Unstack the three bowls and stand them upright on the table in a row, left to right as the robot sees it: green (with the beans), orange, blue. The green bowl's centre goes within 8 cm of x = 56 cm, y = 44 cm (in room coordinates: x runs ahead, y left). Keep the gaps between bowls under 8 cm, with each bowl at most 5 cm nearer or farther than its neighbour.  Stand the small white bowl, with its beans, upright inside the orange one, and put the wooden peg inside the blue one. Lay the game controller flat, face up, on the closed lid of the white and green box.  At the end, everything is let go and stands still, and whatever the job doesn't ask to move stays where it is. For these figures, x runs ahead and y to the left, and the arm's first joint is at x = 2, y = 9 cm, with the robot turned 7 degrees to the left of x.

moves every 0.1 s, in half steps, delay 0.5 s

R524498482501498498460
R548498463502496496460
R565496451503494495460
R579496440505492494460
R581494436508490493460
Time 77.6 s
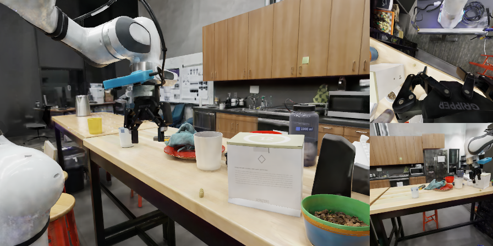C509 R478541411501597474413513547088e413458329

R579494436509488491469
R578496433509488491479
R576496432509488491489
R573498435509488491500
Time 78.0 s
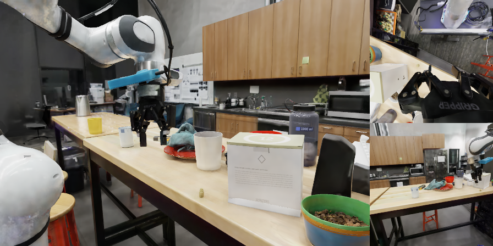C509 R485540406502596474413515546055e413458329

R573498435509488491500
R574498433509488491500
R573498435509488491500
R573498435509488491500
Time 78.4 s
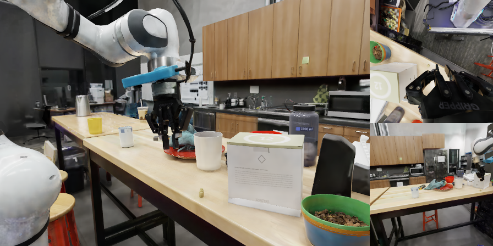C509 R496539399505597476411516544025e412459328

R575498436507488490500
R574496438507488490500
R575494436507488490500
R576494437507488490500
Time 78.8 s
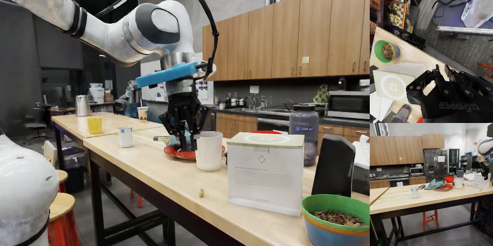C509 R510538389510597479410517540024e412459326

R578492437506488492500
R582490439506490492500
R586490439506490492500
R588492440504490491500
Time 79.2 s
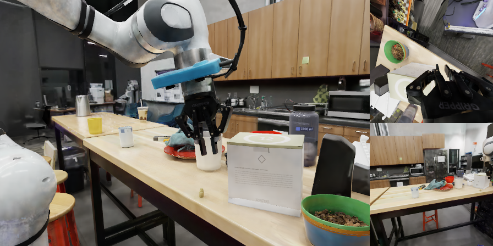C509 R520538380514598483409520537024e412460324

R591502439503490493500
R590508441502490492500
R586512444501490494500
R569510457500492496500
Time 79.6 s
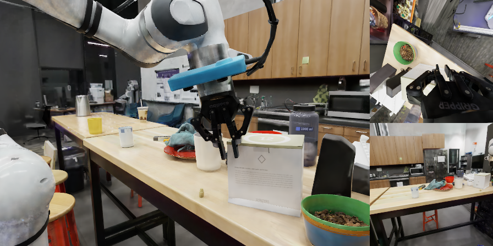C509 R531538371518598488408521534024e413460323

R556518467500494496500
R546522478499496497500
R539524483
R535524488499496497500
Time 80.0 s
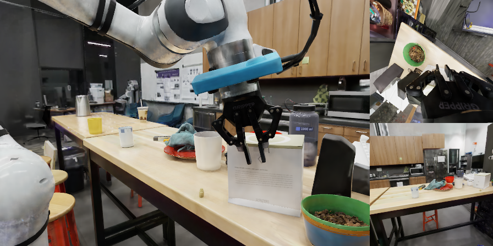C509 R542539363521597492408523531024e417459324

R531518490
R528514493
R525512494
R525512494504496497500
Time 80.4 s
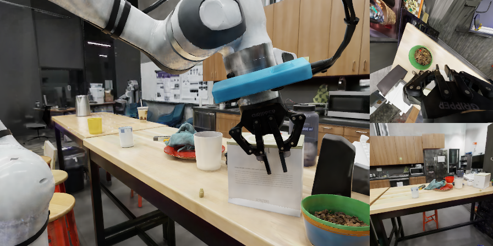C509 R548542359522597492408524530024e420458327

R525512494504494497500
R522510495504496497500
R516506499
R512502503
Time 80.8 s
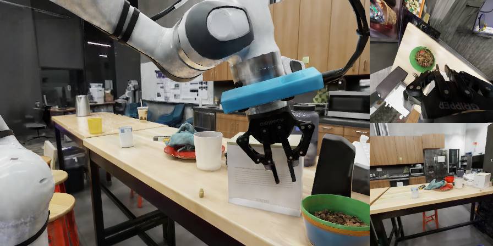C509 R550545357523597491408525530024e423457329

R509500504
R509498504
R509498504
R507498503
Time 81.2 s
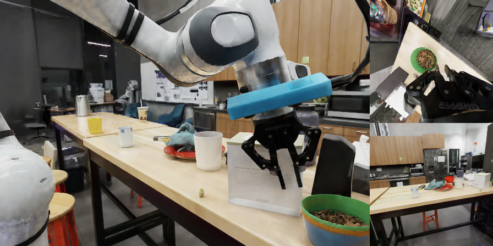C509 R552547355524597491408525530024e424457329

R505498503
R504498502
hold
hold
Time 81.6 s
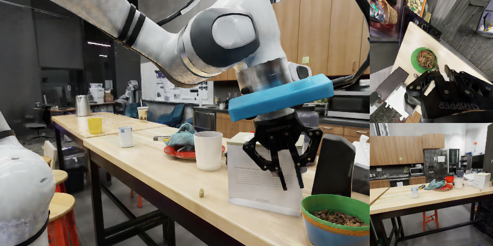C509 R553547356524597492408526529024e425457329

hold
hold
hold
hold
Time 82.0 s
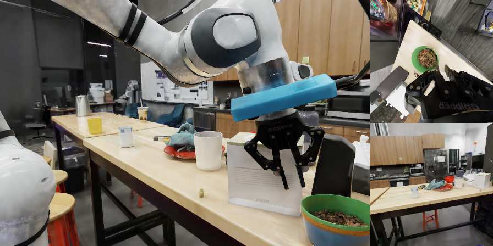C509 R554547356525597493408526529024e425457330

R508528497
R516558494
R516558494
R513566495
R512564497
R507552499
R503544499
R499530502
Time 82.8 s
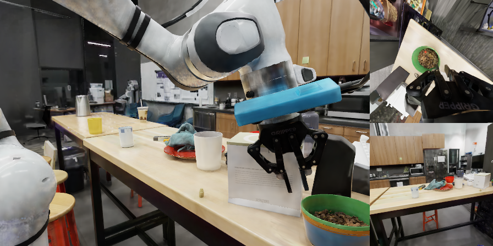C509 R556551355525597493408526529024e428456331

R496520503
R492514503
R492510503
R489508504502498501476
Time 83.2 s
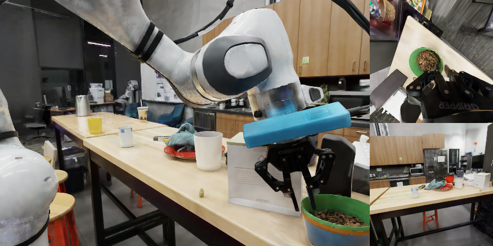C509 R558558354525597492408526529024e432456335

R489508504502498501476
R489508504502498501479
R491506505502498501489
R492506503502498501495
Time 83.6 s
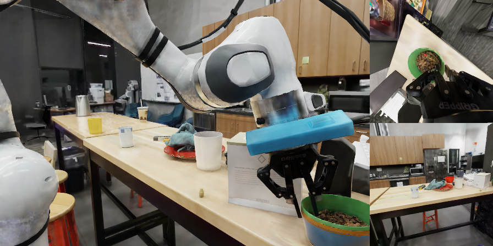C509 R559560354525597492408526529024e434455337

R492504503502500501495
R492504503502500501495
R492504503
R492504503
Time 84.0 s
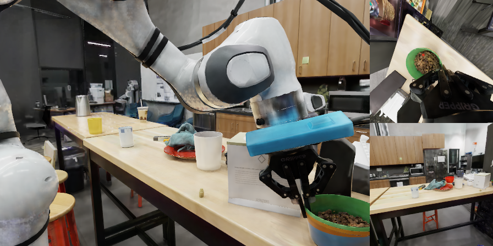C509 R559560354524597492408526528005e434455337

R492504503
R492504503
R488488503
R483470503
R476440504
R471412504
R474394499
R481386489
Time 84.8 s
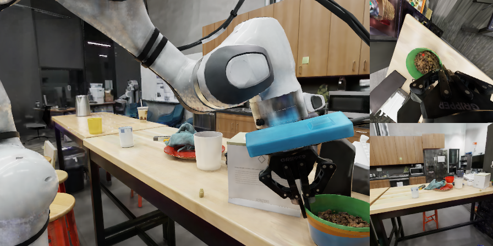C509 R559560354525597492408526528005e433456336

R492406481495504496495
R500432476494506495495
R505454476493506497495
R509466476490508498495
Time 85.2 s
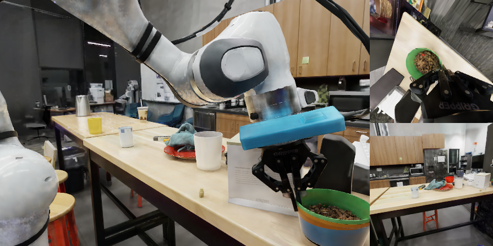C509 R554555358523597495406523527005e430456333

R510472478490506498495
R510472478490506498495
R511472481492506498496
R509478486494506499495
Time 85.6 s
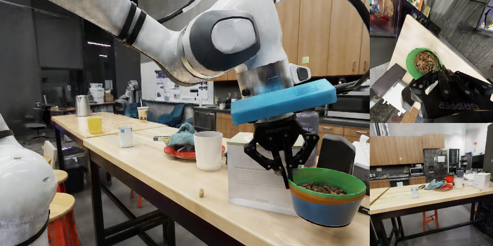C509 R552547358523597498406523526005e425457328

R506488492
R504498497
R503504499
R502506501
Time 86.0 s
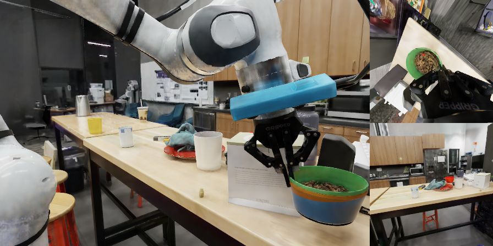C509 R552546357524597495407524527005e424457328

R502506501
R502506501
R502504501
hold
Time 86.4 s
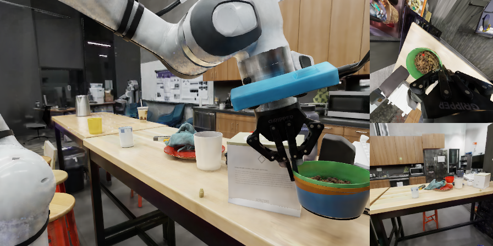C509 R553543355524597493408525529005e424457328

hold
hold
hold
hold
R499464497
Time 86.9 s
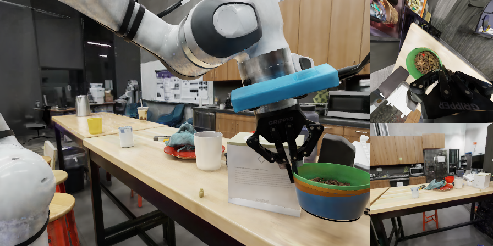C509 R553544355524597492407525528005e424457329

R494428493
R481386493
R469354496
R447348515504500500496
R431354529504502500496
R420390548506504501496
R416424560505506503496
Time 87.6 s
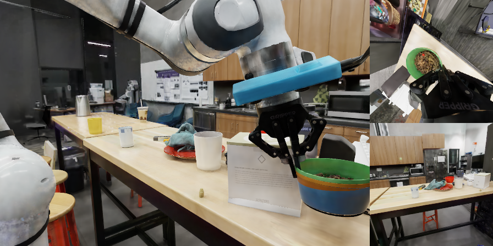C509 R554537354524597491408526529005e423457328

R417452563505506503496
R419476568505506504496
R420490571505506504496
R418502570505506503496
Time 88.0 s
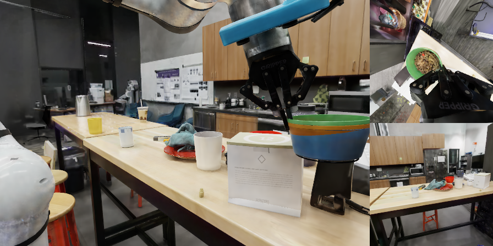C509 R548515357525596490409527530005e417458325

R417512572505506503496
R415518573505506503496
R415520573505506503496
R417520573505506503496
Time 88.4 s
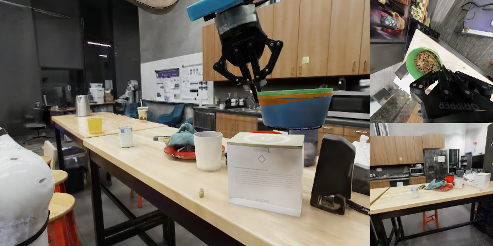C509 R538508367525596489410527533005e413460324

R418522576505506504496
R420522575505506504496
R421524578503506504496
R423526579503506504496
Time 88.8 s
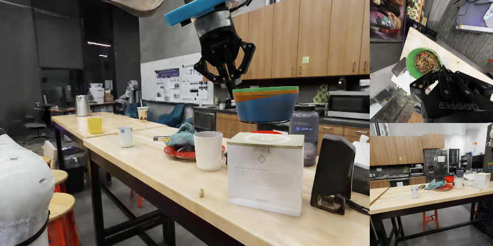C509 R529508378525596489411527537005e410460324

R426526578503506504496
R428528577503506504496
R432530578503508504496
R436532578502508505496
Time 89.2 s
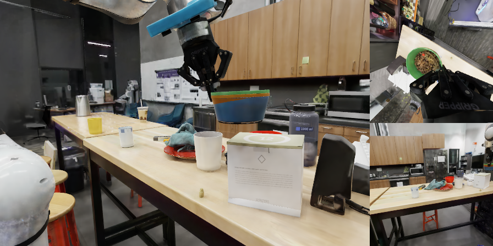C509 R519509389524596488413527540005e408460325

R439534582502508505496
R441534583502506505496
R445534584502506505496
R448532586502506505496
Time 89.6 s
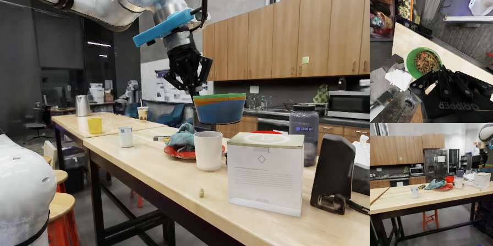C509 R510511401525596488414528543005e408460327

R451530590503506504496
R456528594503506504496
R457528597505508504496
R458528598505508504496
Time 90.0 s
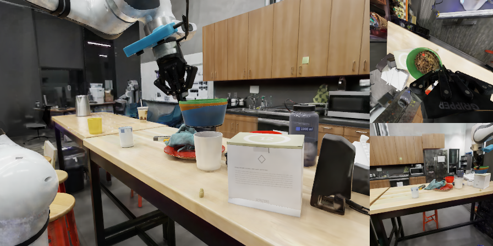C509 R502515413524596487416527547005e409458330

R459528596505508504496
R459530596503506504496
R458530598503506504496
R458530598503506504496
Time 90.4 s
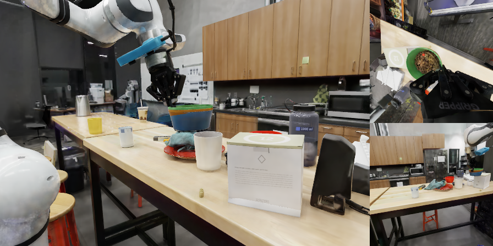C509 R495520425523596486417528549005e412457335

R458532598502506505496
R458534598502508505496
R459536596502508505496
R464548591502506505496
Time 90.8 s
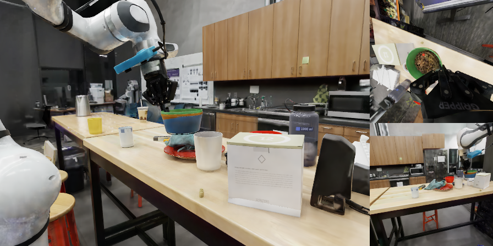C509 R489524437523596485419528552005e416455342

R469560585502506505496
R472568578502506505496
R481580559503504504496
R488588545
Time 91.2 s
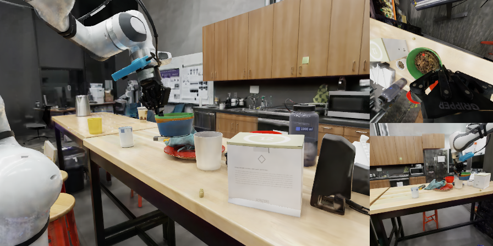C509 R483528450523596485421528555005e420454350

R494594531
R497594516
R497588505
R496576498
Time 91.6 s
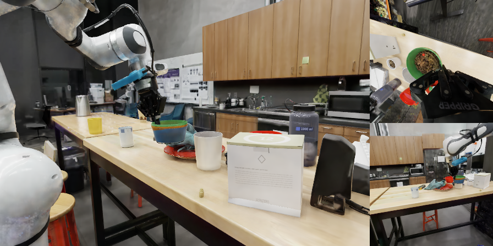C509 R479537461521597485422526557005e425454359

R495562496
R494544493
R494534493
R495528491
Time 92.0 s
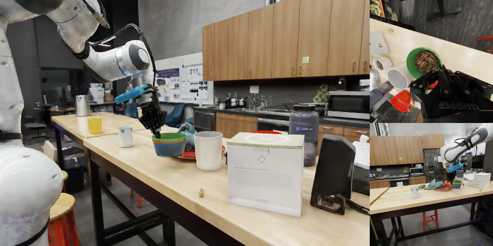C509 R478549465520597485422525558005e429455364

R497524492
R497520492
R497514492
R497512492
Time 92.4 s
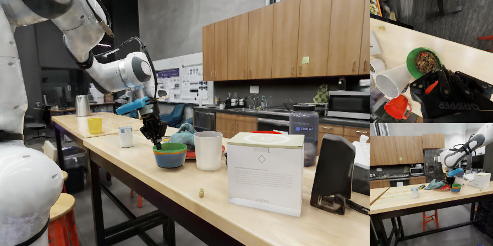C509 R478558466519597485422525558005e431456367

R497508492501500498514
R497508492501500498513
R495508491501500498512
R497506492
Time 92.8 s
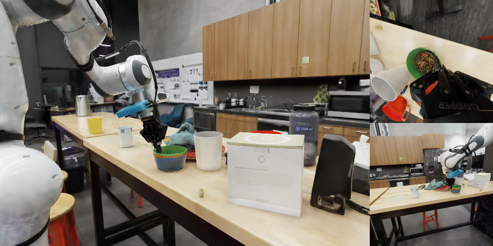C509 R478560466519597485422525558005e431456368

R497502492
R499498493
R501496494
R502494496
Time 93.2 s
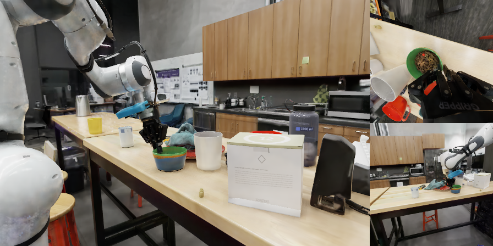C509 R478560466520597485423525558018e431456368

R501494498
hold
hold
R495490497
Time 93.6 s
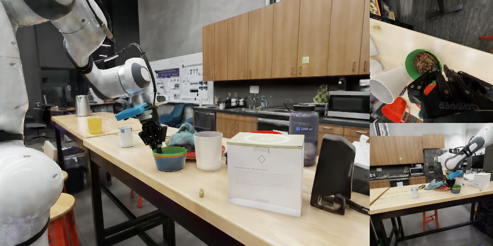C509 R478561465520597485423525558018e431456368

R490478498
R490478498
R491482496
R492490494
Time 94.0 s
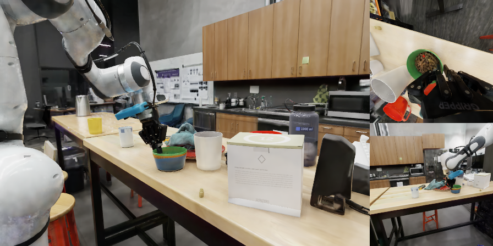C509 R478560465521597486423525558018e430456367

R494496493494500504500
R495498491494500504500
R494498493494500504500
R495498497
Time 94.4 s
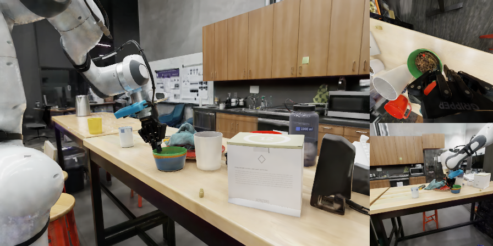C509 R477558466522597487423525558018e430455366

R496498500
R496496505
R497496505
R499496506
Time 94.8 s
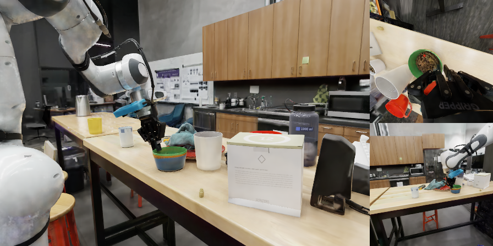C509 R477558465522597486423526558018e429455365

R499500506
R500502504
R501504503
R501504503
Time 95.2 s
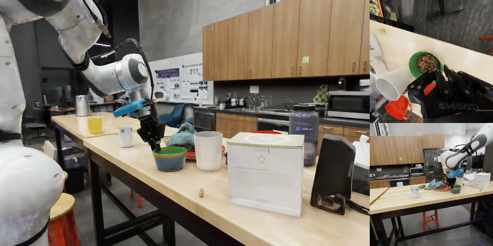C509 R477558464521597485423526558018e429455365

R501504503
R501504503
R501504503
hold
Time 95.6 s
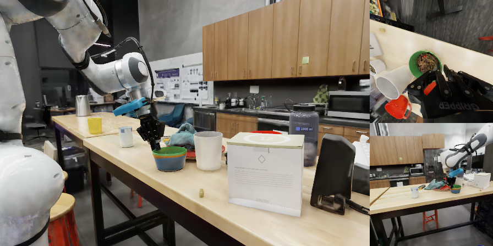C509 R476557464520597485422526558018e429455366

hold
hold
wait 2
R506500507
R508500515
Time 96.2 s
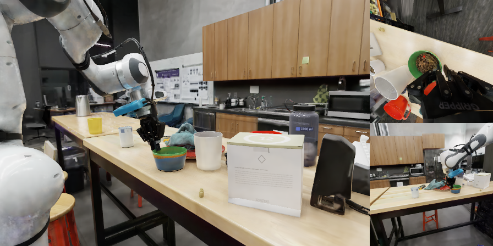C509 R476558465520597484422525557018e430455366

R509502513
R508502511
R506502505500502500482
R504502502501500498482
R504500500501500498486
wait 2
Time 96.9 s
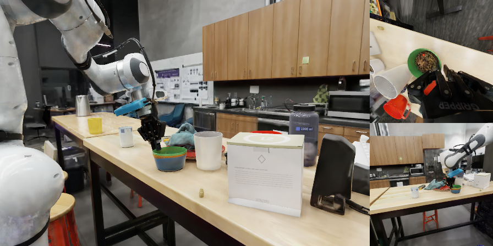C509 R477558466520597485422525558018e430456367

hold
hold
hold
hold
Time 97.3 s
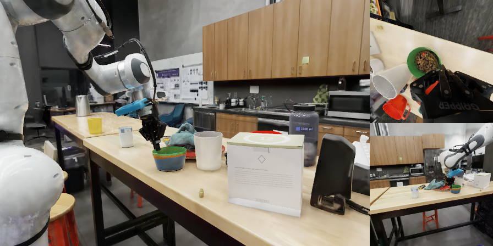C509 R477558467520597485422525558003e431456368

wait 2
R499472502
R496444503
R496412505
R490390502
R490410498
R487440494
R486472491
R486492491497500505497
R486496491497500507497
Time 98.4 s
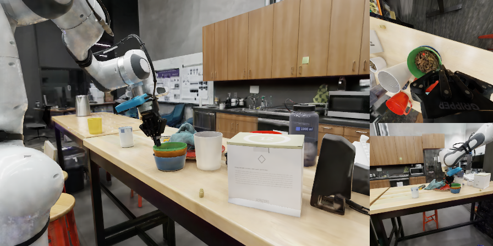C509 R478550468521597486423526558003e430456367

R488496492497500507497
R489496495497498505497
R492494498
R496494500
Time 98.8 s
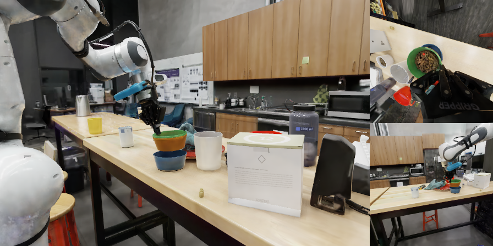C509 R478543469523596486423526559003e429455365

R497496501
hold
hold
hold
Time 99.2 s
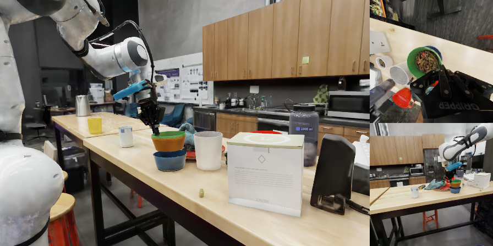C509 R477543468521597485423526558003e429455365

hold
hold
R485482513
R470464530
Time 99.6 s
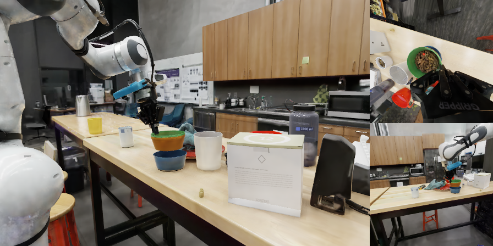C509 R476543468520597485422525558003e429455365

R453456548
R442458561
R437476572
R436492578500506500497
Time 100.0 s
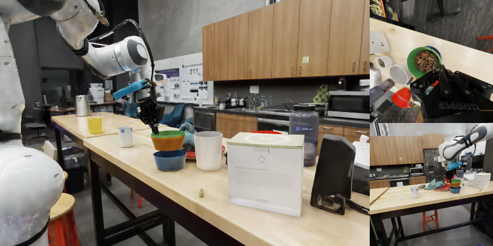C509 R476543468520597485422525558003e429455365

R438516584497506501497
R442532585498506499497
R448540582498506499497
R462560571499506497497
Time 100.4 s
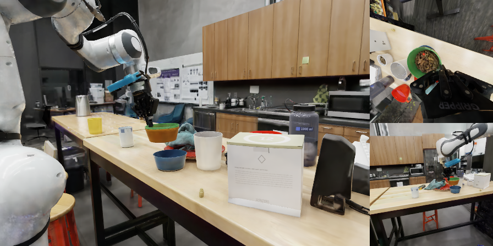C509 R469535473521597486421525556003e429456367

R473576558497506496497
R484582548498506495497
R495584539503504495497
R500576533504504495497
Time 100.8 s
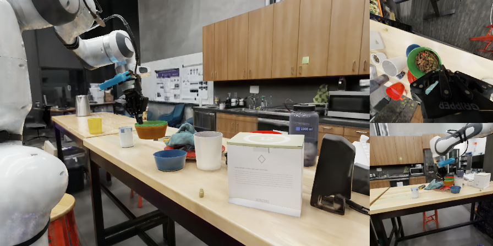C509 R458536483519597486421523556003e430457374

R503568526504504495497
R506560516505504494497
R505552513505502494497
R505540509505502494497
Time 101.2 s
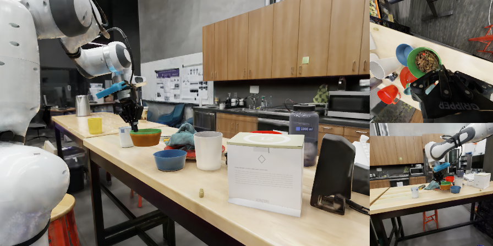C509 R453546488518597483421525556003e433460381

R505534509505502494497
R505532509505502494497
R505530509505502494497
R505528509505502494497
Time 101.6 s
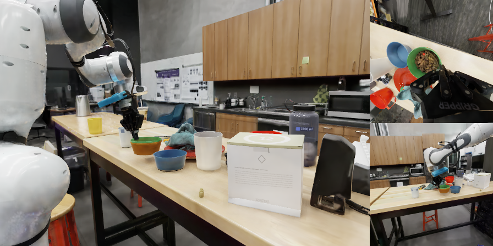C509 R453554490518597483421524557003e434462384

R505526509505504494497
R505522509505504494497
R505520509505502494497
R505518509505502494514
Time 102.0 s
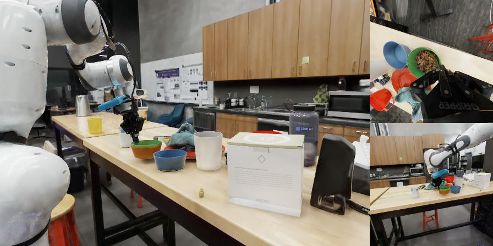C509 R453556490518597483421524557003e435462385

R505518509505502494514
R502516505503502495514
R501512503501502498510
R499508502
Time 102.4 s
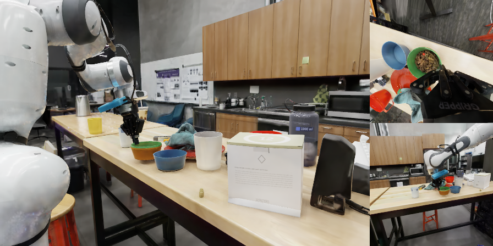C509 R453557490518597483422524557003e435462385

hold
hold
hold
hold
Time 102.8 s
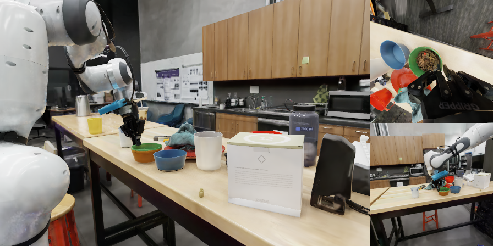C509 R453559491520597485423526558017e435462386

hold
hold
R496492498
R493486497
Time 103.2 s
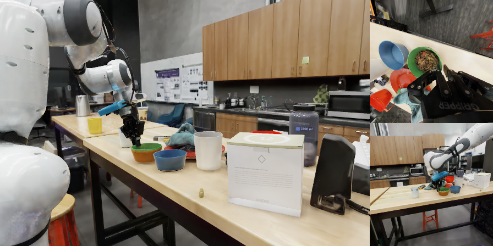C509 R453560491520597485423525558017e435462386

R493486497
R494486495
R497486496
R498486495
R498486495
R498486495
R498488495
R498490495
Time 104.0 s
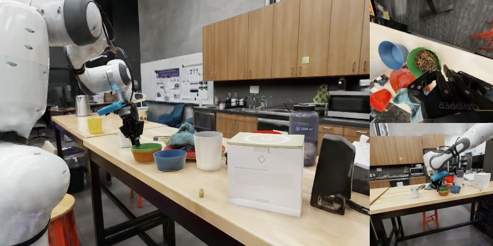C509 R453559491520597485423525558017e435462386

R498494495
R498498495
R497500496
R496502498
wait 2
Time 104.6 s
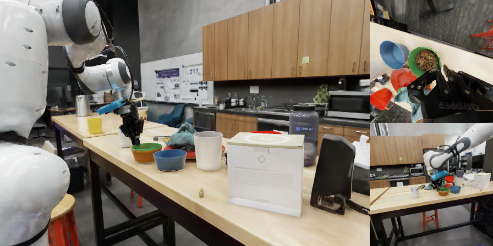C509 R453558491521597485423525558017e434462385

hold
hold
R500500500500498500483
R500500500500498500483
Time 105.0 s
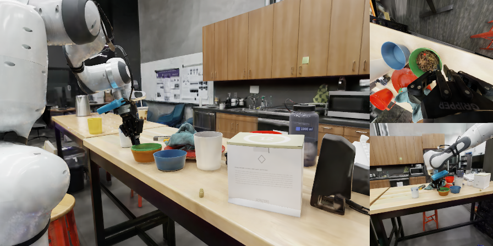C509 R452558491520597485423526558017e434462385

R500500500500498500486
hold
hold
hold
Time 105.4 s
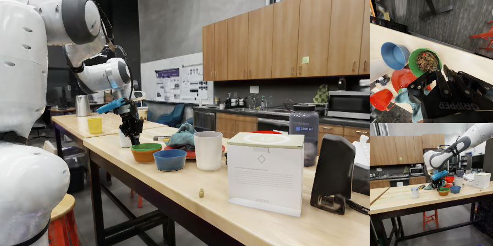C509 R452558491520597484423525559014e434462385

hold
hold
hold
hold
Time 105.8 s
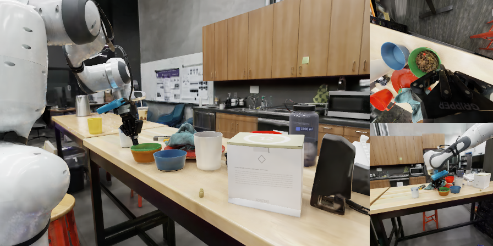C509 R452558491520597485423525558001e434462385

hold
R499472502
R497444505
R495414506
R493394506
R494416504
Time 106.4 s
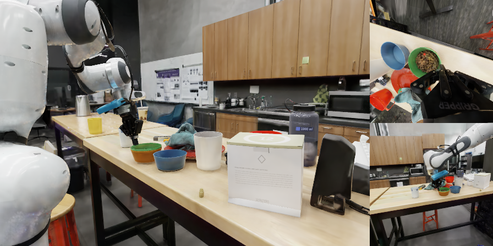C509 R452558491520597485422525558001e434462385

R495448502
R497480501
hold
R497504501
R497504501
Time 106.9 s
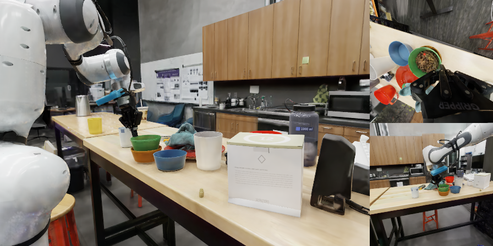C509 R452545492521597485422525558001e433461384

R498502504
R498502504
R500502504
R500500504
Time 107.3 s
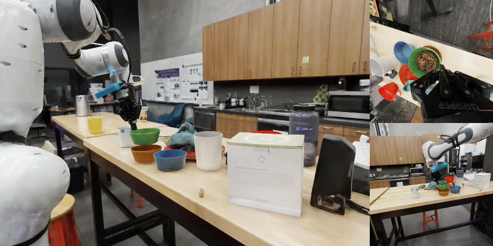C509 R452542491521597485422525558001e433461383

hold
hold
hold
hold
hold
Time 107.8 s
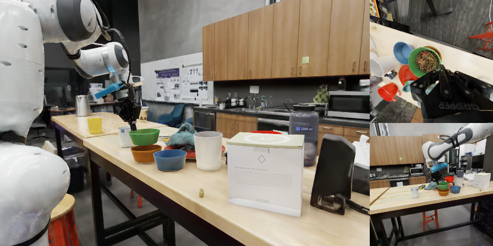C509 R451543491520597485422525558001e433461383

hold
R484482515500498500499
R468464531500494500499
R452456550500490500499
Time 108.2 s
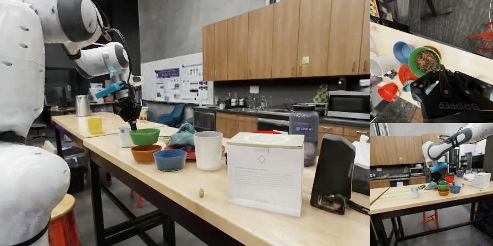C509 R451543492520597485422525558001e433461384

R442456561501488498499
R441472569501486498499
R444486575499486497499
R445508578499486497499
R446524581499486497499
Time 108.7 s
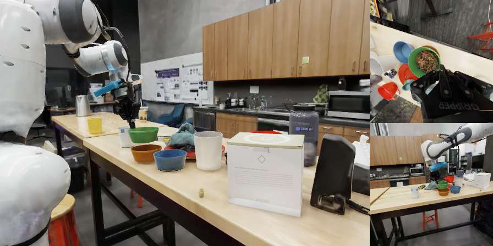C509 R448539494520597485421525556001e433462386

R451532576500488496499
R462550566502490496499
R472566555502494496499
R481570544
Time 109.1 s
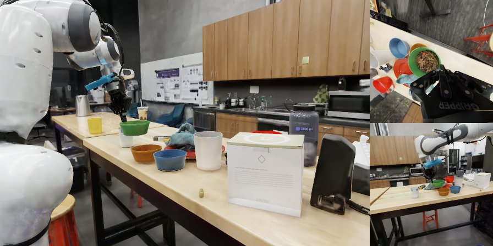C509 R437535503520597487417524550001e432466393

R490580535504498497499
R497586530506500496499
R503574521506500496499
R505556513507500494499
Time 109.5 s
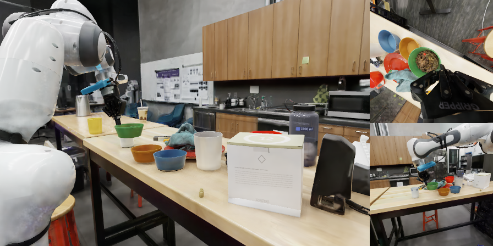C509 R429542511521597486414525544001e431472402

R507538508507500494499
R509522504507500494499
R510512502507502494499
R510508502507502494499
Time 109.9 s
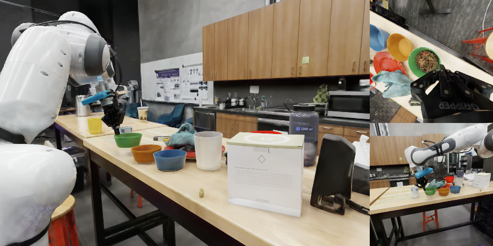C509 R427554515520597485413525543001e431476406

R510506502509502495499
R510506502509500495516
R510506502507500494516
R511504496505500494514
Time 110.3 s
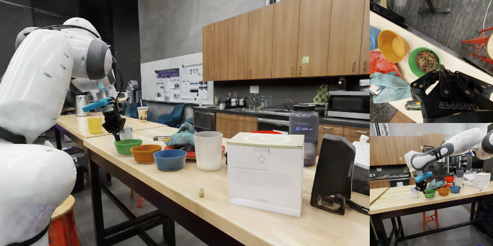C509 R427559515520597485413525543001e432478408

R508500493
R504496491
R502494492
R501494494
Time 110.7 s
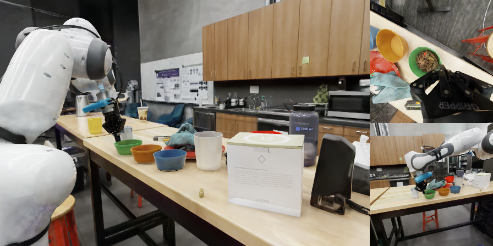C509 R427559516521597487413524543013e432478408

R499496497
hold
R496502503
R498504504
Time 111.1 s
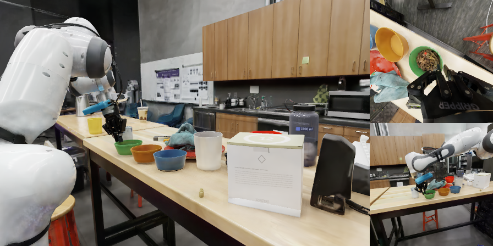C509 R428560516523597488414526544017e432477407

R492476507
R487448509
R482418514
R479396512
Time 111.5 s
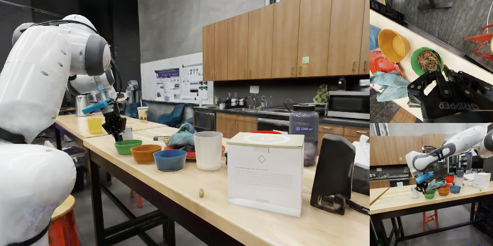C509 R428559515523597489414526544017e432476406

R483416508
R487446505
R492478503
R496496500495498502500
R497500501492498503500
R496500505495498502500
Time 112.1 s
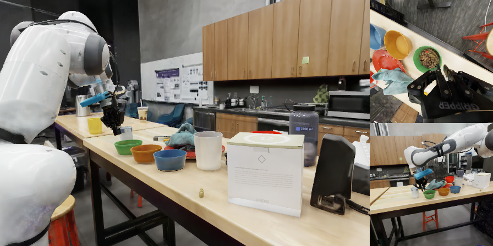C509 R426548517523597491414525545017e431475405

R496498509
R496500509
R497500505
R498498504
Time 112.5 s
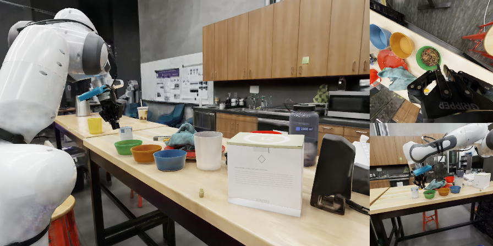C509 R426545516524597490414526545017e430475405

hold
hold
hold
hold
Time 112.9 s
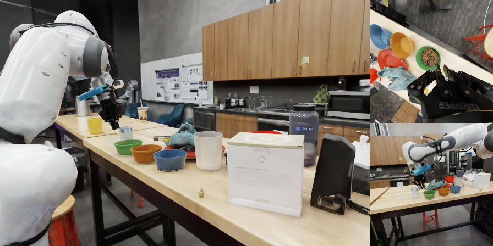C509 R425545517524597488414526544017e430477407

hold
hold
hold
hold
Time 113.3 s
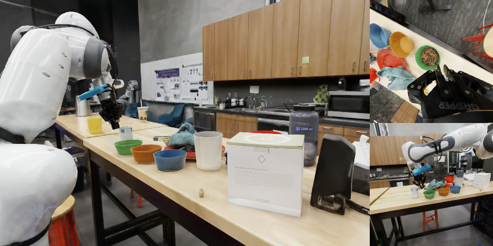C509 R425545517523597488414526544017e430477407

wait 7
R527494486501498503540
R551486476500496504540
R574478464499496506540
R590472459501494507540
R592470455503494508540
R589472456505492509534
R588474455506492507525
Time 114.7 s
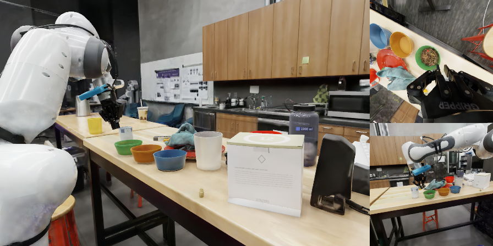C509 R427545517522597488413525543030e431476406

R585476456506490507516
R583478455506490507507
R583478455504490506500
R584480458504492506500
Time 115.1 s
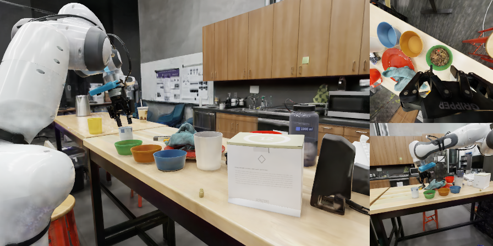C509 R440540511518597486412522541067e434472401

R583480460504492506500
R584482462506492507500
R584484462506490507500
R584486462506490507500
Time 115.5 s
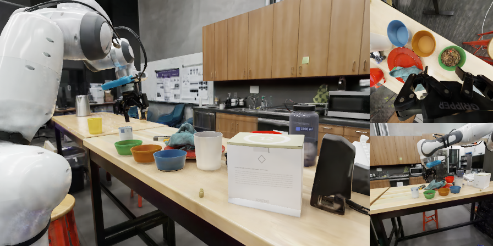C509 R454537505514598487409518538083e437468394

R584486462506490507500
R583488464506492507500
R585488465505492504500
R585490465505492504500
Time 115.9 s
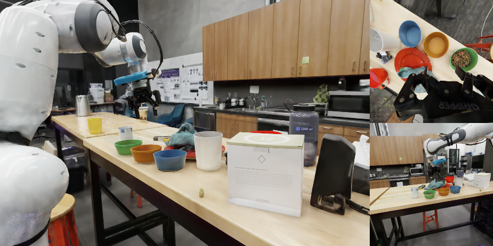C509 R467534498511599487408515536083e440465390

R583492464504492506500
R583494464504490506500
R585494465503490508500
R585494465501492507500
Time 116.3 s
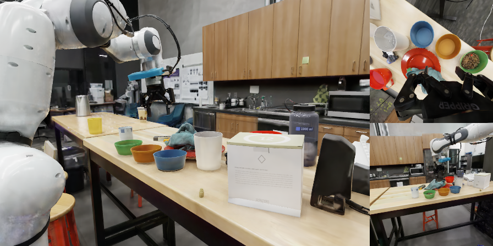C509 R479532493507599487406511533083e442464387

R585494465501492507500
R586494468501492507500
R584494471501492507500
R587498475500492509500
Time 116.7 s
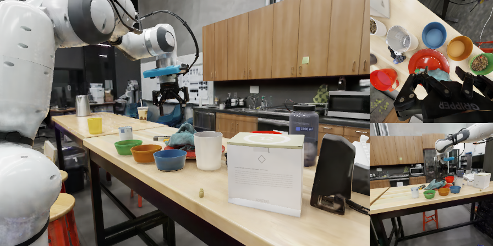C509 R494531486504599487405508530083e445464384

R591502477500492509500
R592506479500492509500
R595510481500492509500
R594510483499492511500
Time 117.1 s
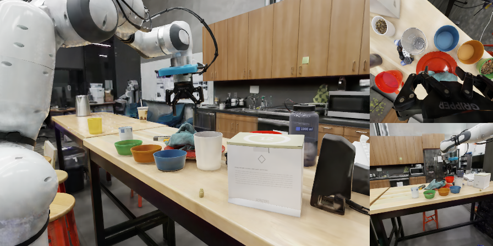C509 R507530479501599487404505527083e448464383

R594510483499492511500
R596512484499492511500
R598514484500492509500
R598516484500492509500
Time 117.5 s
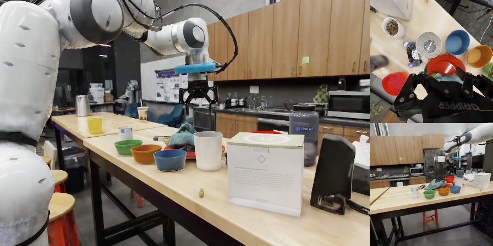C509 R518530473499599487403502525083e452465383

R595532487497492512500
R588544491496492514500
R581554496496494514500
R565548504498494510500
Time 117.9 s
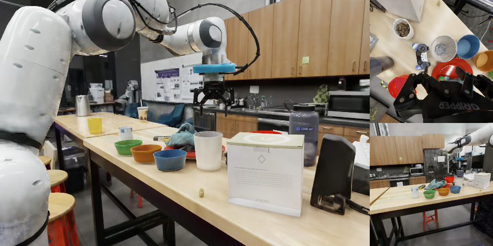C509 R533532466495599485402498521083e459469385

R547548509496496509500
R532544513497496507500
R523540513495498506500
R521538512496498505500
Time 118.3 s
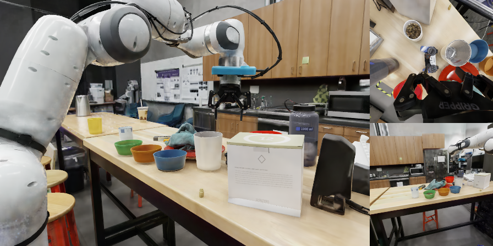C509 R544536461490598482402493518083e467476388

R519532511
R519528511497498501500
R517526510497498501500
R516524508497498501500
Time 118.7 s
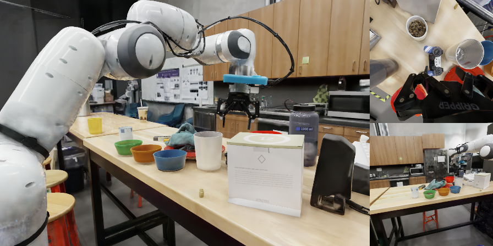C509 R548543461485597480402488517083e473483392

R516524508497498501500
R516522508497498501500
R514518507
R514512507
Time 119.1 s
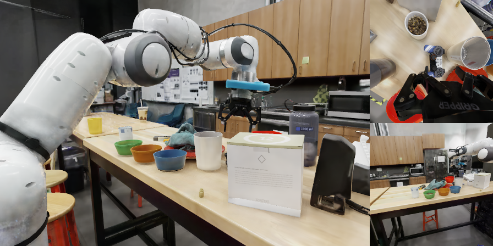C509 R548547461483596478402486517083e475486394

R514508507
R514506504
R514506504
R514506504
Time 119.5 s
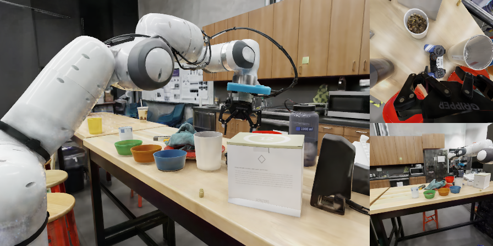C509 R549550461482596477403485517083e476488395

R512506503
R510506502
R505504503
hold
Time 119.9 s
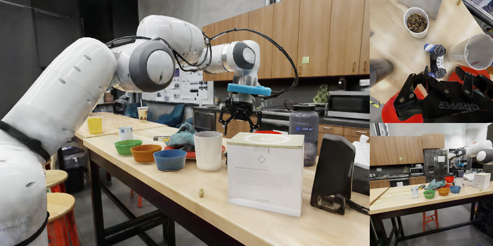C509 R549550462481596477403485516083e477489395

hold
R498496499
R499496497
hold
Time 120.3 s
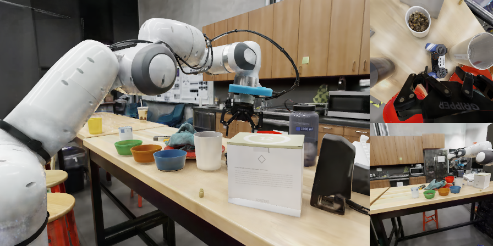C509 R551551462482596477402486516083e477491396

hold
hold
R495530497492504498500
R491560496482508496500
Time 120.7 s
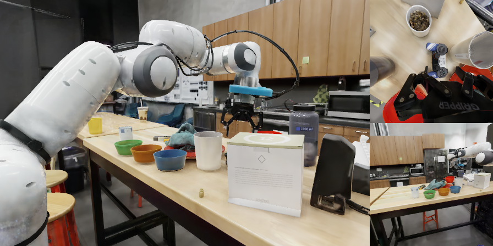C509 R551551462483596477402486516083e478492397

R490562498482508496500
R487570498484508497500
R489568495488508497500
R494562490493506497500
R497560488497506496500
R499550488498506495500
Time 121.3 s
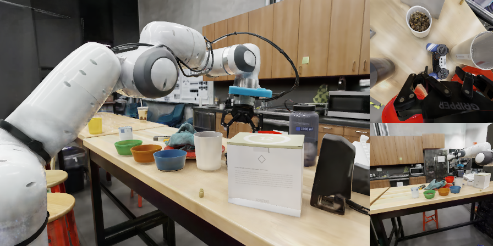C509 R550555462483595472402487517083e478493397

R496540489500504496500
R495524491500504496500
R497514492500504496500
R497504492501504494500
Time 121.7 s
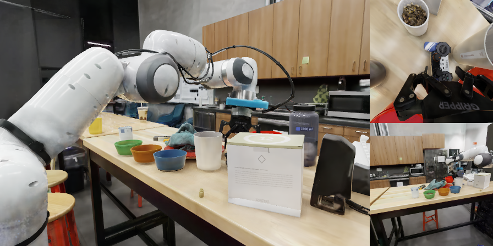C509 R549564461482593468403487519083e478495399

R499500493503504495500
R499500493503504495460
R497498492500506496460
R494500490499504497460
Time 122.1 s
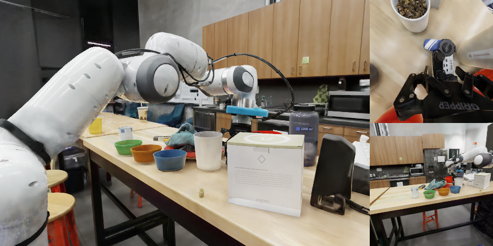C509 R548570461481593467403487519083e478495399

R489506490498504499460
R488512492499502502460
R490514493499500502460
R491512496498500504460
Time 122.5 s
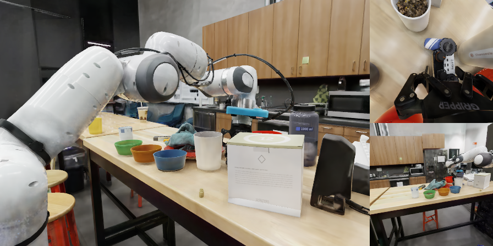C509 R550569461483593469403489520070e478494399

R492512498
R495512502
R495512502
R495512502
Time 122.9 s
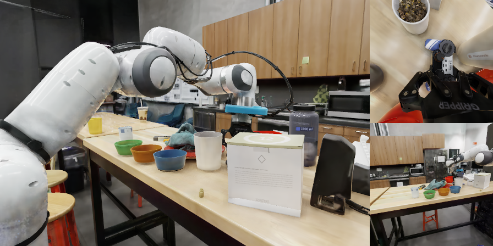C509 R549568460484594469403491521060e477491397

R502484501498498504490
R509458500498494504490
R518414491498488504490
R527372484501480503490
R536346471502468501490
R537336455500460500490
R534340441500454500490
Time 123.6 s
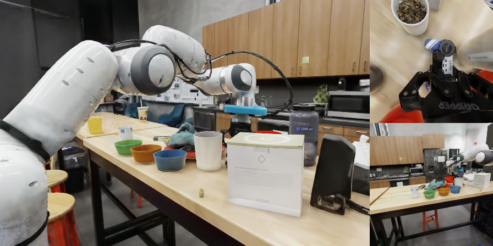C509 R549568459484593468403491521060e476491397

R532344433500450500490
R530358432499452502490
R524366434499454502490
R517406455499468502490
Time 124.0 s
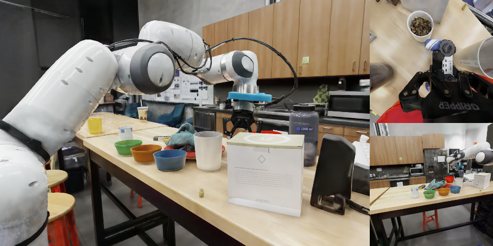C509 R552551456487593467401490511060e476489396

R510442474499480502490
R506470487496488503490
R505486494496492503490
R507490494496494503490
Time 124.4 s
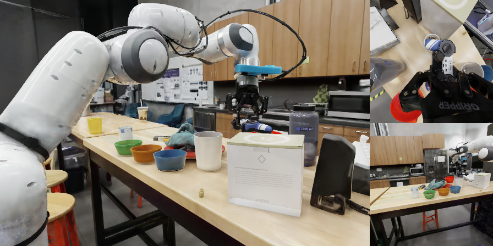C509 R556531446495594465401490488060e473483392

R508490497497494501490
R509490500
R509488504
R507486508
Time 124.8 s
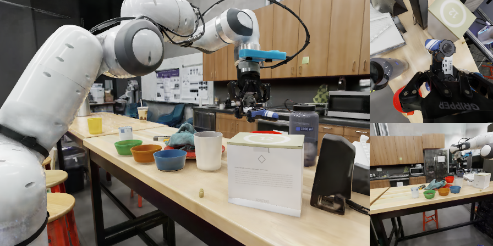C509 R556525444497594466402490482060e472481390

R507484508
R508484506
R505488503
R504494502
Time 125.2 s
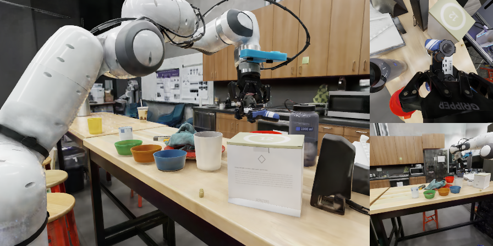C509 R556526442496593463403488480060e472481391

hold
hold
hold
hold
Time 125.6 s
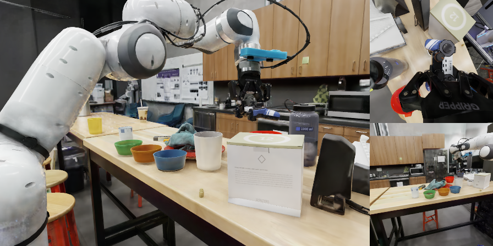C509 R557524443498593464403490479060e473482391

hold
hold
hold
R496496471500488500490
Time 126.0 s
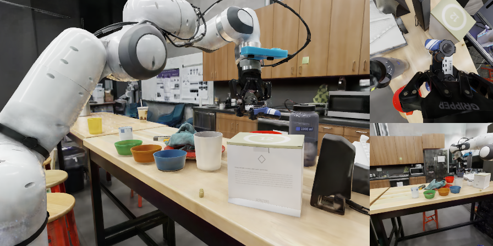C509 R558524443498593464403490480060e473482391

R492494443500474500490
R487492416500464500490
R476488396500458500490
R466488384499454497490
R459490381499452497490
R455498379499452497490
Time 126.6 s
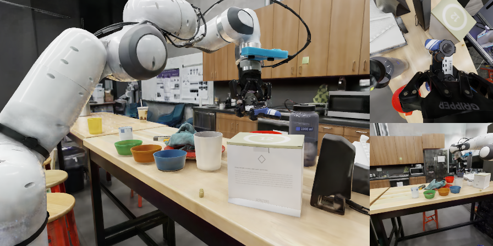C509 R558524443498593464403489477060e472481390

R453502380499452497490
R455506379499452497490
R457508380502452496490
R462508380502452496490
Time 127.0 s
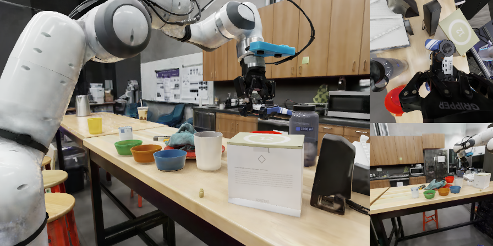C509 R560521430505594465411489456060e464470380

R462508380502452496490
R463512387504454495490
R466514400504458495490
R467516420504466495490
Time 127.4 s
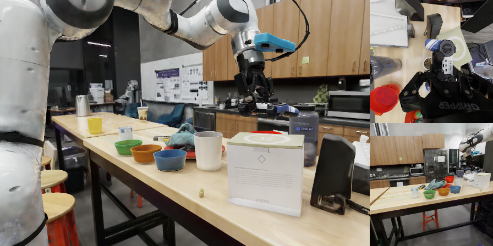C509 R557520416513593466424487436060e451460368

R473528445504478495490
R478536467504486495490
R485542480504492495490
R489538486504494495490
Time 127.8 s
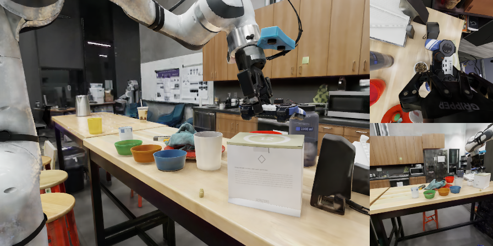C509 R555520401519593470440487421060e439456360

R492532485504494495490
R493526486504496495490
R493522486504496495490
R493520486504496495490
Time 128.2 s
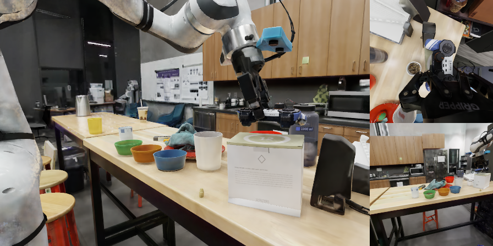C509 R552524395522593472447487416060e433454355

R493518486504498495490
R491516487504498495490
R491516487506498496490
R491516487
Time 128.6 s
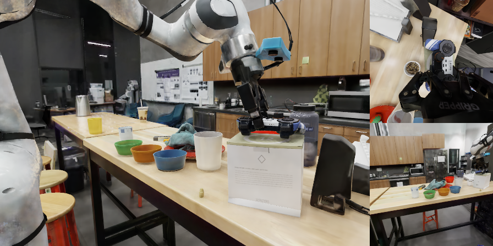C509 R552528395522593472448487415060e432454355

R491514487
R491514487
R491514487
R490514489
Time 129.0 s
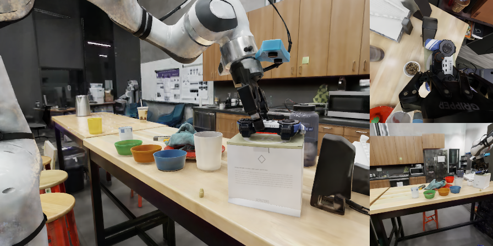C509 R552529394523593472449487415060e432454355

R488512492
R489512495
R492512498
R493510501
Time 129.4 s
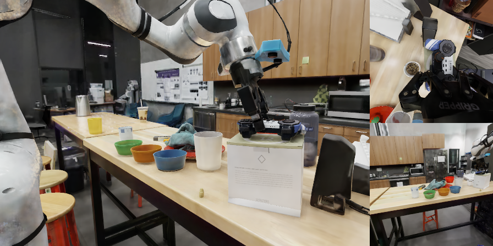C509 R552529394525593473449489415060e431454354

R494510504
R496510505
R496510505
R496510505498500504518
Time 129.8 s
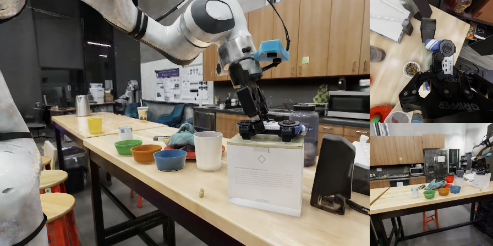C509 R552529392526593475449491414060e429454353

R496510505498500504518
R496510505498500504518
R497506505498502504512
R505494509
R508488511
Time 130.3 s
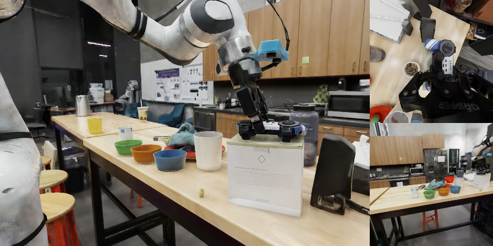C509 R551529392526593475449491414060e428454353

R508488511
R507488508
R506492505
R505496504
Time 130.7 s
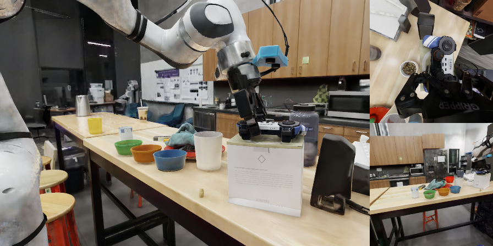C509 R550532392524593474450489414078e428454353

R504500502
hold
R491470509
R481434517
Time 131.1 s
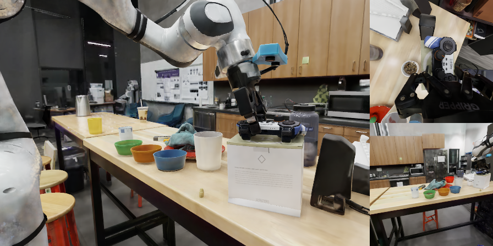C509 R551530392525593474450489414078e429454353

R474394527503500499500
R471366533504500500500
R492384545508502506460
R514410555512504512460
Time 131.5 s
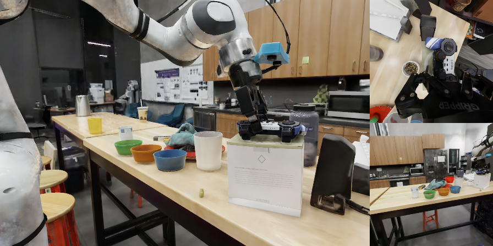C509 R551530393524593474449489415078e430454353

R536442564513504515460
R557484571511504519460
R569512579511506519467
R571528580511506519477
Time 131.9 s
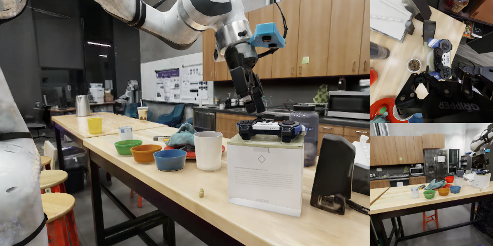C509 R548514398523594475448490415075e431454354

R565544573512506517487
R560552566510506516500
R552556558511508514500
R548564549510508511500
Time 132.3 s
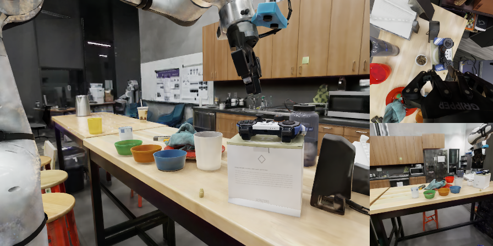C509 R551508408515597481445492417035e439456359

R543568545509508509500
R541572539510508507500
R539576534509508504500
R539580530510506502500
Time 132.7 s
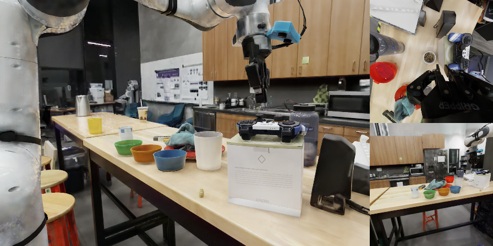C509 R558516419505599487444492417022e452460367

R537578524508506502500
R531558515507506499500
R525550507505504498500
R522542501506504496500
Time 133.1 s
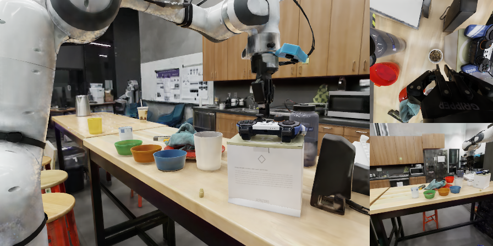C509 R562528426498600490442491419022e460464371

R516538499504504495500
R513536495504504495500
R510534494504502495500
R508530493504502495500
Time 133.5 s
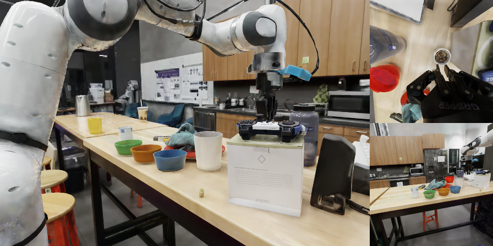C509 R565539430495600492441491419022e464467374

R507526490504502495500
R505524489504502495500
R505524489504502495500
R505524489504502495500
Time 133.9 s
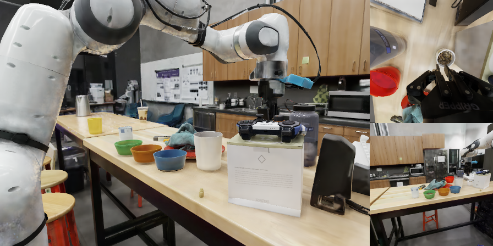C509 R566543431495600493441491420022e466468375

R505518489504502495500
R505514489
R505508489
R505506489
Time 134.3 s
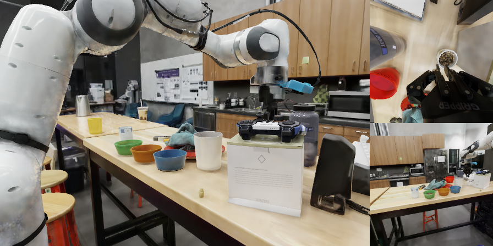C509 R566546431494600494441492420022e467469375

R505506489
R505506489
R503504488
R498500490
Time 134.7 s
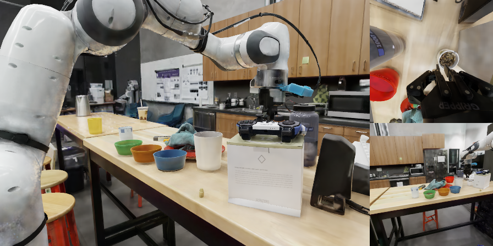C509 R566548431494600494441492420022e467469375

R494494493
R491492496
R492492498
R496496500
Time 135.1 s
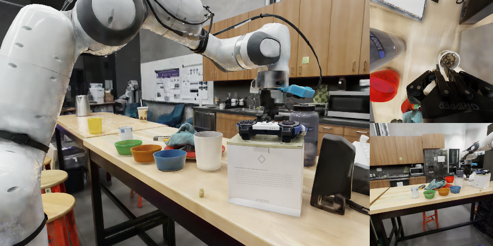C509 R568550431496600495440493420022e467469375

hold
R501502503
R503504504
R504502502
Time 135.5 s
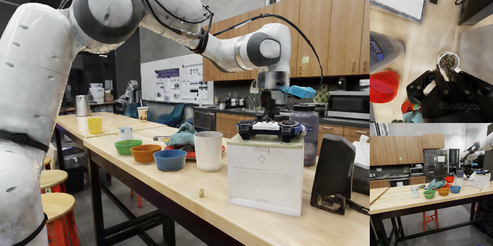C509 R567549430496600496440494421022e466468374

R504502502
R504502502
R504502502
R504502502
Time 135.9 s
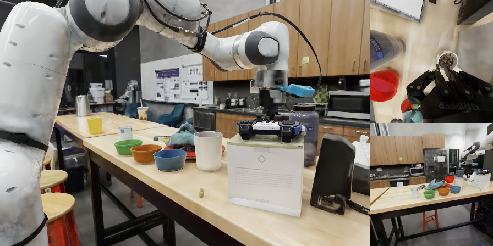C509 R567549430496600496440494420022e465467373

R504502502
R504502502
R504502502
R504502502
R504502502
R504500502
R504500502
R504498502
R504498502
R504498502
R510514498498516499500
R513530495498530499500
R513550495498534499500
R512564494499532502500
R505558494499522502500
R498546495500516500500
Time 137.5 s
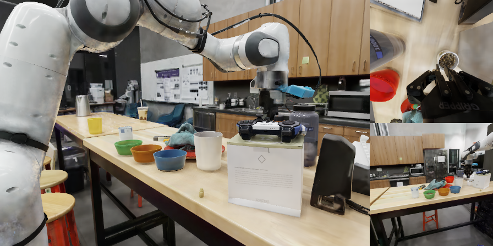C509 R567549430496600496440494420022e466468374

R494528495500510500500
R489514495500508500500
R487504494500506500500
R487502494500506500500
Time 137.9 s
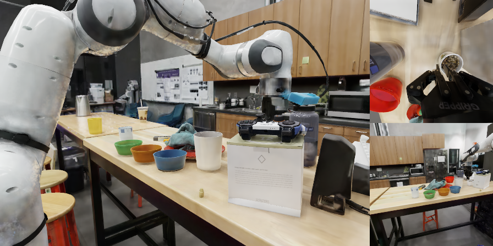C509 R569556430496600496430494429022e468470375

R487502494500506500478
R487502494500506500478
R488502492500506500481
R489500495500504500492
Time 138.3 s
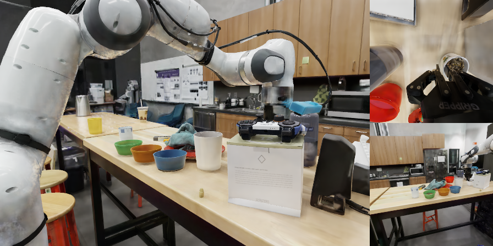C509 R570560430495600496429494430022e469471375

R489502495500504500495
R489502495500502500495
R489502495498502499495
R490502498
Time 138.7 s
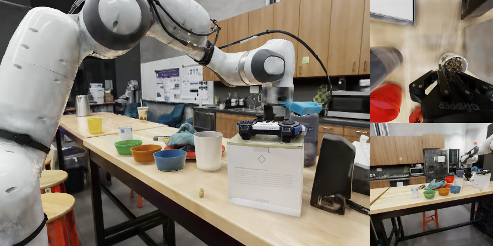C509 R570560430495600496428494431006e469471375

R492502498
hold
hold
R499484502
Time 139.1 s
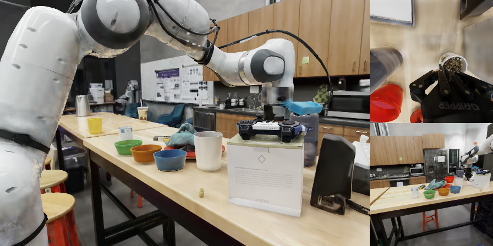C509 R570560429496600497427494432006e469470375

R496466505
R489434508
R482404509
R481388508
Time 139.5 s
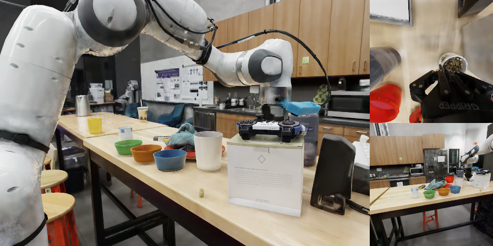C509 R568560429496600496427494432006e467469375

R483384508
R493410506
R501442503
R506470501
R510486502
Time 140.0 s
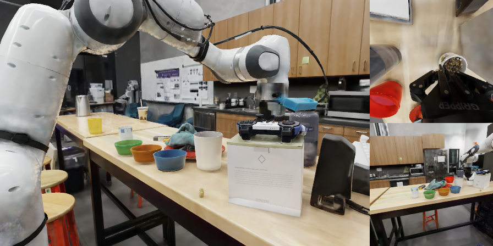C509 R566554430496600496427494432006e465468374

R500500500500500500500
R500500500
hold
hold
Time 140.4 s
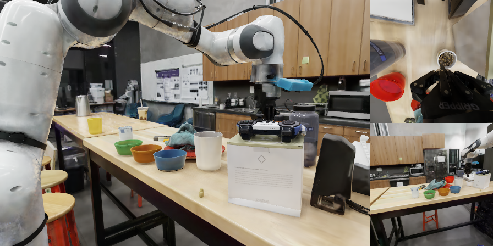C509 R563544431497600497427496432000e462465373

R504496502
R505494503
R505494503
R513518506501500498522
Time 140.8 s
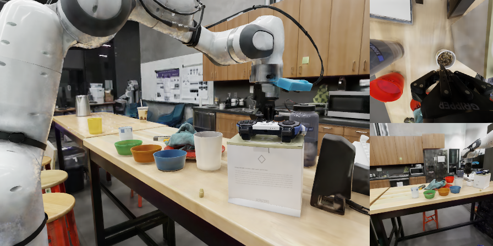C509 R562545430495600496427494432000e462465373

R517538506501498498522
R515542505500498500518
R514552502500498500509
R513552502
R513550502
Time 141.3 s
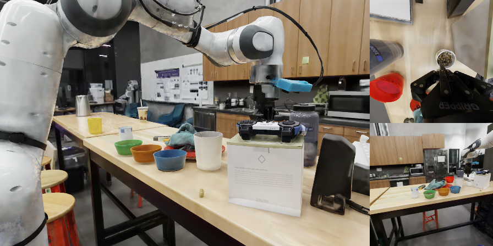C509 R563545430496600497427495432003e462466373

R511544501
R509536500
R509530500
R507526499
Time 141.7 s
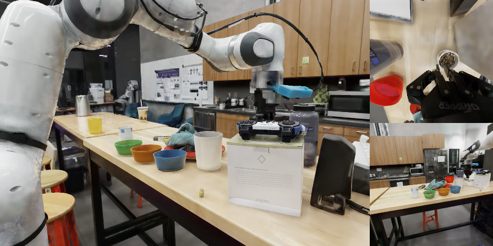C509 R564551431496600497427495432022e463466373

R507526499
R507526499
R507522499
R507518499
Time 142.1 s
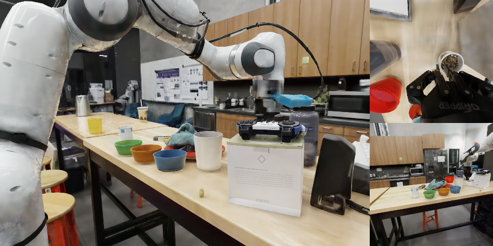C509 R564556431496600496426495432022e464467374

R509514500
R509510500
R509508500
R508508502500498500478
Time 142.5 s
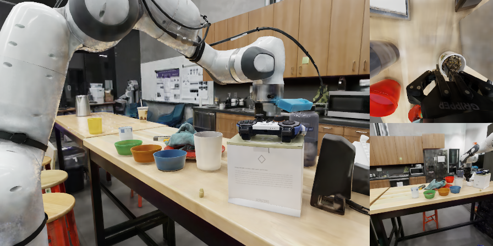C509 R564558431496600497426495432022e464467374

R508508502500498500478
R508508502500498500481
R506506501500498500491
R506504501500498500494
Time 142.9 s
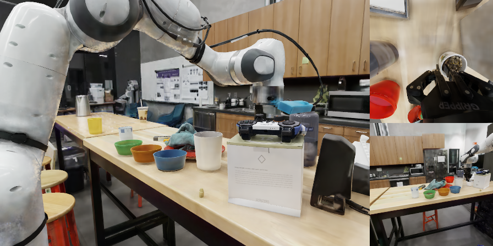C509 R564559431496600497426495432022e465467374

R506504501500498500494
R506504501500498500494
R506504501
R506504501
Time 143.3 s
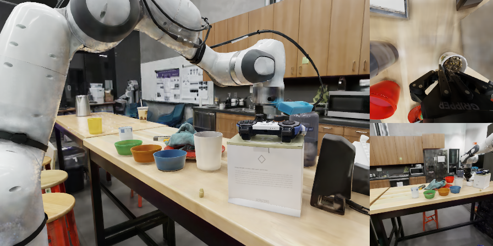C509 R564560431496600497426495433006e465467374

R506504501
R504504500
R504504500
R502504501
R502504501
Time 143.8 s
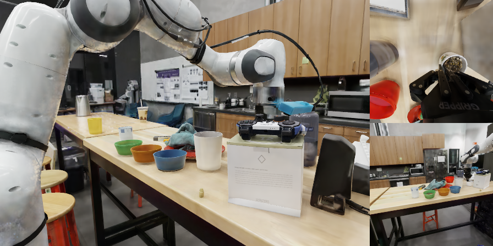C509 R564560431496600497427495432006e465468374

R500504500
R500504500
R500504500
R500504500
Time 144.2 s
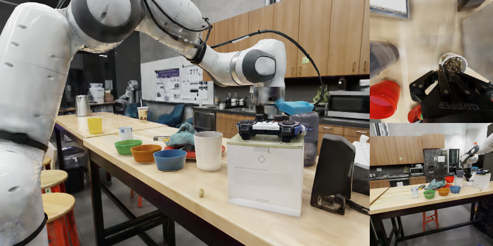C509 R565560431496600497427495432006e465468374

R500504500
R499492502
R496478505
R490458506
R487438509
R481420508
R474406508
R470402503
R466402502
R466420497
R468438494
R470456493
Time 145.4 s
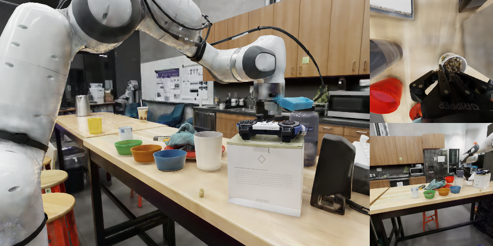C509 R566555433497600498428496431006e465468374

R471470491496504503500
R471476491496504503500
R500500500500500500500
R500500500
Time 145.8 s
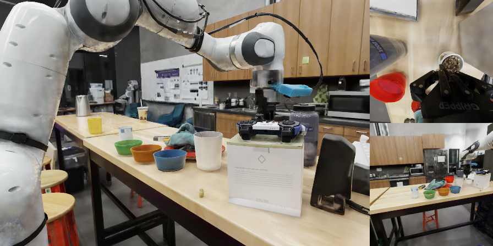C509 R565546434497600498428497430000e464467374

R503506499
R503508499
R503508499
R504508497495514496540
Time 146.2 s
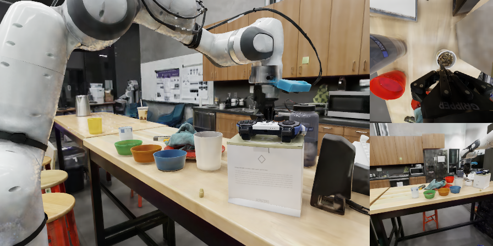C509 R563544434497600498428496431000e463466374

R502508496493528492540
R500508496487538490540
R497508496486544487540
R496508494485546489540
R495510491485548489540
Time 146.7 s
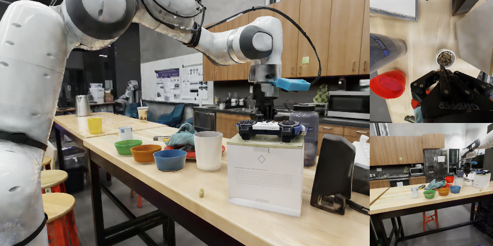C509 R563544434497600497427496432003e463466374

R494510488485548490540
R494510488482548491538
R494514488482548491529
R497516492483548494520
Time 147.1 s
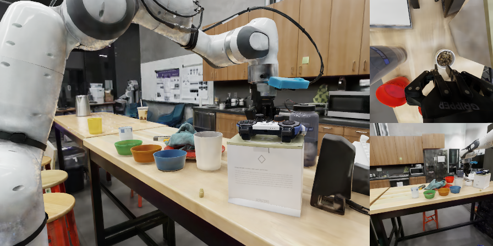C509 R563544434501600491415496448041e462466375

R501520494485548495510
R507522494485550495500
R510526494486550496500
R509528495487550498500
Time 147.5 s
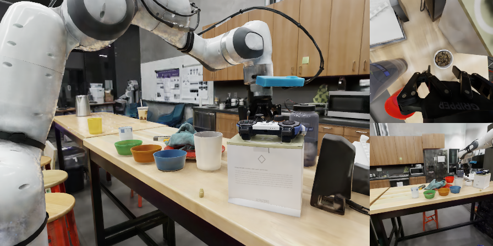C509 R561544432502598483405497470078e461467376

R509532495489550499500
R509536495489550499500
R507538499492548498500
R504538502496544500500
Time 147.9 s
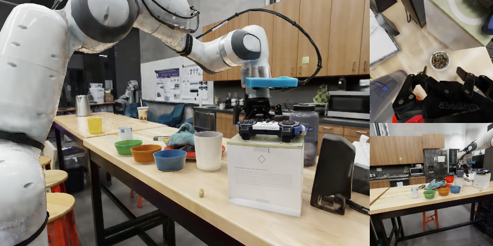C509 R559546431499597476400498495088e462468378

R503536504497538501500
R502532505499526502500
R502528505499518502500
R501526507501512503500
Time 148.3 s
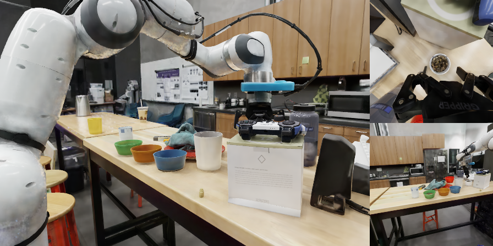C509 R559550428494596471402499520088e465470381

R499526506501508503500
R499524506502506501500
R501522507
R501518507
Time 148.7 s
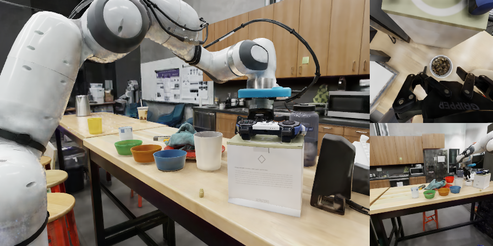C509 R559554427490595470406501534088e467472382

R501516507
R501516507
R501516507
R501514507
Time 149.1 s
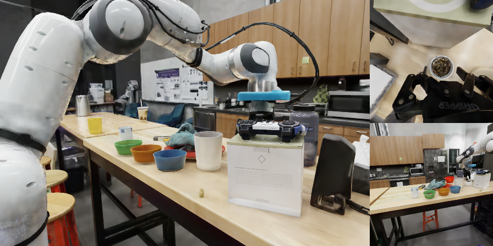C509 R559556427489595470407501536088e467473382

R504512506
R503508504
hold
hold
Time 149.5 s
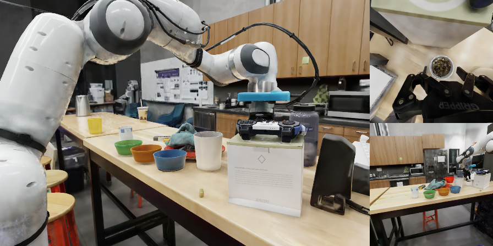C509 R559556427488595470407500537088e468473383

hold
hold
hold
hold
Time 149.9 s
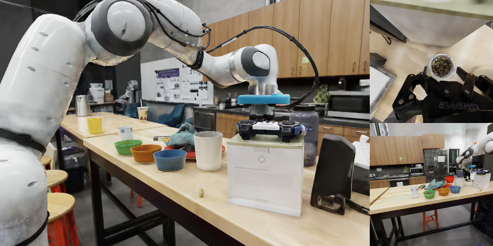C509 R559558428488595471407500537088e468473383

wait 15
R496502498
R493502497
R493504497
R495504497
R497508496
R498512495
R498516495
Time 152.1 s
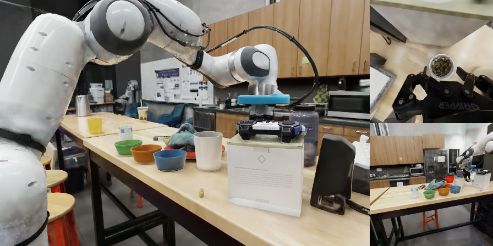C509 R559558427488595471407500537088e467473383

R499518493
R501516494
R501516494
R501516494
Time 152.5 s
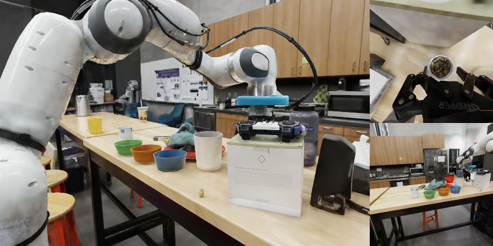C509 R558559427488595471407500537088e467472382

R502512492
R502510492
R502508492
R503504495500502500460
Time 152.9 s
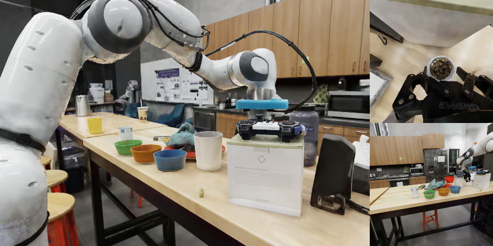C509 R557562426488595471407499537088e467472382

R503502495500502500460
R503500495500502500460
R503500495500500500460
R503500495500500500460
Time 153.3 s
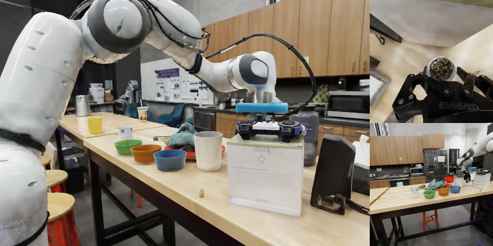C509 R557564426488595471407499537088e467472382

R503500495500500500460
R503500495
R502500496
R504500497
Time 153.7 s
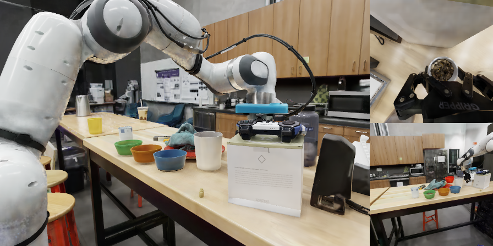C509 R557564426488595471407499537082e467472382

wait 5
R498480504
R493458506
R487426509
R481396513
R475382515
R475380515
R481412511
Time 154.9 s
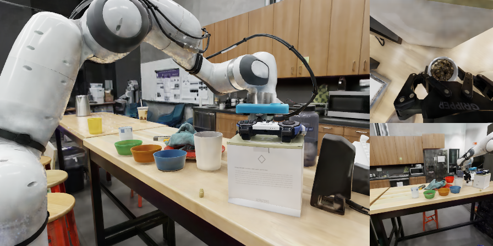C509 R557564425488595471407499537082e466472382

R487446509
R493474506
R496488505
R497492505
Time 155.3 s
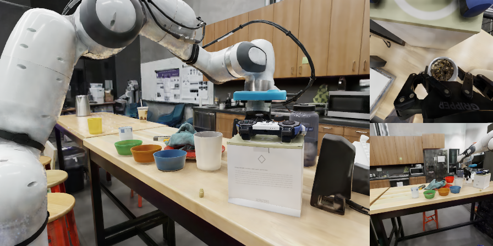C509 R555550426489596473407500537082e464469380

R497490505
R499492506
R504492506
R506498505
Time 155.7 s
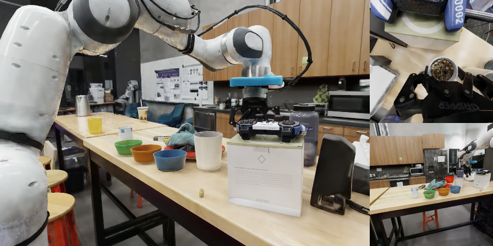C509 R554545427489596473407500537082e462468379

R508500502
R507502499
R504502497
R502500496
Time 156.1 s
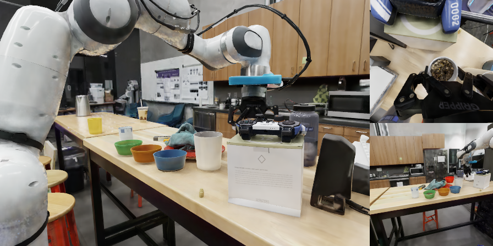C509 R552544427488595472407499537082e462468379

R500498496
hold
hold
hold
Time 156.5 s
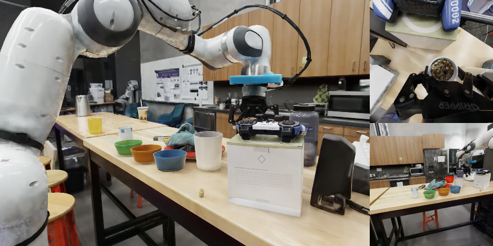C509 R553544428488595471407499537082e463469380

hold
hold
hold
hold
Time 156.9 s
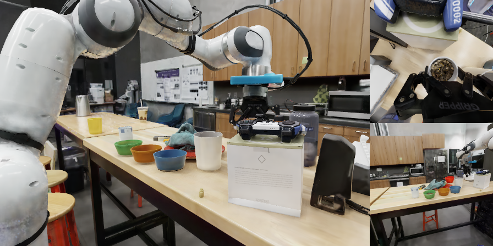C509 R554544428488595471407500537082e463469380

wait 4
R477472511
R457444522
R430416540
R411396553
R408402558
R412416556
R421438551
R427452547
R429464548
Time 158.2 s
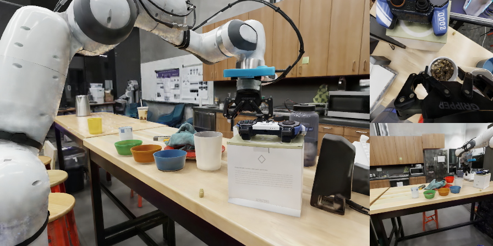C509 R546535431488595470407500537082e460467380

R427470552
R423476554
R418480556
R417482558
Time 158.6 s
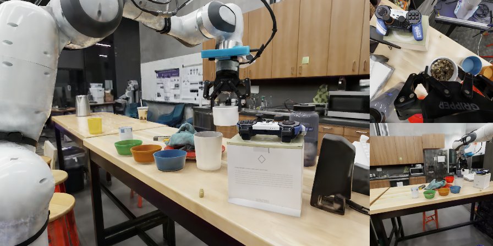C509 R532522439489595470407501537082e454464379

R413488558505502504490
R413494558505502504490
R414498556505502504490
R412506556505502504490
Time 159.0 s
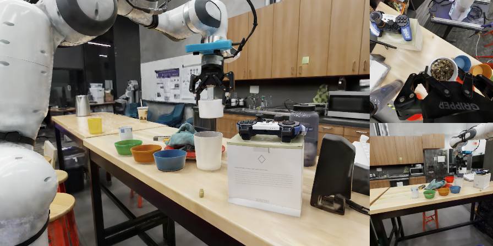C509 R521518445490595469407502537082e450463379

R410512555505502504490
R409516552505502504490
R408524549505502504490
R410530550505502504490
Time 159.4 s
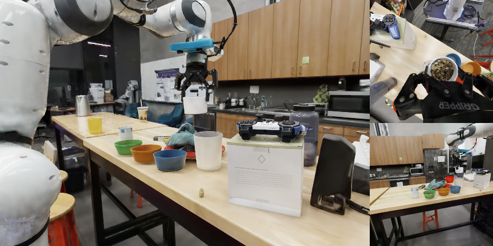C509 R509516453490595470407502537082e447462380

R413534549505502504490
R416542551505502504490
R420548553507502503490
R422554554507502503490
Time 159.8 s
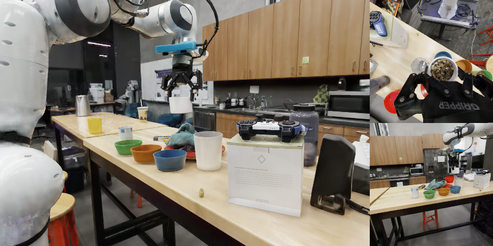C509 R498516460490595470407502537082e445462381

R424562553507502503490
R427568552506502505490
R430572551506502505490
R436580547506502505490
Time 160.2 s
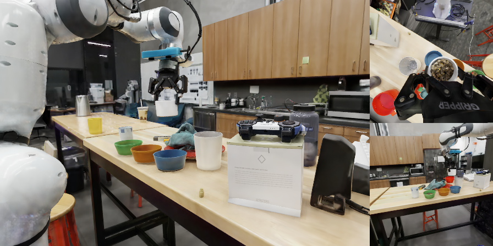C509 R484520467490594469407502537082e442462382

R441588545505502504490
R446592543505502504490
R459600536505502504490
R470604530506502505490
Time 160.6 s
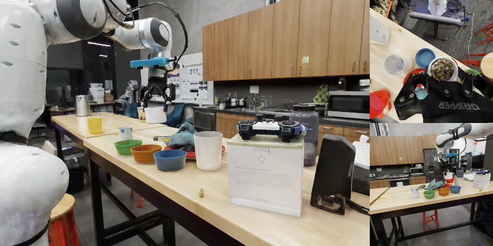C509 R473528473490595469407502537082e440462383

R480600524506504505490
R488574516506504507490
R489564515504504506490
R491556514506504505490
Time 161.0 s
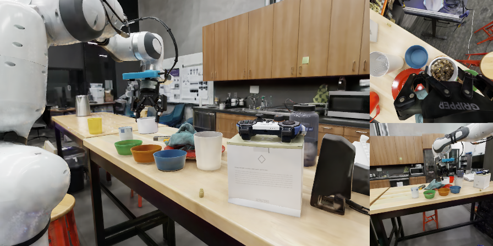C509 R466537477491595469407503536082e439462385

R490552515506504505490
R491550514506502505490
R491546514505502504490
R493540514505502504490
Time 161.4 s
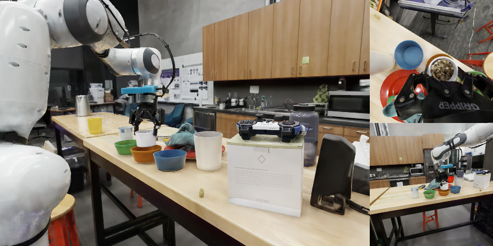C509 R464550479491595469407503536082e439463387

R493536514505502504490
R495534515506502505490
R495534515506502505490
R493528514505502504490
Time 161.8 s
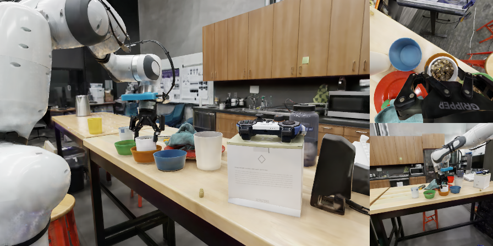C509 R464556479491595469407503536082e439464387

R494524513505502504490
R496522514505502504490
R495520515506502505490
R495518515506502505490
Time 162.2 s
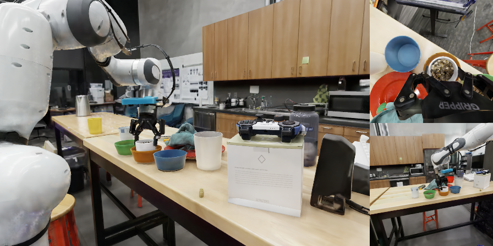C509 R464559479490595469407502536082e440464388

R495516515505502504490
R496516514505502504490
R496516514505502504490
R494514513505502504490
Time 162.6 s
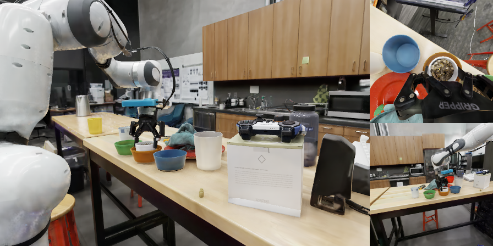C509 R464560479490595469407502536082e440464388

R497510507
R498504504
hold
hold
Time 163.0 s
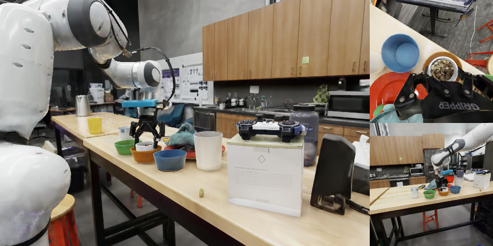C509 R463561480490595470407502537082e440464388

hold
hold
R500502500500500500514
R500502500500500500507
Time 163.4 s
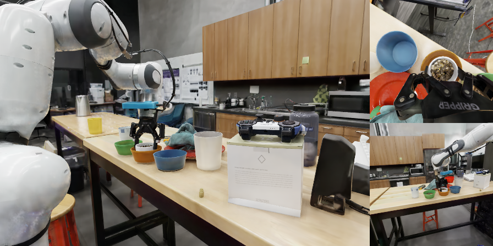C509 R463562480489595471407500537082e440465389

R500502500500500500507
hold
hold
hold
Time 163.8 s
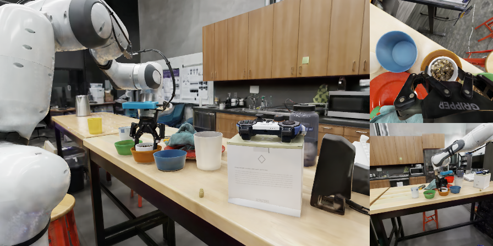C509 R463562481488595471407500538082e440465389

hold
hold
hold
hold
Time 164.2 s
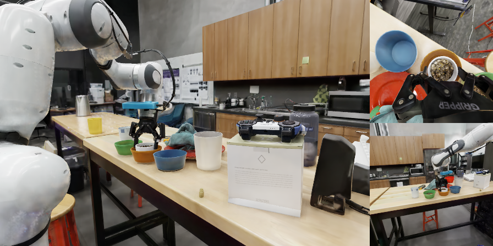C509 R463563481488595472407500538088e440464388

hold
R500484500
R500470500
R502444496
R502420492
R511398468503502499500
R519388447507502499500
R530406421511504496460
R535430404514504493460
R535456388517506492460
R534474386519506492460
R534484386521506492469
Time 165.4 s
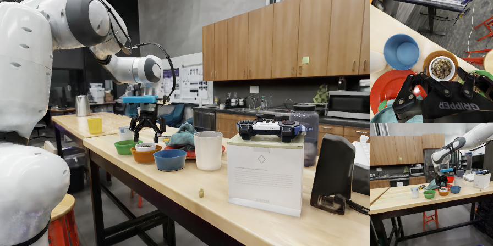C509 R465553480489596474408500539088e439463384

R531486387522506491479
R531486388522506491489
R530486390523504489500
R531486393525504490500
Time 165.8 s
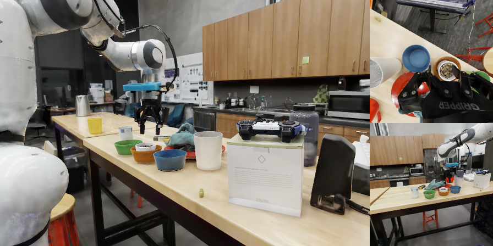C509 R471544469491598481409500542055e435458372

R531488393525504490500
R533490394524504487500
R532492396524504487500
R534492396524504487500
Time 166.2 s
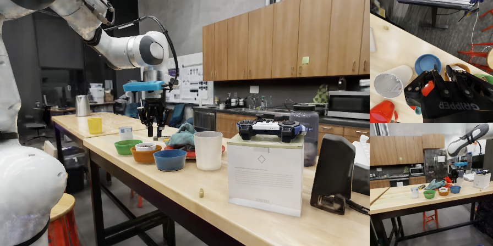C509 R478543455495599490411500546034e428454356

R534494395522504486500
R536494395523504484500
R538496396521504483500
R538498396522504482500
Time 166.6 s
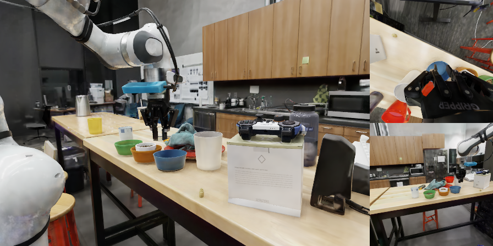C509 R484543442499600501413499549034e420455342

R537500398519502483500
R536502400520502481500
R538504401520502481500
R537506403520502481500
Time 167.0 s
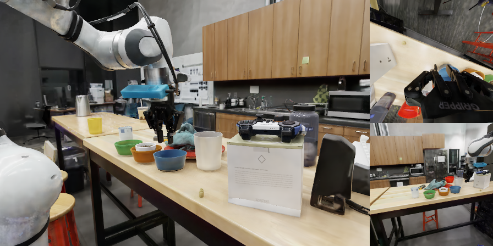C509 R490543428504599511415498553034e412458330

R538512405519502483500
R538518410519502483500
R537520418519502483500
R527514438514502484500
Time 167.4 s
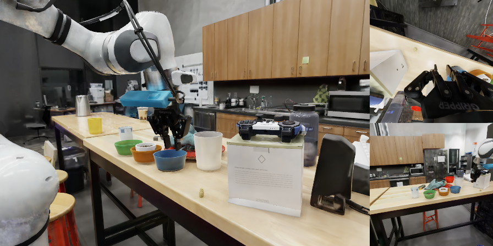C509 R497545415511597520417498556034e404464320

R521520459510500487500
R518522475507498490500
R518526484504498491500
R519526487503498493500
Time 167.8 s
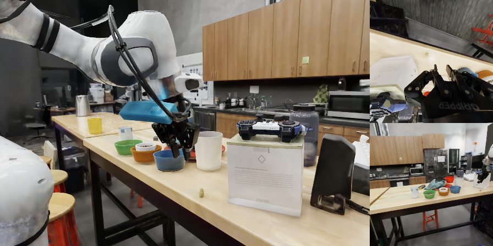C509 R503548402518594528419497559034e397469313

R521522488501498494500
R521520488501496494500
R522516486498496495500
R522516486498498495500
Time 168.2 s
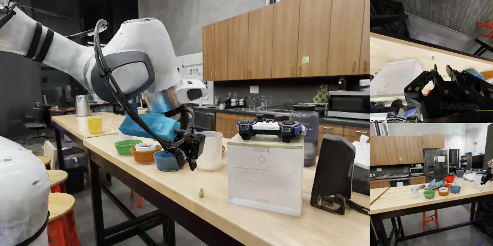C509 R506552398522592533420497560034e394472311

R522516486
R519514487
R517508488
R514504489498496495500
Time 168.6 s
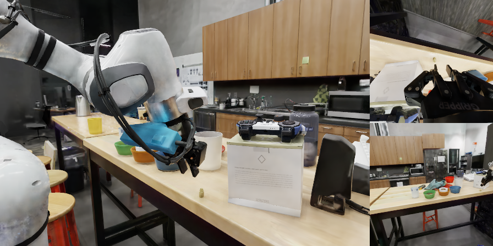C509 R507555397523591535421497561034e395471311

R513500491498496495500
R513498491498496495500
R511498490
R511498492
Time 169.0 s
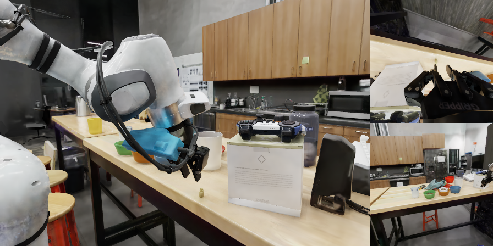C509 R508558397524591535421497561034e396470312

R507498494
R504498497
hold
hold
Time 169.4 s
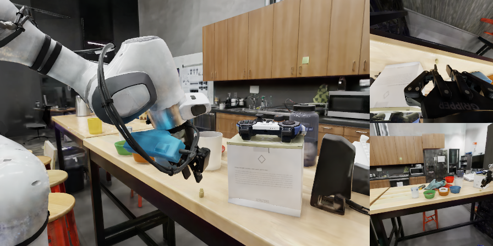C509 R509558396525591535420499560034e396470312

hold
hold
hold
hold
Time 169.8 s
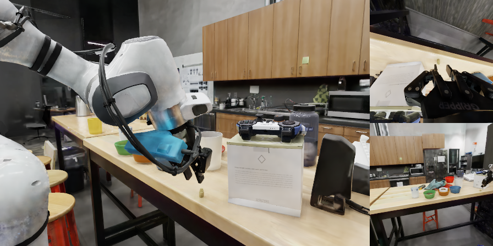C509 R510558395525590534420500560034e397470312

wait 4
R507518508
R513540515
R518560522
R518576526
R511568527
R507554523
R502536519
R499520515
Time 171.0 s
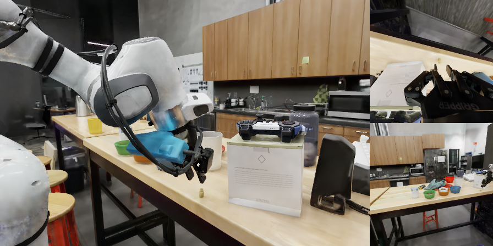C509 R512560396527590535420501560034e399468314

R497510512
R497504512
R495502511503498504466
R495502511503498504466
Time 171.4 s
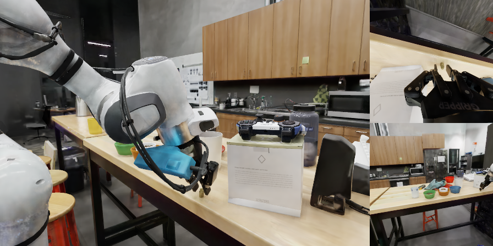C509 R514568398526591533420501560034e407463319

R495502511503500504469
R497502507504500502479
R500500504502500501489
R501500503500500500489
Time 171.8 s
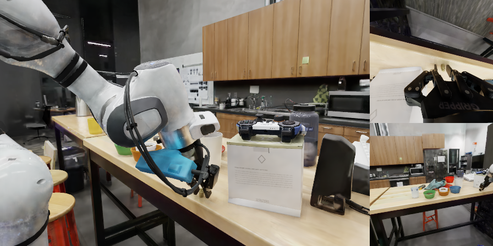C509 R514569398526591533420501560031e409462320

R502500501500500500489
hold
hold
hold
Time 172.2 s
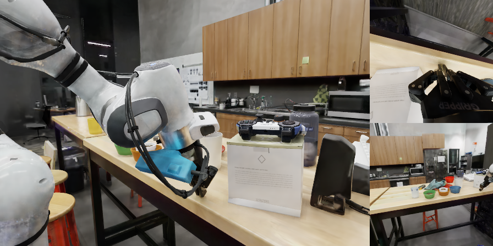C509 R513569399525591534420499560012e410462319

hold
R498482504
R497462507
R493428514
R484400519
R480388519
R477388516
R478422505
R479454497500504504490
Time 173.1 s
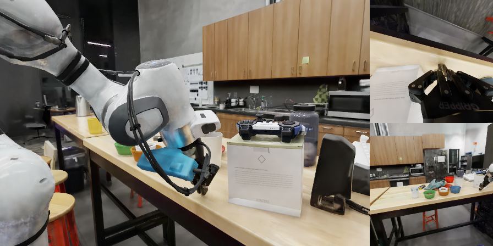C509 R515567401525590534419500559012e409462319

R481482493498506504490
R482494491498506504490
R484496492498506504490
R484496492498504504490
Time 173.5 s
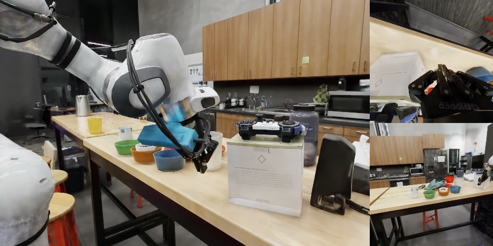C509 R514552405526590535419500558012e405465316

R486496491
R491496491
R495496491
R499500493
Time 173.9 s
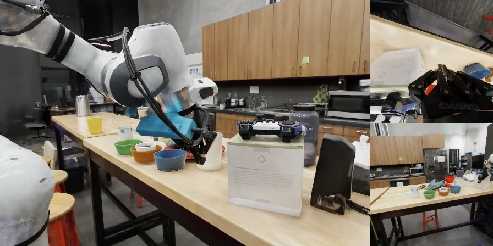C509 R514550405525590535419500559012e403466315

R501504494
R502506496
R501506498
R501506498
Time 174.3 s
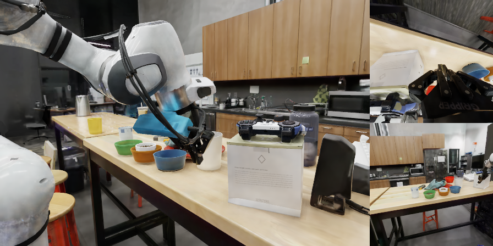C509 R512549404524590535420498559012e402467314

hold
hold
hold
hold
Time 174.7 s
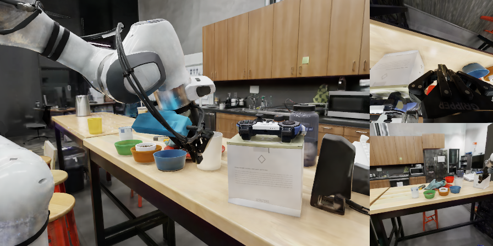C509 R512549404524591535420499560012e401467314

hold
hold
hold
hold
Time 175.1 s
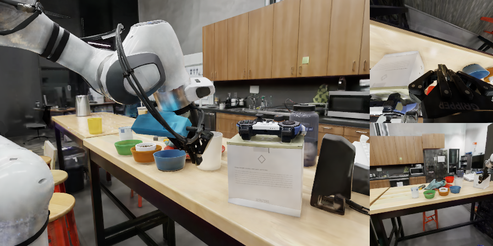C509 R512550404525591534420499560012e401467314

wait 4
R492494527
R481486553
R473480580
R467478597
R467478606
R470478610
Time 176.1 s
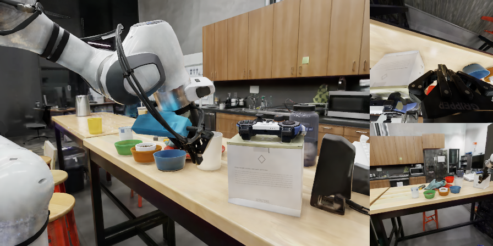C509 R512549404525590535420499560012e401467314

R472478611501500507490
R472482611501500507490
R473484613501500507490
R472486615
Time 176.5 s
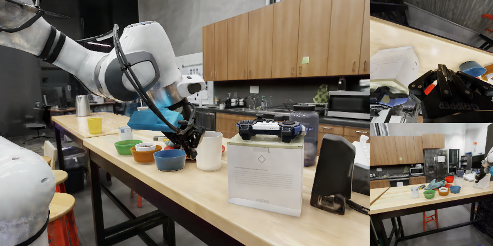C509 R507547414527590534420502560012e402466316

R469492616
R469494616
R469498618499500506490
R469504618499500506490
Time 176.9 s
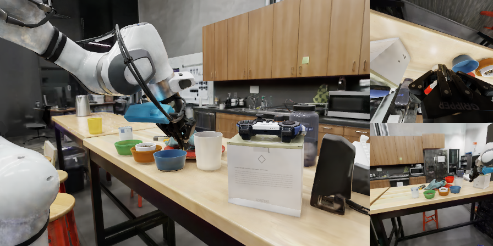C509 R502544427527590534420501560012e406463320

R467512617499498506490
R467518617501498507490
R474544598501498507490
R480566579501500507490
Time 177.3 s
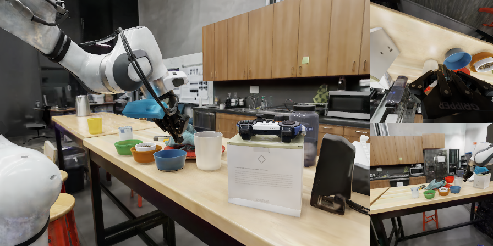C509 R498543441527590534420501560012e411459327

R484584561499500506490
R490594544
R493600530
R496592518
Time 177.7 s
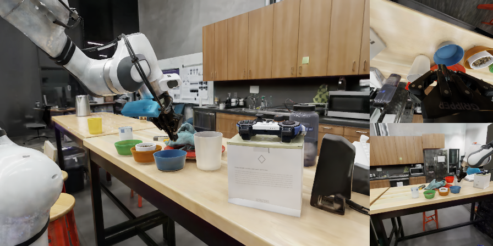C509 R493545454527590534420501560012e416456337

R498572510
R499550506
R499528506
R499516506
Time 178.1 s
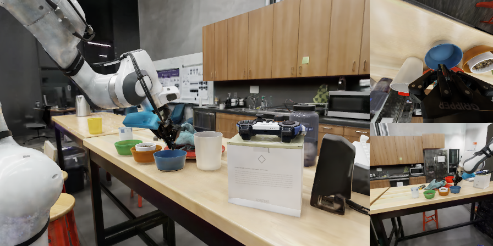C509 R492558461526590535420500560012e421454346

R497508505
R497506505
R496506505499500502517
R496506505499500502517
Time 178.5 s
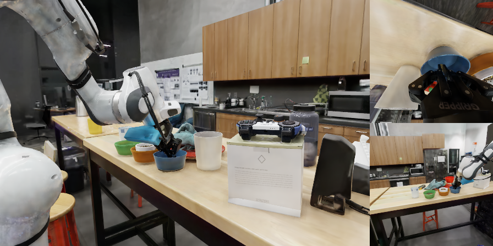C509 R492567461525591534420499560012e425454352

R498506504499500502517
R498504504500500500507
hold
hold
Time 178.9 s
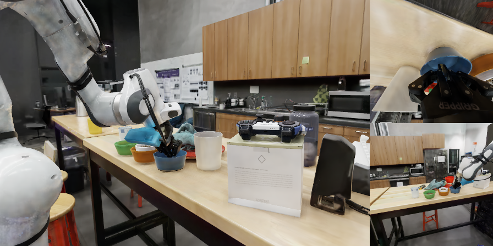C509 R492567462525590534420499560012e425454353

hold
hold
hold
hold
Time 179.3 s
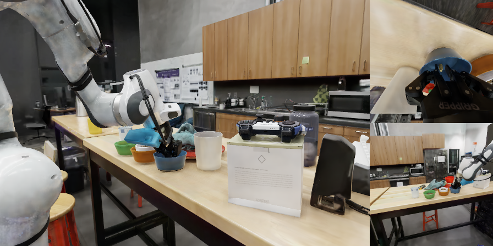C509 R491568462525591534420499560028e426454353

hold
R502468501
R502436501
R500396500
R496364494
R485346480496498503540
R473342467498498504540
R462356458499496506540
R454370452499496506540
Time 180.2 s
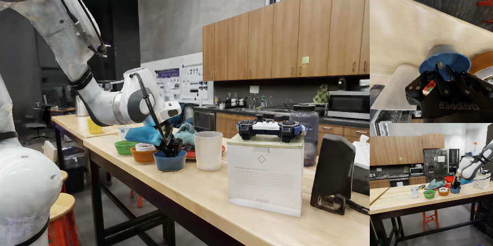C509 R493563464526590535420500560028e424454351

R459414461499494506538
R467452471499494506529
R473484483499494506520
R479500488498494508511
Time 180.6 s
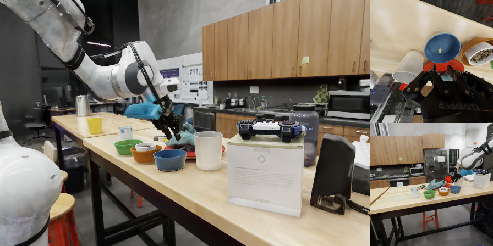C509 R493542462528590534421501562050e418455342

R480506491498494508500
R480506491498494508500
R484502492499494506500
R489500495498496504500
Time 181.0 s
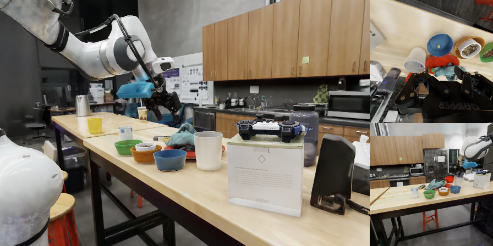C509 R490530458529589535422501562087e413457334

R494498495
R495496496
R499496497
hold
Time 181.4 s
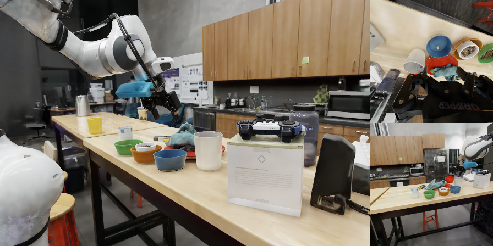C509 R489531458526590534421500561088e413457334

hold
hold
hold
hold
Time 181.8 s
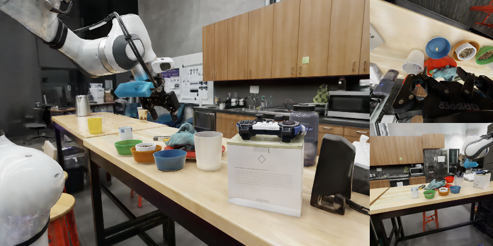C509 R488531457525591534420499560088e413457333

hold
hold
hold
hold
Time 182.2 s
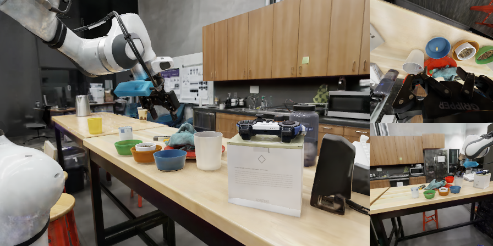C509 R488531457525591534420499560088e413457332

hold
hold
hold
hold
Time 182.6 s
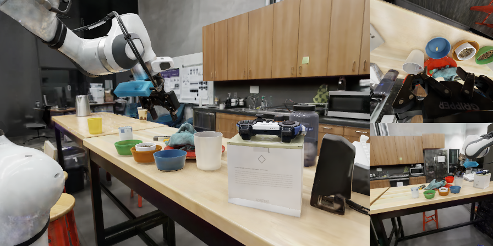C509 R488531457525591534420499560088e413457332

hold
hold
hold
hold
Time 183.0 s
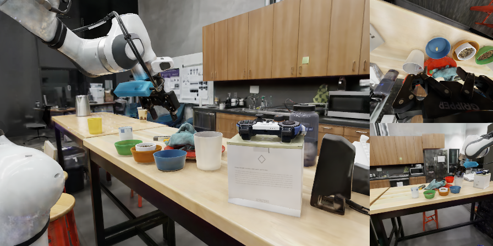C509 R488531457525591534420499560088e413457332

done
